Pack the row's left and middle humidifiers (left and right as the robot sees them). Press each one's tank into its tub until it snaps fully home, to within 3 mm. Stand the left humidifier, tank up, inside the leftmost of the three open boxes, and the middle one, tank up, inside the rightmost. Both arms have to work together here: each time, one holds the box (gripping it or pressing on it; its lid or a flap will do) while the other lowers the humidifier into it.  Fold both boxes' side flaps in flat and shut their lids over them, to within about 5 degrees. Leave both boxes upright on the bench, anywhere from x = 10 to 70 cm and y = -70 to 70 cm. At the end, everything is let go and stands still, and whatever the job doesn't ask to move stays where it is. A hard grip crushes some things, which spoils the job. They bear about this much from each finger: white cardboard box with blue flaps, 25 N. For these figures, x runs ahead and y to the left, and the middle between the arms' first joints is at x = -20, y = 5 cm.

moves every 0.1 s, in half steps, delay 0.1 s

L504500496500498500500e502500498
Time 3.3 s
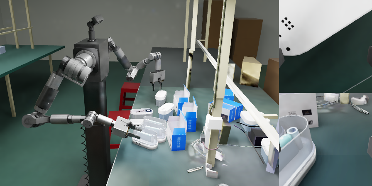C520 R501687592593536491490501400080e349664596 L538688798499600500424500435080e487654837

R500506504 L513500491502490496500e505500491
R500506504 L526498479501482494500e512498483
L537498466501476492500e519496474
L547494453501470486500e525492467
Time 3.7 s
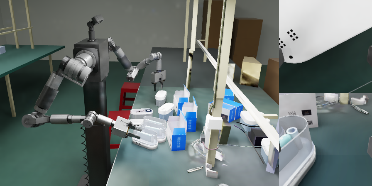C520 R501687592593536491490501400080e349664596 L543687793504600501432503427080e489653833

L556490442498468484500e528490461
L563486433498464482500e533486454
L565480429498462478500e533484450
L566474423496462476500e533482448
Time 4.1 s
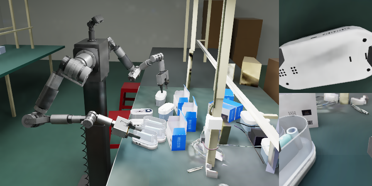C520 R501687592593536491490501400080e349664596 L556685779518598502456510411080e496651825

L568468419493462475500e535478446
L568462417491464473500e532476444
L562458419489468475500e531474447
L554456424489472475500e527474449
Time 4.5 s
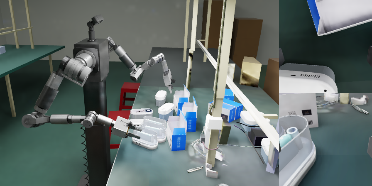C520 R501687592593536492490501400080e349664596 L571677761536593503484509402080e502646814

L551454428489474475500e523474453
L540460436490478479500e520476460
L531464449490482483500e515480466
L522472464493488487500e510486477
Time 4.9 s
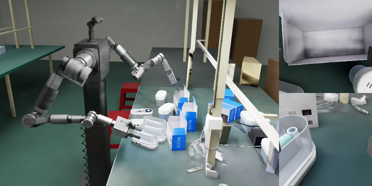C520 R501687592593536492490501400080e349664596 L580669747550587503502502400080e507641806

L514482478497492492500e507492485
L506494495e501498494
hold
L502502504
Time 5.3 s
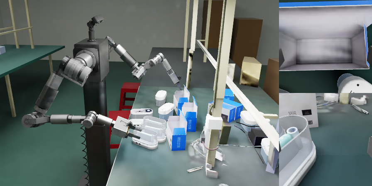C520 R501687592593536492490501400080e350665596 L581666744553585503505500400080e508640803

L500502504
L501500506
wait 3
R504498504e506504501
R519498510502498502500e522516502
R536494518504496504500e544530499
R553486525502496504500e566542499
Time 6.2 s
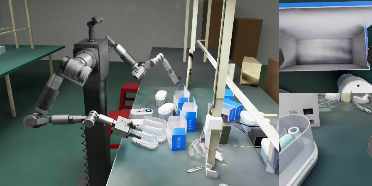C520 R504688594592538494492502400080e355668596 L581666744553585503505501400080e508640803

R565478529502496504500e587550501
R574470533504494504500e603552501
R578460534505494506500e617550500
R578452532503494506500e627544499
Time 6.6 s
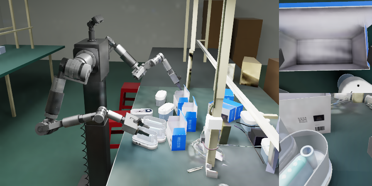C520 R517685600589545498496505400080e374677595 L581666744553585503505501400080e508640803

R573444529500496504500e631534499
R565442525501498506500e626524497
R559440524500498504500e624514497
R548440517500498502500e608506499
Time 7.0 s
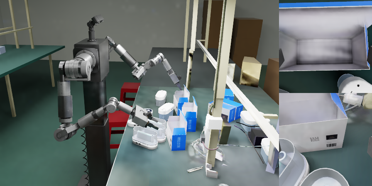C520 R530676606586550500497505400080e398683595 L581666744553585503505501400080e508640803

R536450514500498502500e590500499
R527458509500500502500e570498499
R517474504e544498499
R508486501e518498500
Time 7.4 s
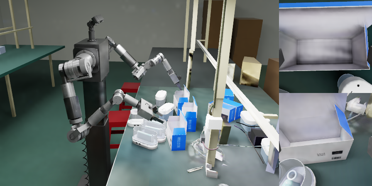C520 R536668608585552501498505400080e413683595 L581666744553585503505501400080e508640803

R502496500
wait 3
R508504501498500504500e516498502
R528518501497498514500e553494507
R551524505498498522500e596484510
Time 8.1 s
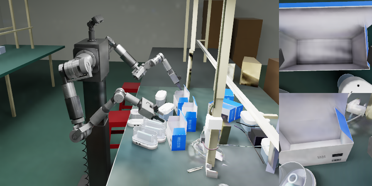C520 R538670608582557501498504400080e422682596 L581666744553585503505501400080e508640803

R564518512497496530500e632470514
R566506519498492536500e653454518
R561484526498492534500e653438518
R549468527495492531500e637432518
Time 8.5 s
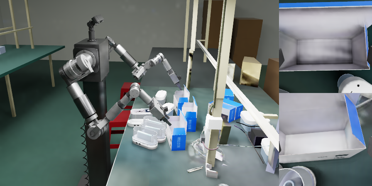C520 R549675611564577502501502400080e445675599 L581666744553585503505501400080e508640803

R533462523495492525500e608436515
R520468516498494516500e567456509
R511482507e529480505
R506492501
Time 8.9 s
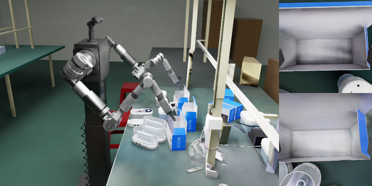C520 R554669614553585503505500400080e462666601 L581666744553585503505501400080e508640803

hold
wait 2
R500510502 L500512502
R504518504 L503524506
R502514504500498500500 L501522506
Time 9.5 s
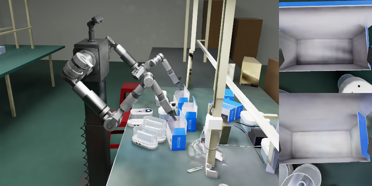C520 R554671615553585503505500400080e462666601 L582668745553585503505500400080e507641803

R502514504 L503520506
R504518504 L504522504e487520495
R504522504 L503526506e485524493
R506520503500498500500 L500530502
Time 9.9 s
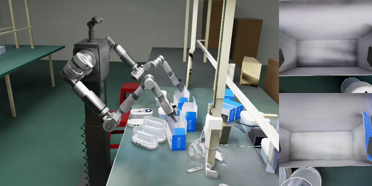C520 R555674615554584503506500400080e461667601 L583673746553585504506501400080e505643804

R507520505 L502528504
R504520504 L505528506
R504520504 L505528506
R507520505500498500500 L503526506
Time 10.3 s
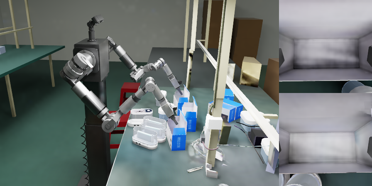C520 R557678616554584504506500400080e459668602 L584678746553585503506500400080e503646804

R506522503 L503524506500498500500
R506524501500498502500 L503524506e487516495
R505512491 L501514510e490514499
R506500483 L497508512
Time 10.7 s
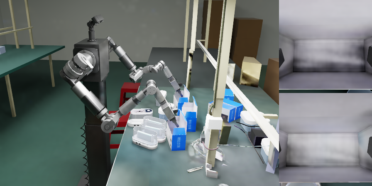C520 R558682617553585505508500400080e458669602 L584683748553585504507500400080e502648805

R504494477 L498498520
R502492476 L497494526
R501492474 L499492526
R503492474 L498494524
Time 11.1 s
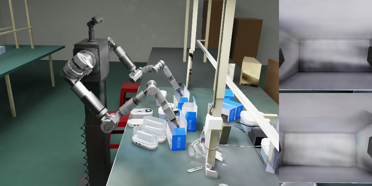C520 R558681612553585505509501400080e459668599 L584681753553585504507500400080e501649809

R505494471 L499498526
R505496473 L499500526
R503498474 L497500526
R501500472 L499500526
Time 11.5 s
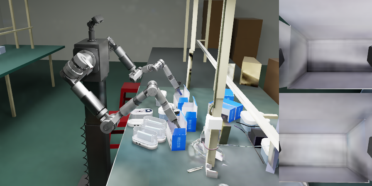C520 R559680608553585505509501400080e459667597 L584681758553585504507500400080e500650811

R499502494 L501502506
R498504516 L502502484
R498504520 L502500480
R496504523 L502500480
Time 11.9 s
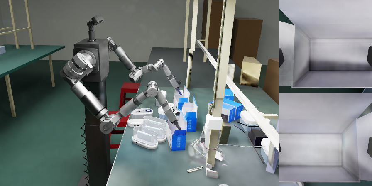C520 R559681607553585505508500400080e459668597 L584681757553585504507500400080e500650811

R497504526 L503502474
R497504528 L503502470
R497502528 L501502472
R497502528 L501502472
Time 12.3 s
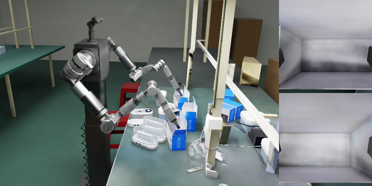C520 R558681612553585505508500400080e458668600 L584682752553585504507500400080e501649807

R499504530 L501504470
R497504528 L503502470
R495502529 L503500472
R497498528 L501496474
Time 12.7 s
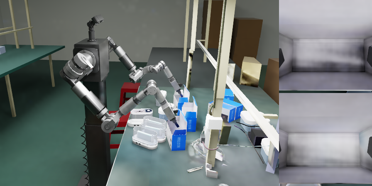C520 R558682618553585505508500400080e458668603 L585682746553585504507500400080e502648802

R499492528 L499494472
R499490530 L501494472
R499492528 L503494472
R499494528 L503494472
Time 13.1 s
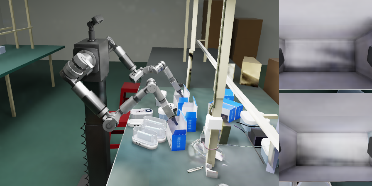C520 R557681624552585505508500400080e459668606 L585681740553585504507500400080e503647797

R499496526 L503494470e499498468
R500498518 L502496480e498502476
R500500518 L498500478
R498500524 L502500476
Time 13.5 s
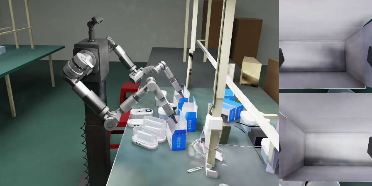C520 R557681628552585505508500400080e460668609 L585681736553585504507501400080e503646793

R505494512500500500488 L507494491500500500487
R514486495500500500488 L513486509500500500487
R517480490500500498484 L515482512500500500482
R517480490500500498487 L515480510500500500485
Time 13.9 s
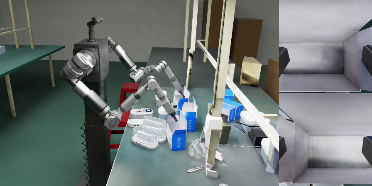C520 R559678630553585505508500400061e462666610 L588678735553585504507500400060e504644792

R515482492500500500484 L515482510500500500482
R517480492500500500486 L517482512500500500485
R519482492500500500483 L517482512500500500481
R519484494500500500487 L517484510500500500485
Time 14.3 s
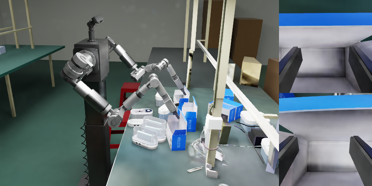C520 R562675628553585505508500400038e465664609 L591675737553585504507500400035e506641792

R522488498500500498495 L519488504500500500493
R522492502 L520492500
R523498504 L522498500e513480505
R524500503 L524500502e513480507
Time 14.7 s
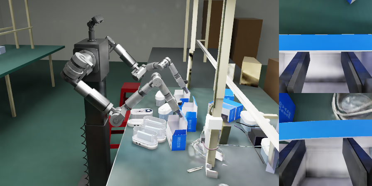C520 R567674627553584505508500400033e468661609 L595674738552585503507500400029e508638792

R522504502 L527502507
R522504502 L523504504
R514504501 L512502501
R512504501 L512502501
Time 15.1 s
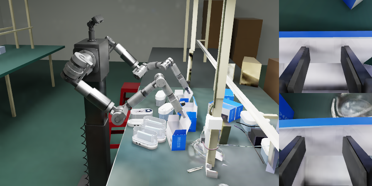C520 R572675628553584505508500400033e470659610 L600675739553585504507500400029e510635792

R514504503 L516506502
R514504503 L514504503
R498496498 L498494500
R483486496 L484486500
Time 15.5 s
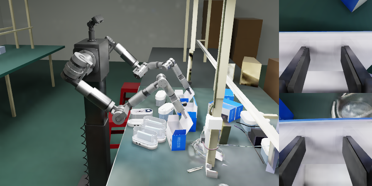C520 R573675628553585505508500400033e471659610 L601675739552585505508501400029e510635792

R479482496 L478484500
R483486496 L484490502e501498514
R486488497 L486490499e503496512
R486486497 L484488502
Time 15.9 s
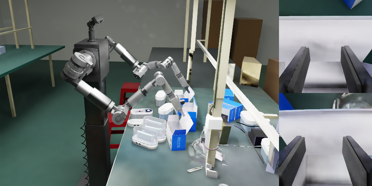C520 R569671628553584505509500400033e470659610 L597672739552585504508500400029e510635793

R492492499 L492490499
hold
hold
hold
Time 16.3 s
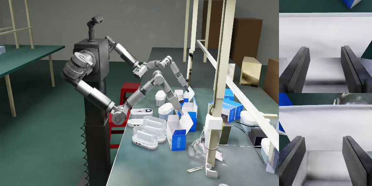C520 R568670628554584505509500400033e470659610 L596671739553585504507500400029e510635794

R492502505500504502500e500500502
R470506521498512504500e495506509
R448508538496520504500e486514516
R433510549496524502500e480518520
R427510552496524498500e478520518
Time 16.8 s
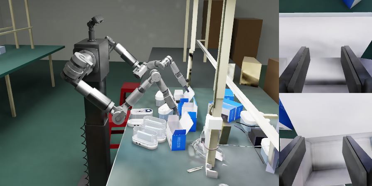C520 R558672633551586496493499400033e468661611 L596671739553585504507500400029e510635794

R434508543496520498500e480518516
R459504528498512498500e487510511
R483500514e494504505
R496500504
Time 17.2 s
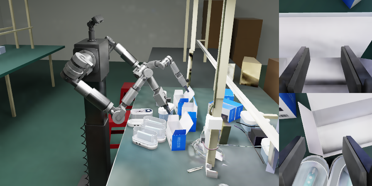C520 R549673639551585489483497401033e465664614 L596671739553585504507500400029e510635794

hold
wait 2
R494504505500502502500e498500502
R482512516502510502500e497502506
R465522532502518504500e493506511
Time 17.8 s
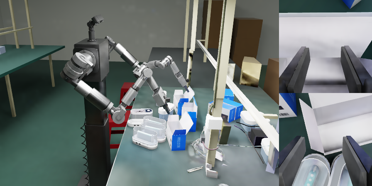C520 R547674641550586488479498402033e465664615 L596671739553585504507500400029e510635794

R450530541502522504500e490508517
R440532546502526502500e488510519
R436534547502526502500e488508519
R438532543500526500500e488508519
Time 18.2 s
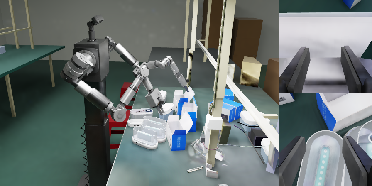C520 R535681649545587480460500409033e463666618 L596671739553585504507500400029e510635794

R445526534500524498500e490506519
R457518527500518498500e491504515
R474510517500510498500e495502509
R489504507e498500504
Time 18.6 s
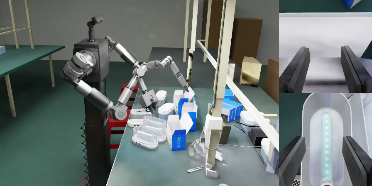C520 R526685655542587474447500415033e461667621 L596671739553585504507500400029e510635794

hold
hold
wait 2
R498510500 L498496496500498500500
R494520499500496500500 L493492493498496502500
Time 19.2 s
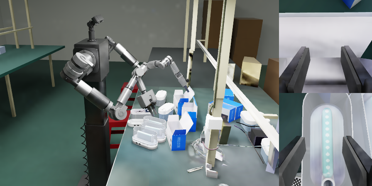C520 R525686655543587474447501415033e460667621 L596671739552585505508500400029e510635794

R492526497 L491492493496494502500
R492526497 L491492495496494502500
R492526497 L491494495498496502500
R494526499 L491494495498494502500
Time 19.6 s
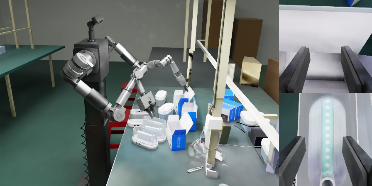C520 R524691656543587475448501414033e457670620 L594670738550586505512499401029e510634792

R496528498 L491494495496494502500
R496528500 L491494495496496502500
R496526500e495504488 L492496497498494502500
R494526501e497504488 L492494497498494502500e506488501
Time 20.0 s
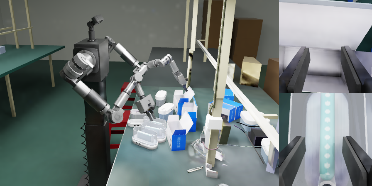C520 R523696656543587475448501414033e454672618 L592669737549587506516497401029e511633791

R498524500 L491494495498494502500e506486503
R496526500 L494492499498494502500
R496526500 L492494497496496502500
R496526500 L492494497496496502500
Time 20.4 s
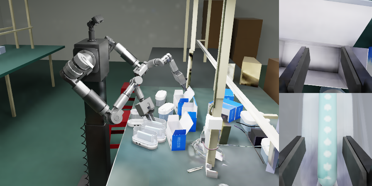C520 R523701657544587475449501414033e452673617 L590668737547588506520496402029e511632790

R496516500 L492496497498494504500
R498506498 L492496497498494502500
R500502500500500500466 L491492493498494502500
R500502500500500500466 L489496495498494504500e506488501
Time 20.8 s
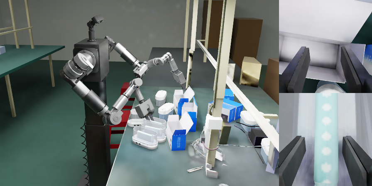C520 R522703657544586475448501414020e451674616 L588666735544590506525495403029e512631789

R500502500500500500480 L491494495496496502500e507488505
R500500500500500500480 L494494501498494502500
R500500500500500500480 L485492495496490504500
L479488492494488505500
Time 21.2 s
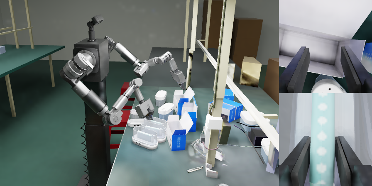C520 R522703657544586475449501414020e451674616 L586666735541591507530494405029e512630788

L479486490495486507500
L479488490495486507500
R500504500e507498493 L479486488495488507500e506484497
R500508500e505498491 L477488490493488507500e508482501
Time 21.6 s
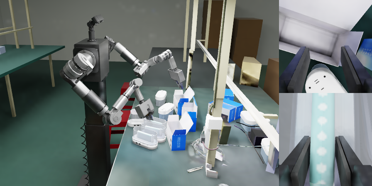C520 R522704657544587475448502414020e451674616 L580663733535593507541491409029e512628785

R502506498 L481486496494486505500
R500508500 L479488494495486507500
R500504500 L479486488495486507500
L479486488495486507500
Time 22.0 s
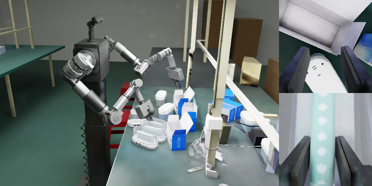C520 R522705657544586475448501414020e452674615 L576661732530595507551491414029e513626784

R500488502 L477486488493488507500e506484499
R500478504 L479486490493488507500e508482503
R502484504 L492490499498492502500
R502482502 L489490495498492502500
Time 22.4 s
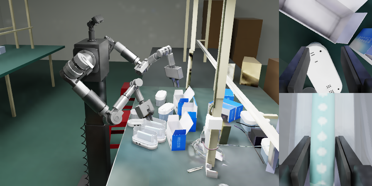C520 R522704656543587474448500415020e453673615 L572659731525597506558490419029e513624782

R500476500 L481490494495488507500
R502474502 L479486492495486507500
R502474502 L479484492495486507500e506482499
R502472502 L481482488492490505500e509482507
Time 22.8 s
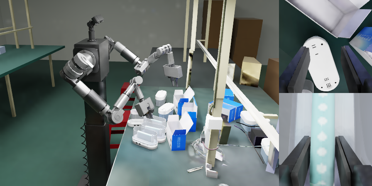C520 R522699656543587474448500415020e455672616 L567656729519598504567490426029e513623781

R502472500 L485480495494494503500
R502472502 L483482496494494503500
R502474502 L483480494494494503500
R502472502e522486496 L483482492494494503500
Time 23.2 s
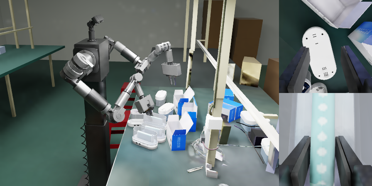C520 R522693656543587474448500415020e458670617 L564653728517598502571489430029e514621781

R502472502e522486496 L483482492494494503500e505488508
R504470500 L481480492492494505500e507486511
R502474500 L486478497494494503500
R502474502 L485480493494494503500
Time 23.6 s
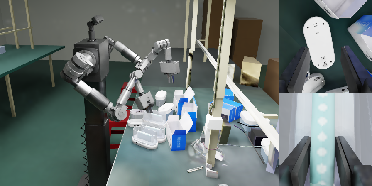C520 R522688656543587474448500415020e461667617 L560648727515599498574487434029e515620782

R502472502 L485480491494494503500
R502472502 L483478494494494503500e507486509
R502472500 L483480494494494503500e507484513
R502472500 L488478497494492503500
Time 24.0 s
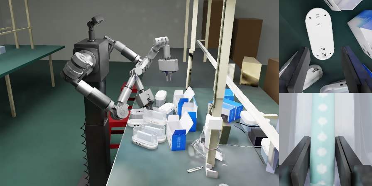C520 R522682656543587474448500415006e464665619 L556644725512599494578487439029e515619782

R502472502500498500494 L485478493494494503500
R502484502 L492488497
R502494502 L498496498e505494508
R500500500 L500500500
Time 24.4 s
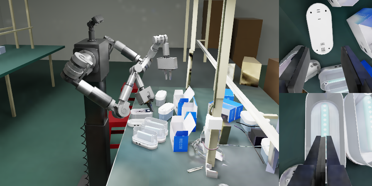C520 R522679656543587474448500414000e466663619 L554642724511599492580486441029e516617782

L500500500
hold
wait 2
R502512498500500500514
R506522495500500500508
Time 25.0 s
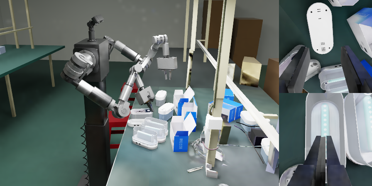C520 R523679656544586475449501414008e466664619 L554642724511599492580486441029e516617783

R504516496
R504516496500500502505
R506522495500498500507
R505526493500500500509
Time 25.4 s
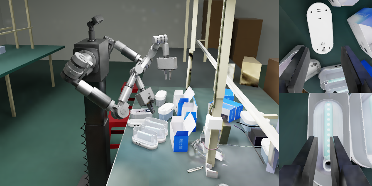C520 R524683656544587476450501413012e464665618 L554642724511599492580486441029e516617783

R505526493500500500507
R505526493500500500509
R505526493500500502507
R506526495500498502508
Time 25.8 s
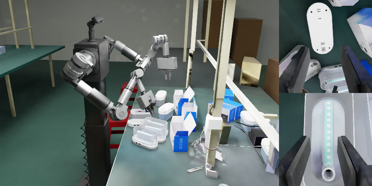C520 R525688655544587476450501413026e462667616 L554642724511599492580486441029e516617783

R506526495500498500506
R500526496
R496526496
R496528498
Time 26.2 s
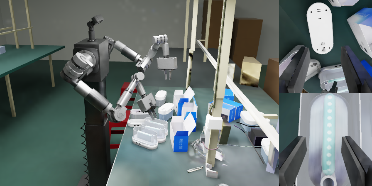C520 R526693655544587477451501413032e459669614 L554642724511599492580486441029e516617783

R496528500
R496526500
R496526500
R494528501
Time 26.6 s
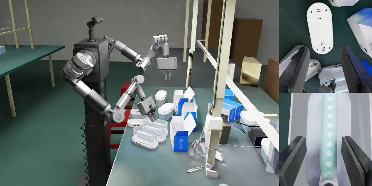C520 R525698655544587477451502413032e456671613 L554642724511599492580486441029e516617783

R494528501
R496526500
R496526500
R496516500
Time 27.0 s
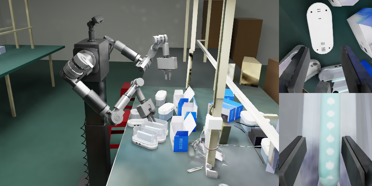C520 R525704656544587477451502413032e454672613 L554642724511599492580486441029e516617783

R498506500
R500502500500502500467
R500504500500502500468
R500502500500500500480
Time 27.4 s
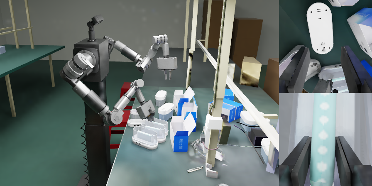C520 R524705655544587476451501413020e453673613 L554642724511599492580486441029e516617783

R500500500500500500480
R500500500500500500480
hold
hold
hold
hold
R500502500
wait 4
R500494502
R501488506
R500480504
R500476502
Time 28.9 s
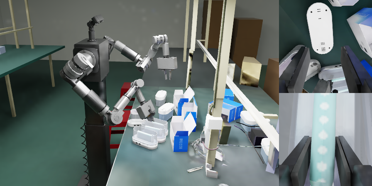C520 R524704654543587475450500413020e454672613 L554642724511599492580486441029e516617783

R502474502
R502472502
R502472500
R502474500
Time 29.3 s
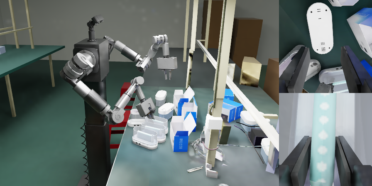C520 R524699654543587475450500413020e456671614 L554642724511599492580486441029e516617783

R502474502
R500472502
R500472502
R502474502
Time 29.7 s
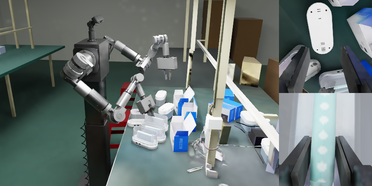C520 R524693654543587475450500413020e459669615 L554642724511599492580486441029e516617783

R502472502
R502472500
R502472502
R502472502
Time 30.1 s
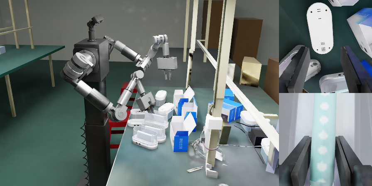C520 R524688654543587475450500413020e462667616 L554642724511599492580486441029e516617783

R502472502
R502474500
R500474500
R502472502
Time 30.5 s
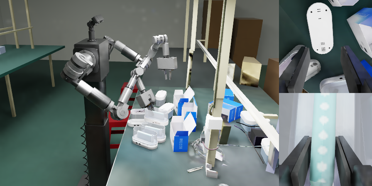C520 R524683654543587475450500413020e465665617 L554642724511599492580486441029e516617783

R502482502
R500494502
hold
hold
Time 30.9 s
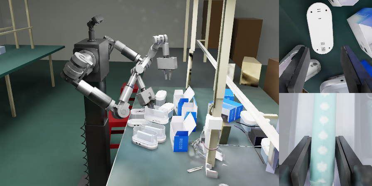C520 R524680655543587475450500413020e466663618 L554642724511599492580486441029e516617783

hold
R502500502500498500490e500500500
R509498509500490502490e502498502
R516496522498482504490e509492507
R524494534499476506490e513486511
R531492543499468508490e516482514
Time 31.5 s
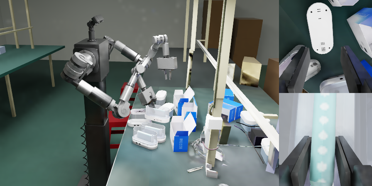C520 R527680659543588480462498408020e468662619 L554642724511599492580486441029e516617783

R533490551499462508490e518480518
R534486559499456508490e520478520
R537482567501452508490e523474524
R538480573501450508490e523472526
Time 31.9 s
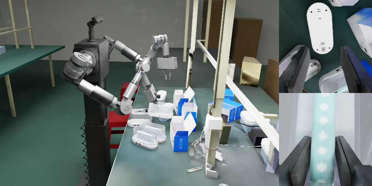C520 R535677672542591494495496400020e471657623 L554642724511599492580486441029e516617783

R536476579503446506490e523468526
R532474579504446504490e521470524
R529472581504448500490e521468526
R526470580506450497490e519468526
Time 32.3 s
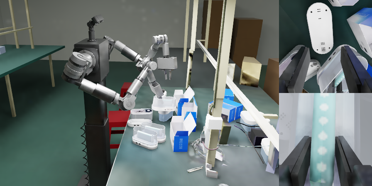C520 R542673689538592512536498407020e476651628 L554642724511599492580486441029e516617783

R522468578506450497490e517468524
R518466577508454497490e517468524
R515466569508460495490e514470523
R512468561507464493490e512474519
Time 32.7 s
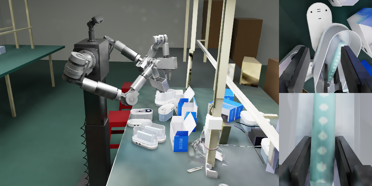C520 R546666705533589530566500425020e479645633 L554642724511599492580486441029e516617783

R508472554507468493490e510478517
R506476542506476495490e508482515
R505482530504482498490e505484512
R502490520502490498490e503492506
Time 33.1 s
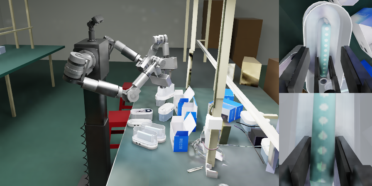C520 R547661714530587540580500440020e481641636 L554642724511599492580486441029e516617783

R501496508e500498502
hold
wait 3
L500510498
L502520496500502500500
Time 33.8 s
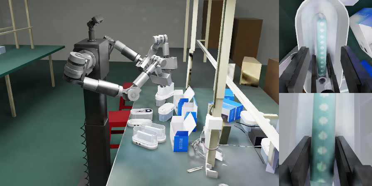C520 R547660715529587541581501441020e481640636 L554642724511599492579486441029e516618783

L500526496500504502500
L500524498
L500522498500502500500e502504518
L498524496e502504520
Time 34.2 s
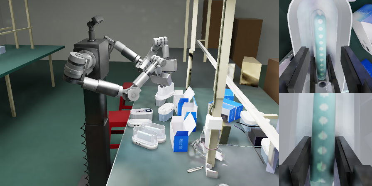C520 R547660715529587541581501441020e481640636 L554647722511599491578486439029e515620784

L500524502
L500524502
L500524502
L500524500
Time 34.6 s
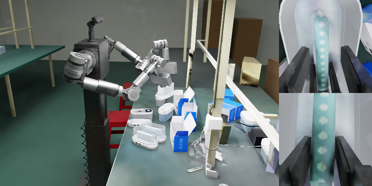C520 R547660715529587541581501441020e481640636 L554652723511599491578486439029e515621786

L500514500
L498504500
L500502500500502500531
L500504500500502500531
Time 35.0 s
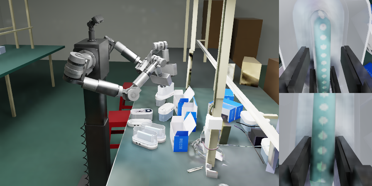C520 R547660715529587541580501441020e481640636 L554654723510599491578486439044e515623787

L500502500500500500516
L500502502500500500516
L500500500500500500516
L500500500500500500515
L500500500500500500516
L500500500500500500516
R502500496500500500514 L500500500500500500516
R501498494500500500509 L500500500500500500516
R500498496 L500500500500500500516e505494510
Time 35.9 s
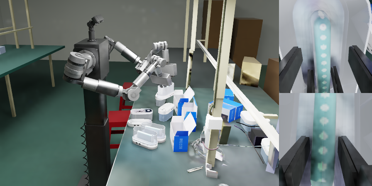C520 R547660715529586541581500441031e481640636 L554654723511599491578486439044e515623787

L500500500500500500516e505494510
R497490494 L502500504500500500516
R493482491 L500500500500500500515
R493478489 L498500498500500500515
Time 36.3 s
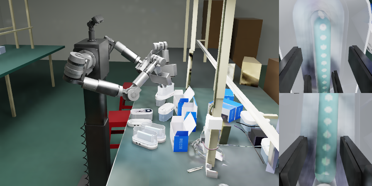C520 R546658715529586541581500442029e481640636 L554654723511599491578486438044e515622788

R493478491 L498500498500500500515
R497486494 L500500500500500500516
R497488494 L500500500500500500516
R495484490 L500500500500500500515
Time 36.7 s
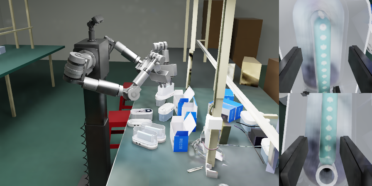C520 R544654713529586541581500442029e482639636 L554654723511599491578486439044e515622788

R497484492 L500500500500500500515
R497486494500502500471 L500500500500500500515
R495488492500502500471 L500500500500500500515
R497488494500500500491 L500500500500500500515
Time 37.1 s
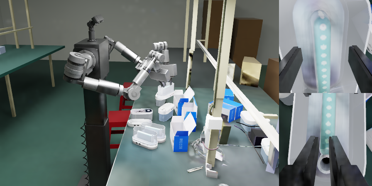C520 R543651712529586541581500441000e483638635 L554654723511599491578486439044e515622788

R500492496 L500500500500500500515e503492508
R498494496 L500500500500500500515e505492510
R497492494 L502500504500500500515
R498492496 L500500500500500500515
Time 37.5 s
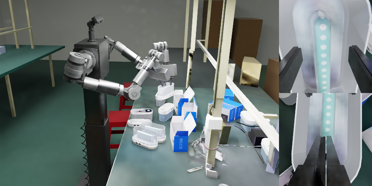C520 R543649711529586541581500442000e483637635 L554654723511599491578486439044e516621789

R498492496 L500500500500500500515
R500494496 L500500498500500500515
R500494496 L500500500500500500515
R498494498 L500500500500500500515
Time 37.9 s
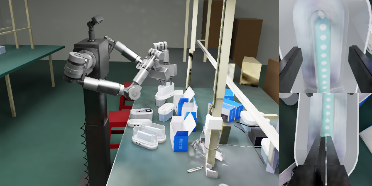C520 R542648710529586541581500442000e484637635 L554654723511599491578486439044e516621789

R498494498 L500500500500500500515
R500496496 L500500500500500500515
R500496498 L500500500500500500515
R498496498 L500500500500500500515
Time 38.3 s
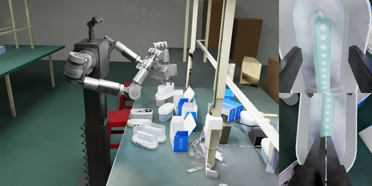C520 R542647710529586541581500442000e484636635 L554654723511599491578486439044e516621789

L500500500500500500515
R500498498e495504507 L500500500500500500515
R500496498 L500500500500500500515
R496494500 L500500500500500500515
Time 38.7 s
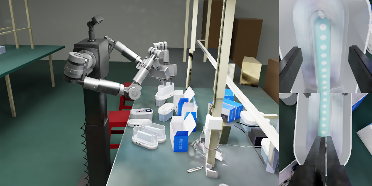C520 R543646708530586541581500441000e484636635 L554654723511599491578486439044e516621789

R498496498 L500500500500500500515
R498496498 L500500500500500500515
R500498498 L500500500500500500515
R500498498 L500500500500500500515
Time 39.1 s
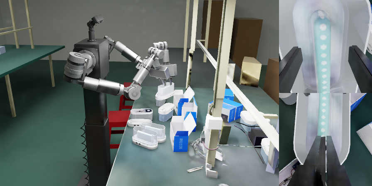C520 R542645708530586541581500441000e484636635 L554654723511599491578486439044e516621789

L500500500500500500515
L500500500500500500515
L500500500500500500515
L500500500500500500515
L523498512498486500515e500498502
L577498544498454498515e502494504
L624502588498424498515e503488506
L631510619500410500515e505486506
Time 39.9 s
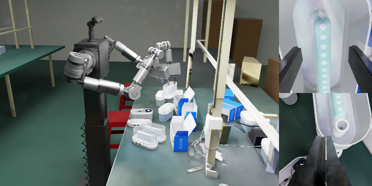C520 R542645708530587541581500441000e484636635 L569654732515599494593484466044e516620790

L605516622502418504515e504486504
L559516582502450504515e502490502
L519506532500480502515e500496502
L503500506500496500515
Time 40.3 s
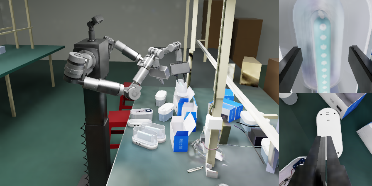C520 R542645708530587541581500441000e484636635 L584657750514599502599486506044e517618790

L500500500500500500515
L500500500500500500515
L500500500500500500515
R504502502502502500500e500502498 L500500500500500500515
R517508508504506498500e498508496 L500500500500500500515
R536520514508510495500e493514495 L500500500500500500515
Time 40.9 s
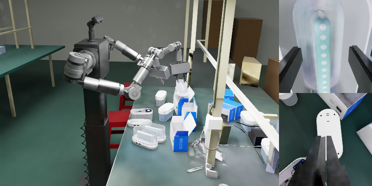C520 R544645709531585542580500440000e484637635 L584657750514599501599486507044e517618790

R550530521511514493500e491520491 L500500500500500500515
R561538522513518491500e489524489 L500500500500500500515
R569546521515522488500e487528487 L500500500500500500515
R571550521517522488500e484530486 L500500500500500500515
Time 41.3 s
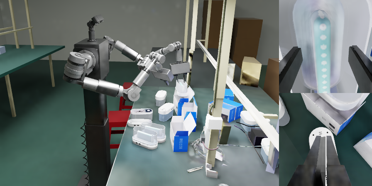C520 R557651715544577546571502430000e482641633 L584657750514599501599486507044e517618790

R572552519517520488500e484532486 L500500500500500500515
R570552513519520486500e482532484 L500500500500500500515
R563550510519520486500e480534484 L500500500500500500515
R555552504517518486500e482530486 L500500500500500500515
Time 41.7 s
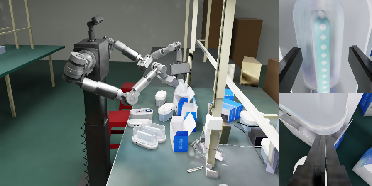C520 R572660719559564549559506420000e478647630 L584657750514599501599486507044e517618790

R547546503515514486500e482528486 L500500500500500500515
R538542500513512489500e485524488 L500500500500500500515
R526534499511510493500e487520489 L500500500500500500515
R518526498507506493500e489514493 L500500500500500500515
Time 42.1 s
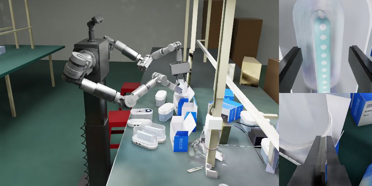C520 R581667720569553549552511415000e475652628 L584657750514599501599486507044e517618790

R510516497504502496500e493510495 L500500500500500500515
R502510498e496504496 L500500500500500500515
L500500500500500500515
L500500500500500500515
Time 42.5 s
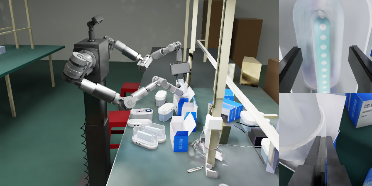C520 R583669719571551549551511415000e474654627 L584657750514599501599486507044e517618791

L500500500500500500515
L500500500500500500515
R498506504 L500508504500500500515
R498510504 L499516506500502500515
R499512506 L499518506500502500515
R498508504 L498512504500500500515
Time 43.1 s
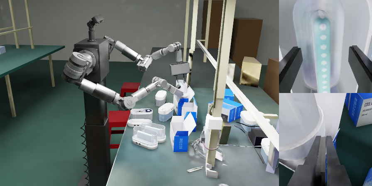C520 R583671719571551549551511414000e474654627 L584659751514599501599486506044e516619791

R498508502 L498510502500500500515
R500510502 L500512502500500500515
R502512500 L500514502500500500515
R500510500 L498512500500500500515
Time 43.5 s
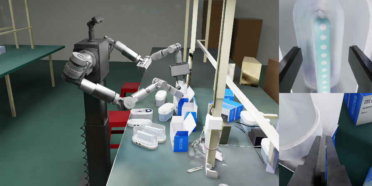C520 R583674719571551548550511414000e474654627 L584661751514599501599486506044e516621792

R500508502 L498512500500500500515
R500508500 L500512500500500500515
R500508500 L500510500500500502515
R500508500 L500508500500500502515
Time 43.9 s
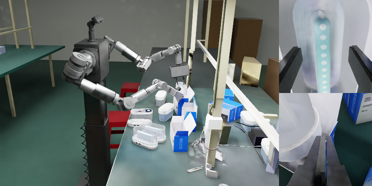C520 R584675719571551548550510414000e473655627 L584663751514599501599486506044e515622792

R500508500 L500508500500500500515
R500506500 L500508500500500500515
L498506500500500500515
R500502500 L498504500500500500515
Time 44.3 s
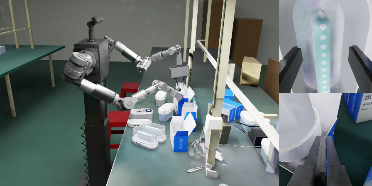C520 R584676719571551548550510414000e473655627 L584665751514599501599486507044e515623792

R500504498 L500506502500500500515
L500506500500500500515
L500506500500500500515
R500502500 L500504500502500500515
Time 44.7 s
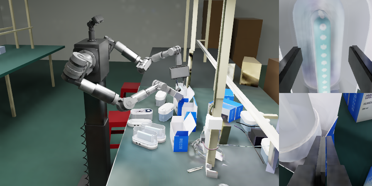C520 R583677719571551548550510414000e473655627 L584666751514599501599486507044e515623792

R500504498 L500504500502500500515
R500504498 L500506500500500500515e501498510
L500506502500500500515e501498510
R500502498 L501504506500500500515
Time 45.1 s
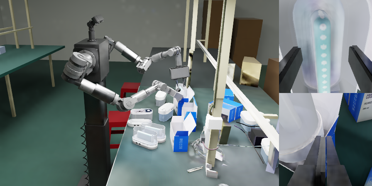C520 R583677719571551548551511414000e473655627 L584667751514599501599486506044e515624793

L498504500500500500515
R502502498 L500506500500500500515
R502502498 L500504500500500502515
L500502500500500502515
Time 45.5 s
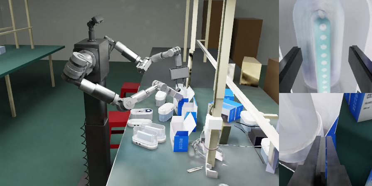C520 R583677719571551549551511415000e473655627 L584667751514599501599486507044e515624793

L500500500500500500515
L500500500500500500515
L500500500500500500515
R498488504 L500500500500500500515
R499478506 L500500500500500500515
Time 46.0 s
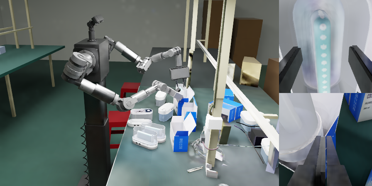C520 R583678719571552548551511415000e473655627 L584667752514599502599486507044e515624793

R500482504 L500500500500500500515
R501494506 L500500500500500500515
R501500506 L500502500500500500515
R501502506 L500500500500500500515
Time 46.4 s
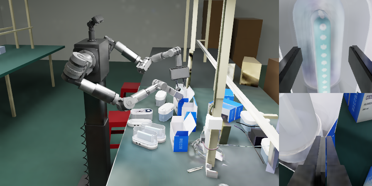C520 R583676720571552548551510415000e473655627 L584667752514599501599486507044e515624793

L500500500500500500515
R500502502 L500500500500500500515
R500504500 L500500500500500500515
R500504498 L500500500500500500515
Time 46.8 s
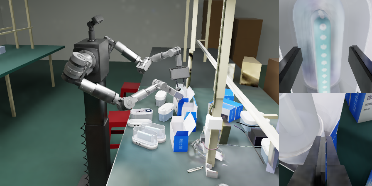C520 R583676720571551548551510414000e473655628 L584667752514599501599486507044e515624793

R500504498 L498500500500500500515
R500506500 L500500500500500500515
R500506498 L500500500500500500515
R498506498 L500500500500500500515
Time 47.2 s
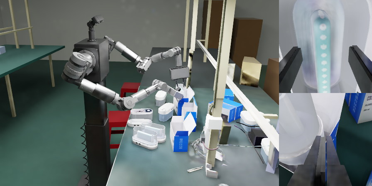C520 R583676720571551548551511414000e473655628 L584667752514599501599486507044e515624793

R500504498 L500500500500500500515
R500506500 L500500500500500500515
R500506500 L500500500500500500515
R500506498 L500500500500500500515
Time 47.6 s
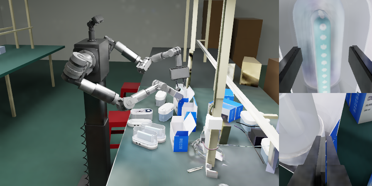C520 R583676721571550549551511415000e473655628 L584667752514599501599486507044e515624793

R500506498 L500500500500500500515
R500504498 L500500500500500500515
L500500500500500500515
R498504500 L500500500500500500515
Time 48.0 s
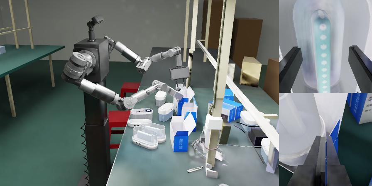C520 R583676721571550549551511415000e473655628 L584667752514599501599486507044e515624793

R498504500 L500500500500500500515
L500500500500500500515
L500500500500500500515
L500500500500500500515
L500500500500500500515
L500500500500500500515
L500500500500500500515
L498502496500500500515
L497504492500502498515
L497506494500502498515
L498508498500500500515
L500506500500498500515
L500506502500500500515
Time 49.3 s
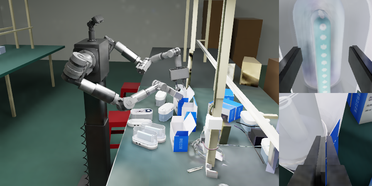C520 R583676721571550549551511415000e473655628 L584669751514599501599486506044e515625793

L500506502500500502515
L500506504500500502515
L500504502500500500515
L502504502500500500515
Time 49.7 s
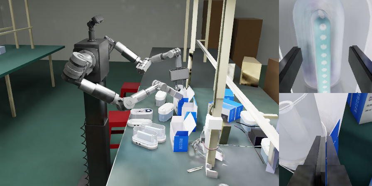C520 R583676721571550549551511415000e473655628 L584670751514599502599486506044e514625793

L500504500500500500515
L500504500500500500515
L500504500500500500515
L500504500500500500515
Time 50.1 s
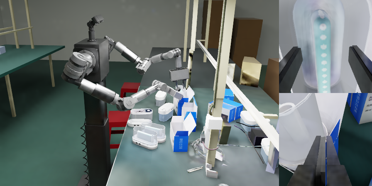C520 R583676721571550549551511415000e473655628 L584670751514599501599486506044e514625793

L500506500500500500515
L500506500500500500515
L500506500500500500515
L500506500500500500515
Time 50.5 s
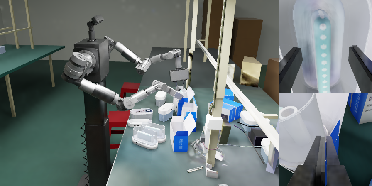C520 R583676721571550549551511415000e473655628 L584671751514599501599486506044e514626793

L500504500500500500515
L500502500500500500515
L500500500500500500515
L500500500500500500515
L500500500500500500515
L500500500500500500515
L500512500500500500515
L500524500500500500515
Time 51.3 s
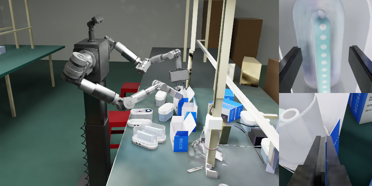C520 R583676721571550549551511415000e473655628 L584672750514599501599486506044e514627794

L498528500500500500515
L498528502500500500515
L498528502500500500515
L498528500500500500515
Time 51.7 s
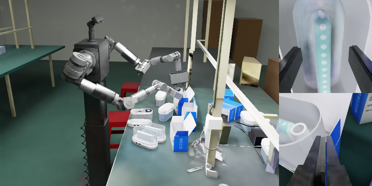C520 R583676721571550549551511415000e473655628 L584678751514599501599486506044e513630794

L498528500500500500515
L500528502500500502515
L500528502500500502515
L498526502500500500515
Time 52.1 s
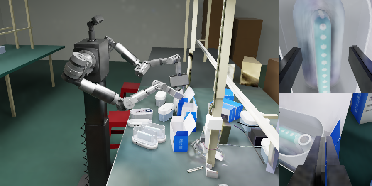C520 R583676721571550549551511415000e473655628 L584684751514599501599486506044e511632794

L498528500500500500515
L498528500500500500515
L498528500502500500515
L498528500500500500515
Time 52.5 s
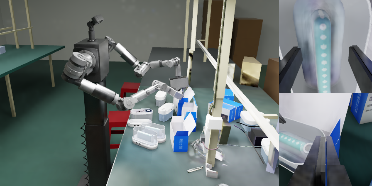C520 R583676721571550549551511415000e473655628 L584689751515599501599485506044e510634795

L498528498500500500515e499504506
L498528496500500502515e498502504
L500520502500500502515
L500512500500500500515
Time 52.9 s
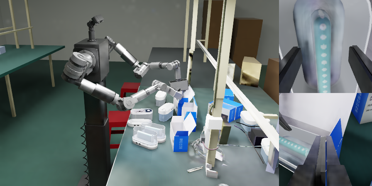C520 R583676721571550549551511415000e473655628 L584695751514599501599486506044e510636795

L500508500500500500515
L500508500500500500515
L500506500500500500515
L498502500500500500515
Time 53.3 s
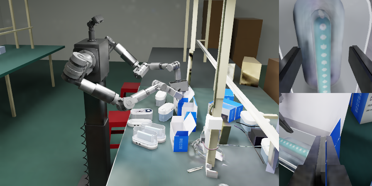C520 R583676721571550549551511415000e473655628 L584696751514599501599486506044e509636795

L500502500500500500496
L500504500
hold
hold
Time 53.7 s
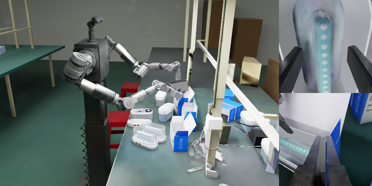C520 R583676721571550549551511415000e473655628 L584696751514599501599486506042e509636795

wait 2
R500494498 L500490502
R502484498 L502478504
R504488498 L502482502
R502488502 L502480502
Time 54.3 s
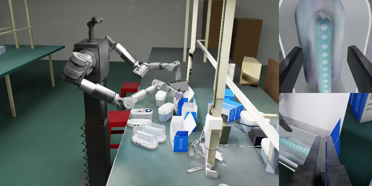C520 R583676721570551549551511415000e473655628 L584695751514599501599486506042e510635795

R500484502 L502476500
R498482502 L502474500
R498482504 L502474500
R500482504 L502474498
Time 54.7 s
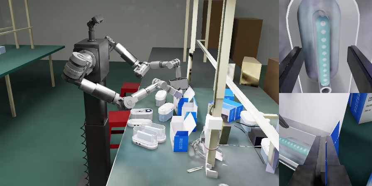C520 R583674721570552548551510415000e474654628 L584690751514599501599486506042e511634795

R502482502 L502472496
R502488500 L502482496
R500496500 L502494498
hold
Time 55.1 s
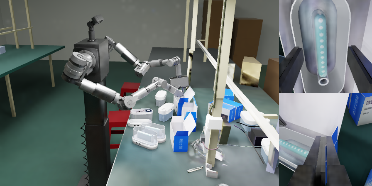C520 R583672720571552548551510415000e474653628 L584686751514599501599486506042e512632796

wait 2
R502502496500498498500 L499494512
R503508492498496496500 L500488522
R503508492 L502492518
R501508494496498498500 L500492516
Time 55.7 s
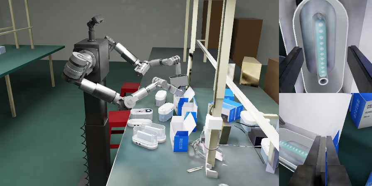C520 R583672720571551549553508416000e474654627 L584684753514599501599486506042e512632798

R502506496494496497500 L498488520
R504506496493496495500 L500486524
R504508496493496495500 L500486524
R500510496 L500486522
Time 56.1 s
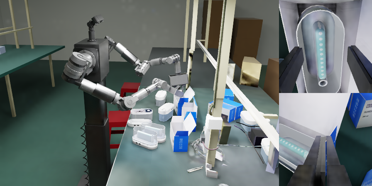C520 R583673720571551549555503417000e474654626 L584682757514599501599486506042e512632800

R500510496 L500486524
R500510498498498500500 L500486524
R500508498 L500486524
R500508498 L500486524
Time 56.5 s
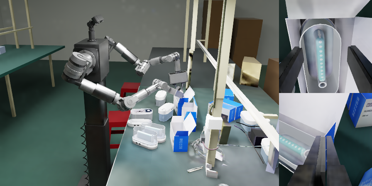C520 R583675719570551549556502417000e474654625 L583679762514599501599486506042e512632804

R500510498498500498500 L500486524
R500508498 L498488524
R500508500 L498492524
R500508502 L499496526
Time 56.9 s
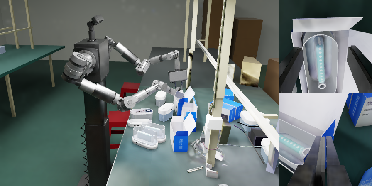C520 R584677719571551549556501417000e474655625 L583676768514599501599486506042e512632808

R496508504 L499498528
R496508504 L499500528
R498508502 L499500528
R500508502 L497502528
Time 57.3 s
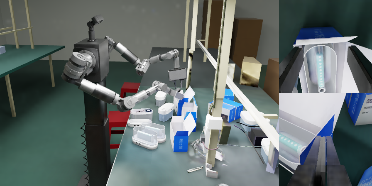C520 R584678719571551549556501417000e474655625 L583676772514599501599486506042e511632811

R500508502 L499502528
R500506502 L499502526
R500504504 L500504522
R501502506 L499516514
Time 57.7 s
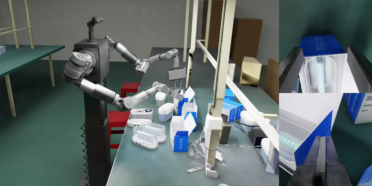C520 R584680718571551548556501417000e473655625 L583676778514599501599486506042e510633814

R501500506 L499524510
R501500506 L498526500
R501502506 L499524494
R500504516 L501514486
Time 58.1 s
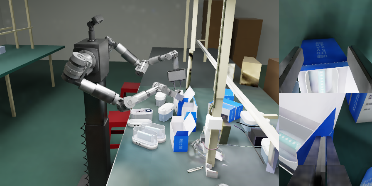C520 R584681720571551548556501417000e473655627 L583680778514599500599486506042e509635815

R498504524 L502504478500498500500
R497504528 L503502474
R497506526 L503502472
R497510524 L501502472
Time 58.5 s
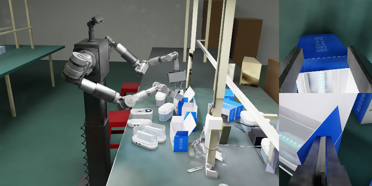C520 R584682724571551548556501417000e473654630 L583681773514599501599486507042e510635812

R497514524 L501500474
R498516520 L501502472
R498516516500498498500 L501502472
R497520508 L501506474
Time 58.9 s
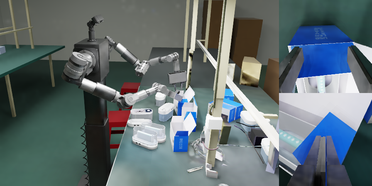C520 R584685728571551548556500417000e473653634 L583682767514599501599486507042e510634808

R494524505 L503508476
R496514502 L502514476
R498504500 L498518478
L497512486
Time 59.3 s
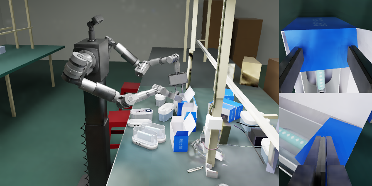C520 R584687729572550549556500417000e472653634 L584684763514599501599486507042e511634805

R497492494500500502500 L499512490
R495482486 L501514488
R499486488 L499510492
R497486490 L500512498
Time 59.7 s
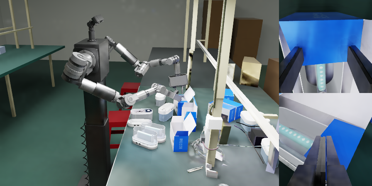C520 R582685729570551549557501418000e472654633 L584687761514599500599486507042e510635803

R493482491 L500518502
R491478489 L498512500
R491476489 L498504500
R493480489 L502490498
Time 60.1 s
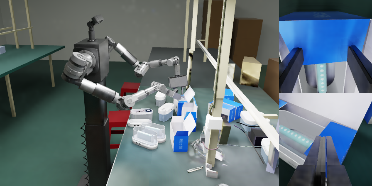C520 R580681727570551549557501418000e472655631 L584688760514599500599486507042e510635803

R493480491 L504478496
R495486492 L504478496
R495484492500502500514 L504480498
R493480489500502500507 L504476496
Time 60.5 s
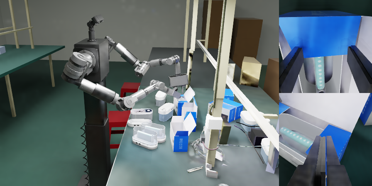C520 R579677725571551549556501417007e472655629 L584685760514599501599485507042e511633802

R493478489 L506472495
R493480489 L506472495
R491478489500500500509 L506472495
R491476489500500500509 L505472493
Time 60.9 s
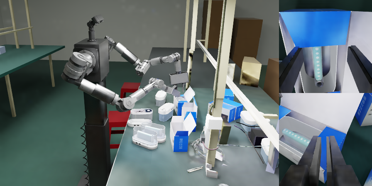C520 R577673723571551549557501418010e472656627 L585679759515599501599485506042e513630801

R493478489502500500507 L505472493
R493478489502500500505 L506472495
R493476489500500500507 L506472495
R493474489500500500505 L504472496
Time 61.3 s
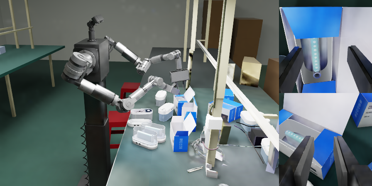C520 R575668720571551549557501417021e472656625 L586673758515599501599485507042e514627800

R497484494 L504482498
R497486492500500498505 L506484497500502500519
R493480491500500500505 L506480495500502500519
R495486494 L506484497500500500505
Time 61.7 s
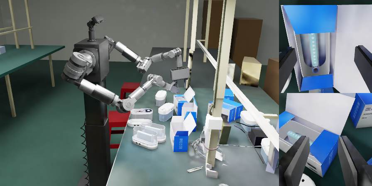C520 R573665718570552549557501417027e473656624 L587669757515599501599485506060e515624799

R500494498 L502494498
hold
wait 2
R499504494500502502500e500502496
R498514476501506510500e499502490
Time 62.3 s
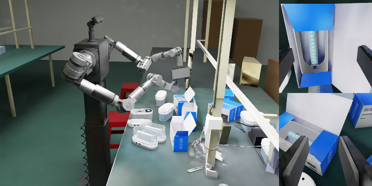C520 R573664718570552549556501417027e473656622 L587669757514599501599486506060e516623798

R495526450502512520500e498504482
R490536427505518528500e497506474
R480542408505522534500e496508464
R472548388504528540500e496508458
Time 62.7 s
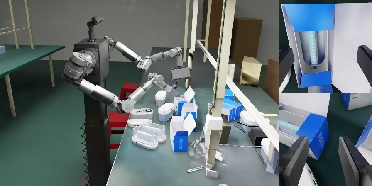C520 R570672703564564542544514411027e473657618 L587669757514599501599486506060e516623798

R461548375505532544500e495508454
R448546369505534546500e493508452
R438540364503536546500e493508448
R425534363501538546500e493506448
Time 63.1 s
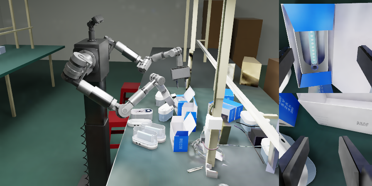C520 R557683672544586528507528404027e471659607 L587669757514599501599486506060e516623798

R422526367501538544500e491506449
R414518370498538542500e489506449
R413510380496534539500e489504453
R419502396496530535500e490502457
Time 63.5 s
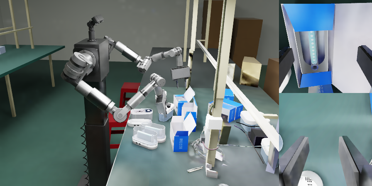C520 R540686649523595519477524406027e470660599 L587669757514599501599486506060e516623798

R426498409497528528500e490502463
R438496426496524523500e489502469
R452496447496518517500e494500477
R473496469497508510500e497500486
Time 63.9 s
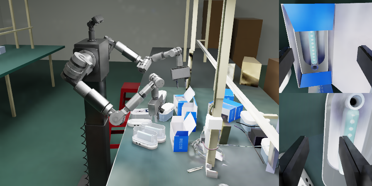C520 R526686633508599513456515411027e468660592 L587669757514599501599486506060e516623798

R491498487e499500494
hold
hold
hold
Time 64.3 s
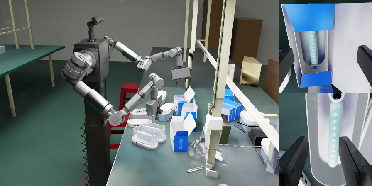C520 R525685632506599513455514412027e468660591 L587669757514599501599486506060e516622798

hold
R500504500 L512496499500500498500
R498508500 L524494496499500494500
R496510498 L525490493501502494500
R496510498 L523490494502502496500
R496508498 L525490493499500494500
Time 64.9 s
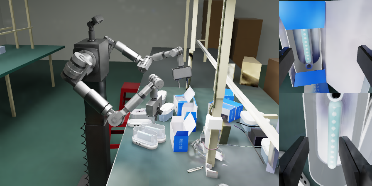C520 R525687631506599513455514412027e467661591 L592667756517598501598483506060e516620797

R494508499500502498500 L526492497
R496510498 L526498499501500494500
R496510500e496500484 L526498499501500494500
R496508500e498498484 L524502502500500496500
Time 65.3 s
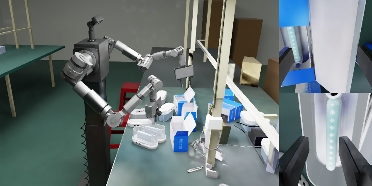C520 R523689632507599513454515412027e465662590 L597667756521598501597478506060e517618796

R495510494 L524502503499500494500
R496508498 L516512502
R496508498 L508520501e497510490
R498510498 L504524502502500498500
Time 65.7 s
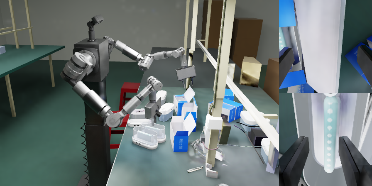C520 R523690631507599513455515412027e464663588 L602669756525597501597475505060e517618795

R498510498 L500530498
R498510500 L498532502
R498510500 L498526504
R498510500 L498524502
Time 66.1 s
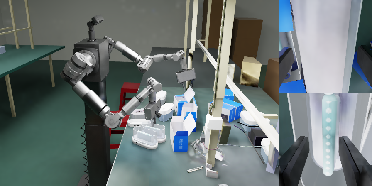C520 R523692631508599513454515412027e463663587 L602674756525597501597475505060e516621794

R500510500e499498490 L498526500500498498500
R500510500e501498490 L490516501
R500508496 L482506502
R500508498 L480496500
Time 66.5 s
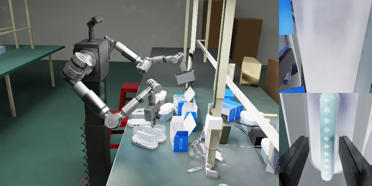C520 R523694631508599513455515412027e462664586 L600677756526596501596474506060e515625796

R500510500 L476490498
R498510500 L476488498
R498510500 L480490498
R500506500 L480492498
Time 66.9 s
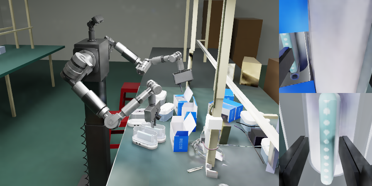C520 R523696631508599513455515412027e462664586 L595675756526597501596474506060e513628797

L476492498
R500502500500500502532 L474496499500500502500
R500504500500500502532 L474500499
R500502500500498500515 L474500497500500502500
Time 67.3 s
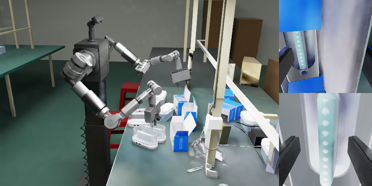C520 R523697631507599513454515412044e461664586 L590673755525597501597475506060e512631799

R500500500500500500515 L474502497
R500500500500500500515 L476504498498500504500
R500500500500500500515 L474506501499500506500
R500500500500500500515 L474506497499500506500
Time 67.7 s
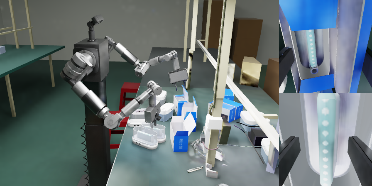C520 R523697631507599513455515412044e461664586 L584674755523597502597477505060e511633799

R500500500500500500515 L473508493499500506500
R500500500500500500515 L485504495
R500504500500500500515 L486506497500500504500
R500506500500500500515 L480510498499500506500
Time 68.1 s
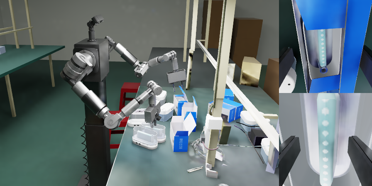C520 R523697631507599513455515412044e461664586 L580675755519598501598481506060e510635799

R500508500500500500515 L478514498499500506500
R500510500500500500515 L478518500501498508500
R500506500500500500515 L480520500499500508500
R498500500500500500515 L484520498499500508500
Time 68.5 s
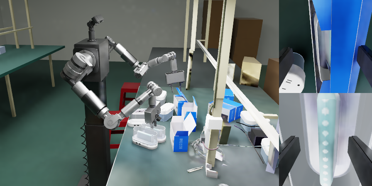C520 R523698631507599513455515412044e461665586 L576678754514599500599486506060e509637799

R500488502500500500515 L484522500499500508500
R500478504500500500515 L486522499499500508500
R500482504502500500515 L492514499
R502482502502500500515 L494516499500500504500
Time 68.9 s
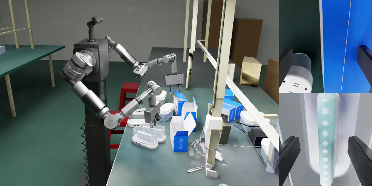C520 R522696631506599513454514412044e462664586 L573682754509600500599491506060e508638798

R502476500500500500515 L494522499501500506500
R502472500500500498515 L494526499499500506500
R502472500500500498515 L494526499499500506500
R502472502500500500515 L496518502
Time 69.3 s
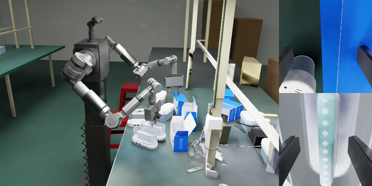C520 R522691630506599512454514412044e464662586 L572687754505600500600495506060e508639798

R502472502500500500515 L498510502
R502470502500500498515 L500510502
R502470500500500498515 L500510504
R502470500500500500515e517482490 L500508504
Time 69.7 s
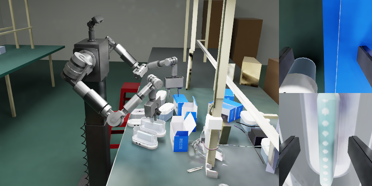C520 R522684631507599513454514412044e468659586 L571689754504600499600496505060e508639798

R502476502500500500515e515482488 L500508502
R504478498500500498515 L500492500
R502476498500500500515 L500478498
R502476500500500500515 L502472496
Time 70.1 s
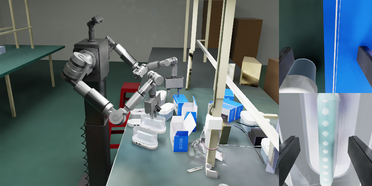C520 R522680631506599513455514412044e470657586 L571688754504600500600496505060e508639798

R502476502500500498515 L502470498
R500480500500500500515 L502476498
R502480500500500500515 L500480498500504500500
R504476500500500500515 L498478502502510500500
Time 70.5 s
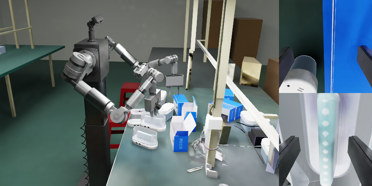C520 R522676630506599512455514412044e473654586 L571684754503600500600497505060e509637798

R506474499500504500515e515480492 L496476500500522498489
R508474499500506498515e517480492 L491476495500532498489
R510474497500512498515 L490478497500534500487
R510474499500520500515 L490478497500536500490
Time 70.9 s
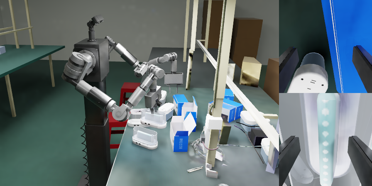C520 R523671631507599512450514414044e476651586 L569679753503600499598497483045e510635799

R512476501500522500515 L492478497500536500488
R514476501500522500515 L490478497500536500490
R514476501500520500515 L490478497502534498487
R514476501500520498515 L490478497502534498490
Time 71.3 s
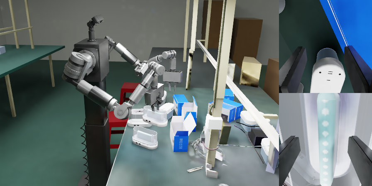C520 R526666630509599511436514424044e478648588 L566674752503600498590497456029e512632801

R514476501500522498515 L489478495500534500488
R514476501502522500515e514480501 L491478495500534500490
R514476501502520500515e516480500 L492478497500536500488
R514474497500520498515 L490478497500536500490
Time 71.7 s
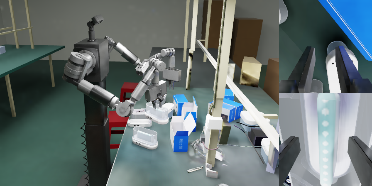C520 R529660630511599509423514437044e482645590 L563669751502600497572497431011e513629803

R512476501500522500515 L492478497500534498488
R514476501500522500515 L492478497500534498491
R508486501500510498515 L494488499500518500500
R502494502500500500515
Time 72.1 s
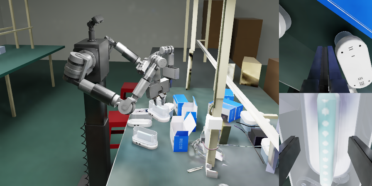C520 R531657629512599508416514447044e484642591 L562666750502600497558496418000e514627805

R500498500500500500515
R500500500500500500515
R500500500500500500515
R500500500500500500515
R508498499500504498515e500500502
R528492497504510496515e505496512
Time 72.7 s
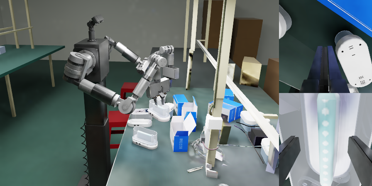C520 R532657629512599507416514448044e484641593 L562666750502600497558496419000e514627805

R552484493506518495515e508490523
R569480487507528493515e513484533
R579480482507532493515e516480539
R580486472506534497515e517476545
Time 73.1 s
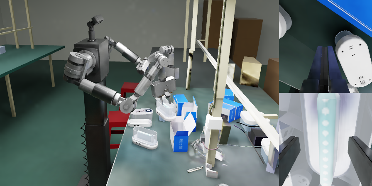C520 R546653625519598508408521466044e486639598 L562666750502600497558496419000e514627805

R573492470504534500515e517474548
R561504468502530504515e515474547
R547512469501526506515e513476545
R533518472497522508515e510478539
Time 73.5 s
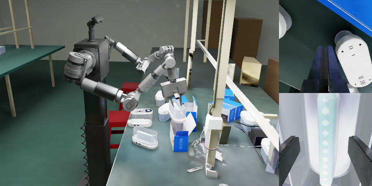C520 R560654616519598504402519490044e489634607 L562666750502600497558496419000e514627805

R522518482497516508515e508480535
R513516489499510506515e505486526
R508510497498504504515e502492516
R502504502500500502515e501496506
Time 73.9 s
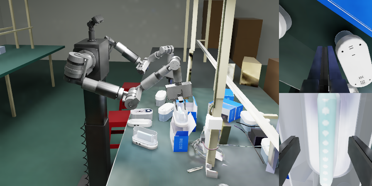C520 R563658613514599500401514498044e490631612 L562666750502600497558496419000e514627805

R500500502500500500515
R500500500500500500515
R500500500500500500515
R500500500500500500515
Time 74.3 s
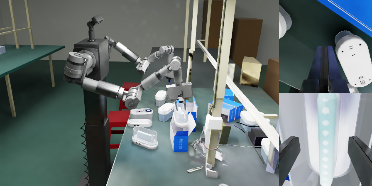C520 R563658613514599501401514498044e491631613 L562666750502600497558496419000e514628804

R500500500500500500515 L507506485500504496500e499504492
R500500500500500500515 L518522444496516484500e494516477
R500500500500500500515 L525538389493530471500e485532455
R500500500500500500515 L520544341490542459500e477546438
R500500500500500500515 L508532310487550453500e470550429
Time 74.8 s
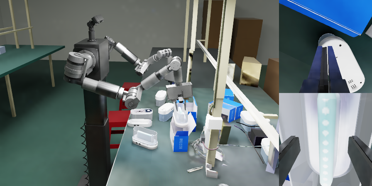C520 R563658613514599501401514498044e491631613 L568672730523597490539482410000e511632797

R500500500500500500515 L491512294485554451500e466548425
R500500500500500500515 L471492302485552455500e465542431
R500500500500500500515 L459482335486544463500e470534445
R500500500500500500515 L465484397490528477500e478522466
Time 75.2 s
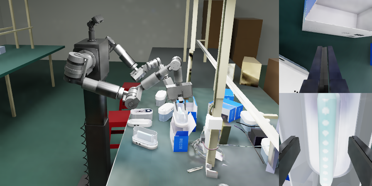C520 R563658613514599501401514498044e491631613 L565670690546582467494466406000e506640785

R500500500500500500515 L482496462495510494500e491508487
R500500500500500500515 L495502492
R500500500500500500515
R500500500500500500515
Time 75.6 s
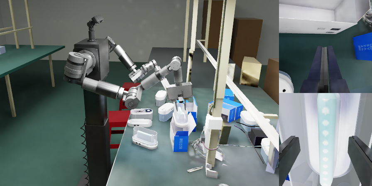C520 R563658613514599501401514498044e491631613 L562670684547580463488464407000e503643781

R500500500500500500515
R500500500500500500515 L501500492500502498500e498502496
R500500500500500500515 L507504473497506492500e491510491
R500500500500500500515 L513508450492512485500e480522486
R500500500500500500515 L513510432490518479500e472532483
R500500500500500500515 L510512421489524473500e464538478
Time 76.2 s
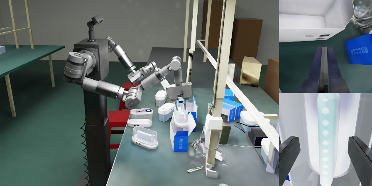C520 R563658613514599501401514498044e491631613 L565670675552572454476461411000e500646779

R500500500500500500515 L505512413489526469500e457542476
R500500500500500500515 L495512410489526467500e453542473
R500500500500500500515 L483510411490528465500e451542473
R500500500500500500515 L471506415492528465500e451538473
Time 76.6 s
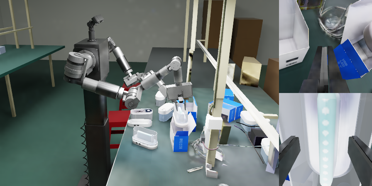C520 R563658613514599501401514498044e491631613 L566670655558552437447465423000e492654774

R500500500500500500515 L464508423497526468500e453532473
R500500500500500500515 L461504436497524472500e460526478
R500500500500500500515 L467502451496518478500e468520485
R500500500500500500515 L479506472499508488500e481512492
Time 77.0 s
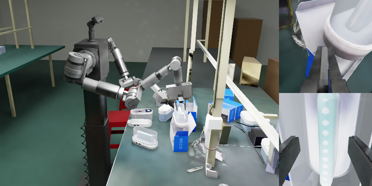C520 R563658613514599501401514498044e491631613 L559669641556537425428477435000e484660770

R500500500500500500515 L491506491e491504495
R500500500500500500515 L496502498
R500500500500500500515
R500500500500500500515
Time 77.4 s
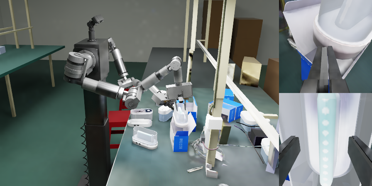C520 R563658613514599500401514498044e490632613 L558670640556536425427479435000e482661769

R500500500500500500515
R496506498500502500515 L500508498
R494514499500502500515 L500514498
R492518499500502500515 L500514500498500502500
R494510499500502500515 L500508500
R498510500500502500515 L500510500
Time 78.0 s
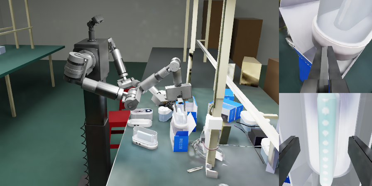C520 R562660613514599500401514499044e489633613 L558672640556535425427478436000e481661769

R500512502500500500515 L500512500
R498514502500500500515 L500512500
R498512502500500500515 L500510500
R498510500500500500515 L500508500
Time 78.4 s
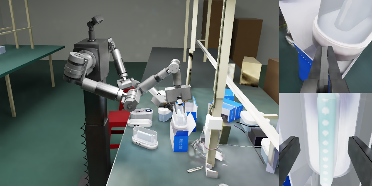C520 R562662613514599500401514500044e488635613 L558674640556535425427478436000e480662768

R500510500500500500515 L500508500
R500510500500500500515 L500508500
R500508500500500500515 L500508500
R500508500500500500515 L500508500
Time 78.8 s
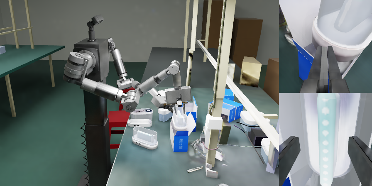C520 R562664613515599500401515500044e488636613 L558676639556535425427478436000e480662768

R500506500500500500515 L500506500
R500504500500500502515 L500504500
R500504500500500500515 L500502500
R500504500500500500515e497504510 L500502502
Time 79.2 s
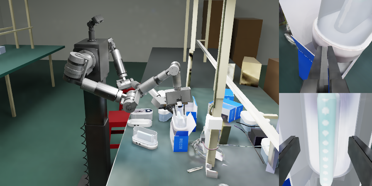C520 R562666613514599500401514500044e487637613 L558677639556535425427478436000e479663768

R498506500500500500515e497502510 L500502502
R498506502500500500515 L500504500
R500506502500500500515
R500504500500500500515
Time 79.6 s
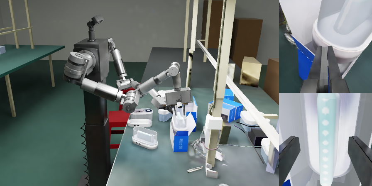C520 R562666613514599500401514500044e487637614 L558677639555535425427478436000e479663768

R500504500500500500515 L500502500
R500506500500500500515
R500506500500500500515 L500504500
R500506500500500500515
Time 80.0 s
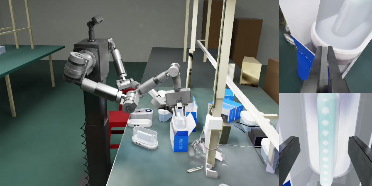C520 R562667613514599500401514500044e487638614 L558677639556535424427478436000e479663768

R500504500500500500515
R500502500500500500515
R500500500500500500515
R500500500500500500515
R500500500500500500515
R498504502500500500515
R498508502500500500515
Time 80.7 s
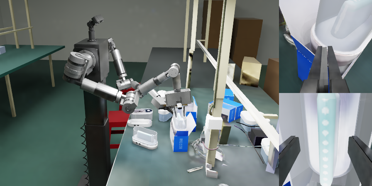C520 R562668613514599500401514500044e486638615 L558677639556535424426478436000e479663768

R498506500500500500515
R500504500500500500515
R500506502500500500515
R500508502500500502515
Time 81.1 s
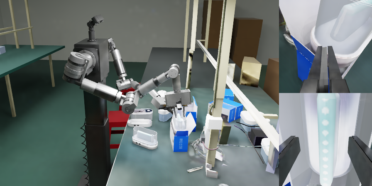C520 R562669613515599500401515500044e486639615 L557677639556535424426478436000e479663768

R500506500500500502515
R500504502502500500515
R500504502502500500515
R498506500500500500515
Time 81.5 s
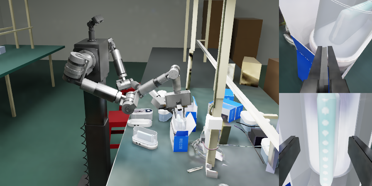C520 R562670613514599500401514500044e486639615 L557677639556535424426478436000e479663768

R498506500500500500515
R500506500500500500515
R500504500500500500515
R500504500500500500515
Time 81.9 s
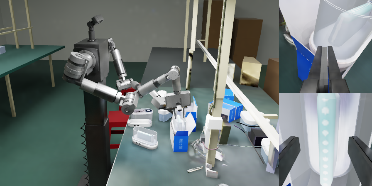C520 R562672613514599500401514500044e485640615 L557677639556535424426478436000e479663768

R500506500500500500515
R500506500500500500515
R500506498500500500515
R500502500500500500515
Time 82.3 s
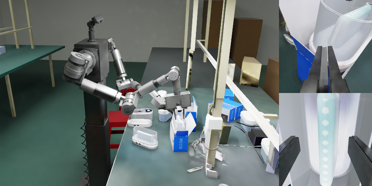C520 R562673613514599500401514500044e485640615 L557677639556535424426478436000e479663768

R500500500500500500515
R500500500500500500515
R500502500500500500515
R500500500500500500515
R500512498500500500515
R500522498500500500515
R498528498500500500515
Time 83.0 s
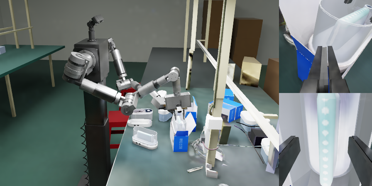C520 R562675613514599500401514500044e484642615 L557677639556535424426478436000e479663768

R500528500500500500515
R498528500500500502515
R498528500500500502515
R498530500500500500515
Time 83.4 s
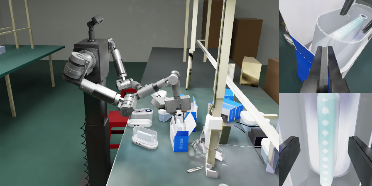C520 R562680613514599500401514499044e482644615 L557677639556535424426478436000e479663768

R498528500500500500515
R498528500500500500515
R500528500500500500515
R498528500500500500515
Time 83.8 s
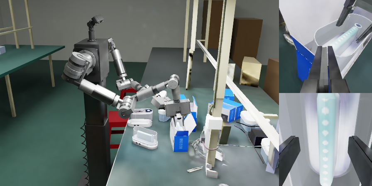C520 R562687613515599500401515499044e480647615 L557677639556535424426478436000e479663768

R498528500500502500515
R498528500500502502515
R498528500500500502515
R498528500500500500515
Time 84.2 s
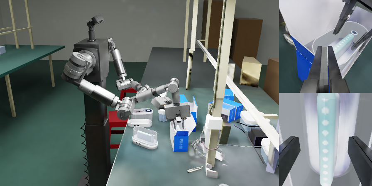C520 R562692613514599500401514500044e479649615 L557677639556535424426478436000e479663768

R498528500500500500515
R498520500500500500515
R500514500500500500515
R500510500500500500515
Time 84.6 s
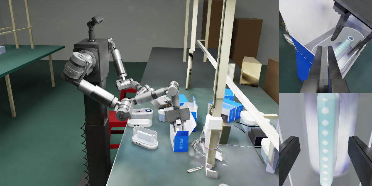C520 R562696613515599500401515499044e477651616 L557677639556535424426478436000e479663768

R498510500500500500515
R498506500500500500515
R500502500500500502515
R500504500500500502496
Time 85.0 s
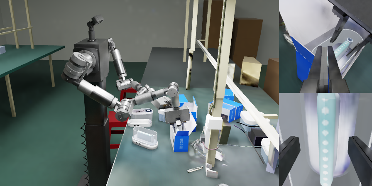C520 R562697613515599500401515499044e477651616 L557677639556535424426478436000e479663768

R500504500
hold
hold
hold
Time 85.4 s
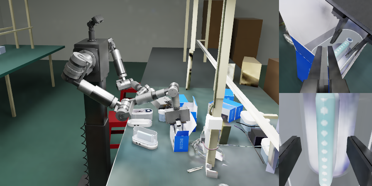C520 R562697614514599500401514499041e477651615 L557677639556535424426478436000e479663768

hold
R500488500 L500494502
R500476502498500498500 L500488502
R502482502 L500490500
R502482502 L500488500
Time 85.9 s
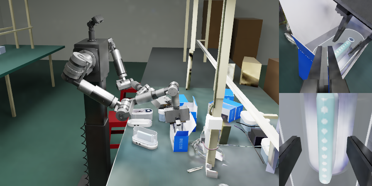C520 R562695613514599500401514500041e478650615 L558677640556536425427478435000e479663768

R500476500 L502486500
R502474500 L502482500
R502474500 L500482500502500498500
R502474500 L500482500
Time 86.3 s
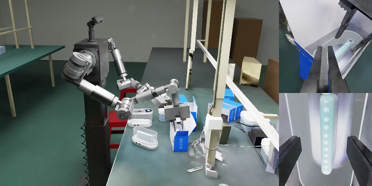C520 R561691613514599500401514500041e479649615 L558675640556536425427478435000e480662768

R502472500 L500484498
R502482500 L500490498
R504494500 L500494500
R502500500
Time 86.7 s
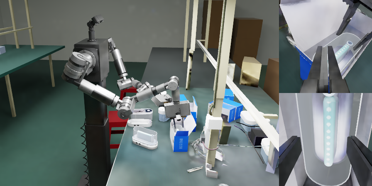C520 R562687613514599500401514500041e480647615 L558673640556536425427478435000e481661768

hold
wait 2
R501494488 L500500500502506498500
R502490478 L500500502502512496500
R502492484 L505500506502508496500
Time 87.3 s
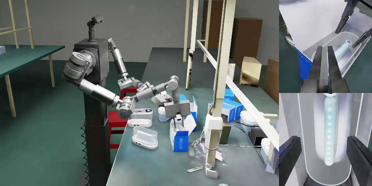C520 R562686612514599500401514499041e481647614 L558673640553536423424480438000e484660771

R500492482 L505504508503508494500
R500490478 L501504506503512494500e512496517
R502488476 L505506508505512493500e514496517
R502486476 L503504506503512494500
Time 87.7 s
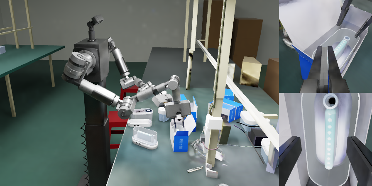C520 R562684608514599500401514499041e481646612 L557674641548536420419485444000e488658775

R502488476 L503502508503514494500
R501488474502500500500 L503504510503514494500
R501488474 L507502509505512491500e516490516
R501488474 L505504508505512491500e509494511
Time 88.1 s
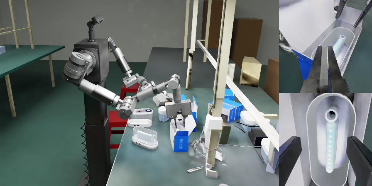C520 R562681602514599500401514499041e482645609 L557673642540535416412491454000e494654780

R502488476 L503500506502512496500
R502488476 L505502508503514494500
R503486474 L505504510505514491500
R503486474 L507504509505512491500e515486510
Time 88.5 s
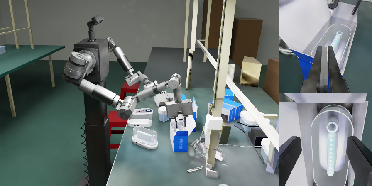C520 R562679598514599500401514499041e483643606 L557674643534535413408495462000e498650783

R502488476 L505504508503510494500e507494505
R502488476 L500502504500508498500
R501490474 L502504504502510496500
R501494474 L505506506503510494500
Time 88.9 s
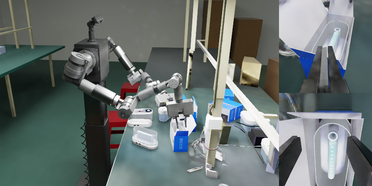C520 R563677593514599500401514499041e484642603 L557675644528535411405499470000e502647785

R501496472 L502510502502504496500
R503498472 L500518498
R503498472 L500524498
R501498472 L500524496e476526482
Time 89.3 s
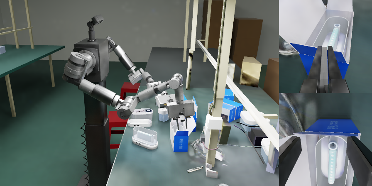C520 R563676587514599500401514499041e485641600 L558679644527536411404502472000e501647784

R500504476e500498496 L499516486e473526473
R498510480e498502500 L496506476
R499520494 L497500472
R500526502 L499500472
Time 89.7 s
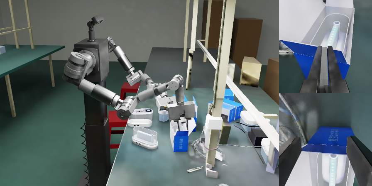C520 R563678583515599500401515499041e484641599 L558681640527536411404501471000e498649779

R499526506 L499500472e476510458
R499522508 L499502474e471514457
R498514516 L495506470
R496504523 L497510474
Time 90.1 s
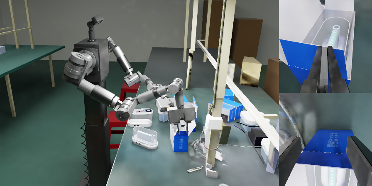C520 R563682584514599500401514500041e483643599 L558682635527536411404502471000e496649772

R499502526 L498512476
R501502526 L500512478e484498465
R499504528 L500514482e483500468
R499504526 L496514484
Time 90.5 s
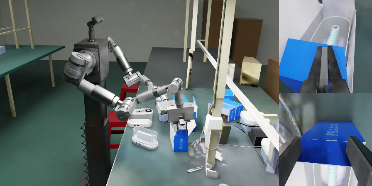C520 R563682589515599501401515500041e483644602 L558684631527536411404502472000e494648767

R501508526 L499516492
R501510526 L502516498
R500512524 L502508500
R500516522
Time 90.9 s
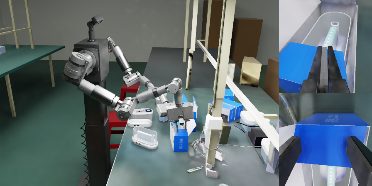C520 R563684594515599501401515500041e482645605 L558687630527535411404501471000e493648765

R498518520 L501492508e490514503
R498518516 L502482516e489520513
R499512510 L499488512
R498512504 L499490512
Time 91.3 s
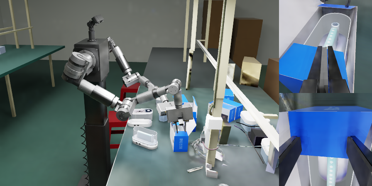C520 R563687598515599501401515500041e481646607 L558685632527536411404502471000e492650766

R500516502 L497484514
R498512502 L496480519
R498504502 L496482519
R502488502 L498484516
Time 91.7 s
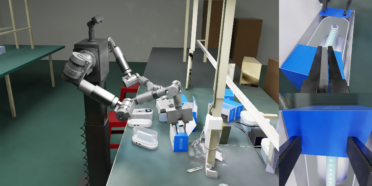C520 R563689598515599500401515500041e481647608 L557681635527536411404501471000e492652770

R504476502 L497484514
R504480502 L499488510
R504480504 L499488512500500500514
R504474504 L497484514500500500513
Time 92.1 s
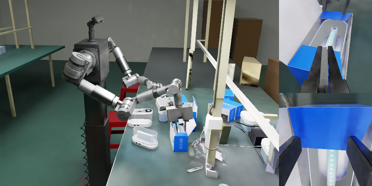C520 R563686598514599501401514500041e482645608 L557678637527536411404502472008e491654773

R505472506 L496482517500500500518
R505474506 L494484517500500500513
R505474506 L496484519500500502517
R505472506 L496482519500500502514
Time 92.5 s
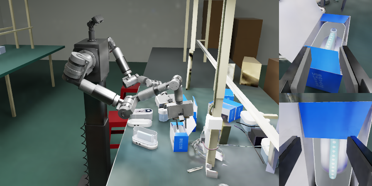C520 R564680600514599501401514500041e484642608 L556675641527536411404501472036e491656776

R505472506 L498480516500500500517
R505472506 L498482516500500500514
R505472506 L498482518500500500517
R504472504e511480513 L498482516500500500514
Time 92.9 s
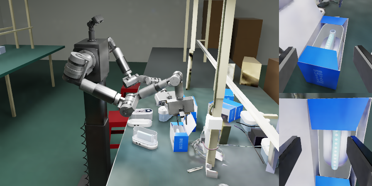C520 R565674600514599500401514500041e486639609 L555670644526536411404501472065e491657779

R506472503498498500518e511478513 L498480516500498500517
R509474509500498500518 L496480519500498500513
R507484505500500500505 L497490510e506500516
R502494502 Le507496509
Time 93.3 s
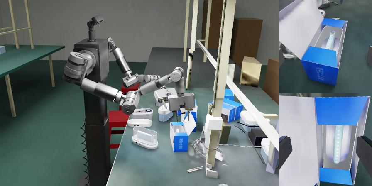C520 R566670601514599500401514499059e488636610 L554667647527536411404501471080e491657781

hold
hold
hold
R510496503502500498500
R523492508502500496500
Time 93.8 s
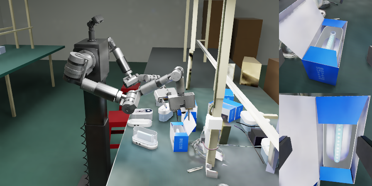C520 R566670601514599500401514499059e488635611 L554666647527536411404501471080e492657782

R515494507
R515492507500498496500
R523490506499498494500
R525490507501500494500
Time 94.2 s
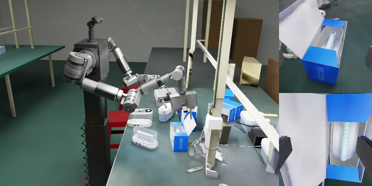C520 R571668603518598500402518498059e489633611 L554666647527536411404501471080e492657782

R523492508
R525498505500498496500
R526498503499498494500
R524502500499500494500
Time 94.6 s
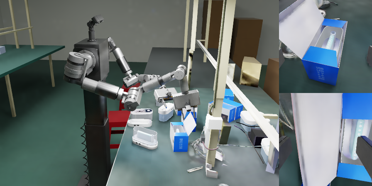C520 R576667604522598500402522498059e490631611 L554666647527536411404501471080e492657782

R524502496499502494500
R516512498
R510520499
R504524502502498498500
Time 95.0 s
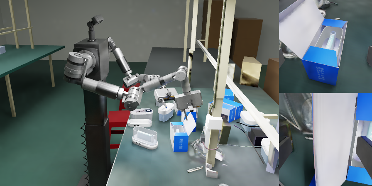C520 R580669604525597500403525499059e490631611 L554666647527536411404501471080e492657782

R500524504
R498530502
R498530500
R498528500
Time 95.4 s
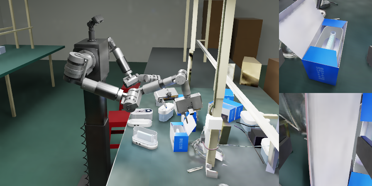C520 R581675604526597501403526498059e489634611 L554666647527536411404501471080e492657782

R498528500500500498500
R490516501
R480504502
R478494500
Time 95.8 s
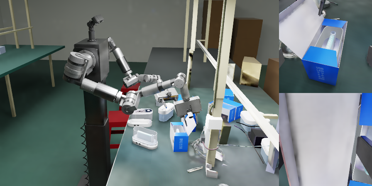C520 R579677604526596501404526499059e487637612 L554666647527536411404501471080e492657782

R478490500
R478488500
R476488498
R476490500
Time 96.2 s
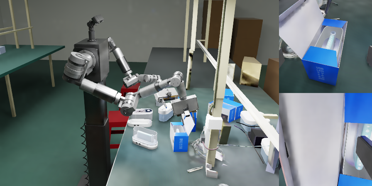C520 R574675604526596501404526499059e485640613 L554666647527536411404501471080e492657782

R476492500
R476496498498500502500
R474498499
R474500501
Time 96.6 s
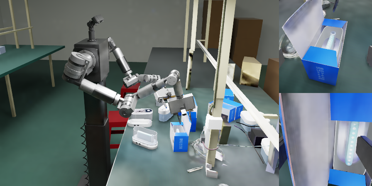C520 R568673604526597500403526499059e483643613 L554666647527536411404501471080e492657782

R474504501500498502500
R474506497500500504500
R475506491499502506500
R485504493
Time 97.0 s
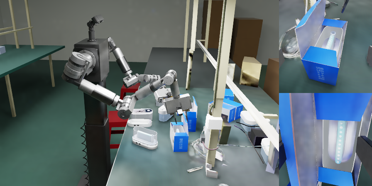C520 R563674604523597500403523498059e481646613 L554666647527536411404501471080e492657782

R486504497500500502500
R478506500500500504500
R474510499501500506500
R474512499501500506500
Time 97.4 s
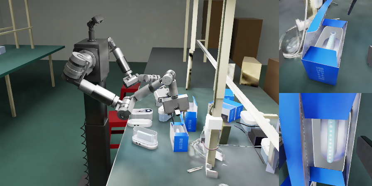C520 R559675604520598501402520498059e480647613 L554666647527536411404501471080e492657782

R478514498499500508500
R478518500499498510500
R480518500501498508500
R482522500501500508500
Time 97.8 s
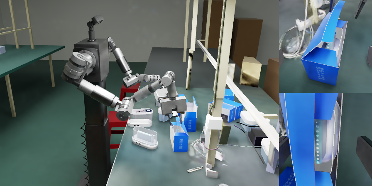C520 R554678604514599501401514498059e479648613 L554666647527536411404501471080e492657782

R484524500499500508500
R484524500499500510500
R488524499499500508500
R494524499499500506500
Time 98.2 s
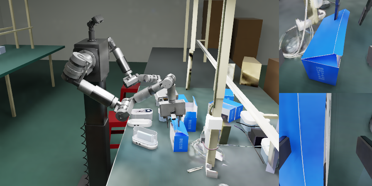C520 R551683604508600500400508498059e479649613 L554666647527536411404501471080e492657782

R494526499501500506500
R492526499501500506500
R496520500
R499514506
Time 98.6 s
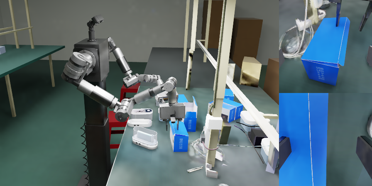C520 R550688604504600500400504497059e478650613 L554666647527536411404501471080e492657782

R500512504
R500512502
R500494500
R500478498
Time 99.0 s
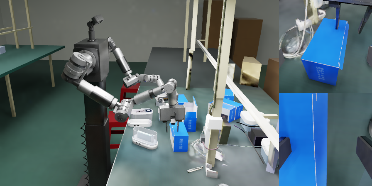C520 R549690604504600500400504498059e478650613 L554666647527536411404501471080e492657782

R502474496
R502472496
R502482498
R502484498
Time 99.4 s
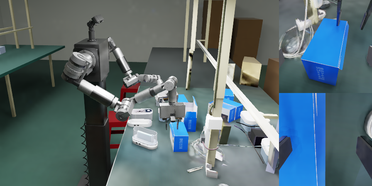C520 R549684604503600500400503498059e480648613 L554666647527536411404501471080e492657782

R498478498
R498474496500500500507
R495476494500500498507
R493476493500500498509
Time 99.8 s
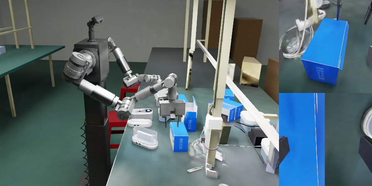C520 R548679604504600500400504498068e481647612 L554666647527536411404501471080e492657782

R493478493500500500507
R493478493500500500508
R493476493500500500507
R497486494
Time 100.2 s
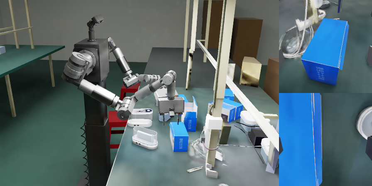C520 R547675602503600501400503498078e481646611 L554666647527536411404501471080e492657782

R500496498
hold
hold
hold
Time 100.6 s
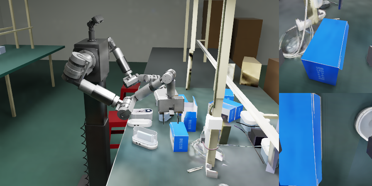C520 R547675602504600501400504498079e482646611 L554666647527536411404501471080e492657782

hold
hold
hold
hold
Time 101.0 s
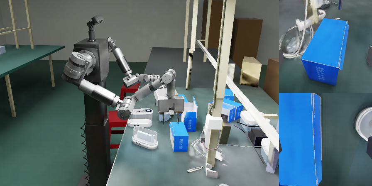C520 R547675602504600501400504498079e482646611 L554666647527536411404501471080e492657782

hold
hold
hold
hold
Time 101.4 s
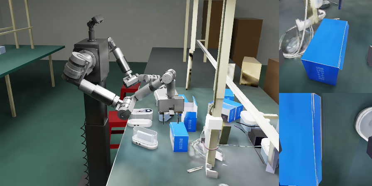C520 R547675602504600501400504498079e482646611 L554666647527536411404501471080e492657782

hold
hold
hold
hold
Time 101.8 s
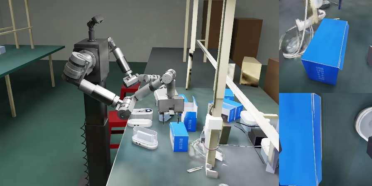C520 R547675602504600500400504498079e482646611 L554666647527536411404501471080e492657782

done
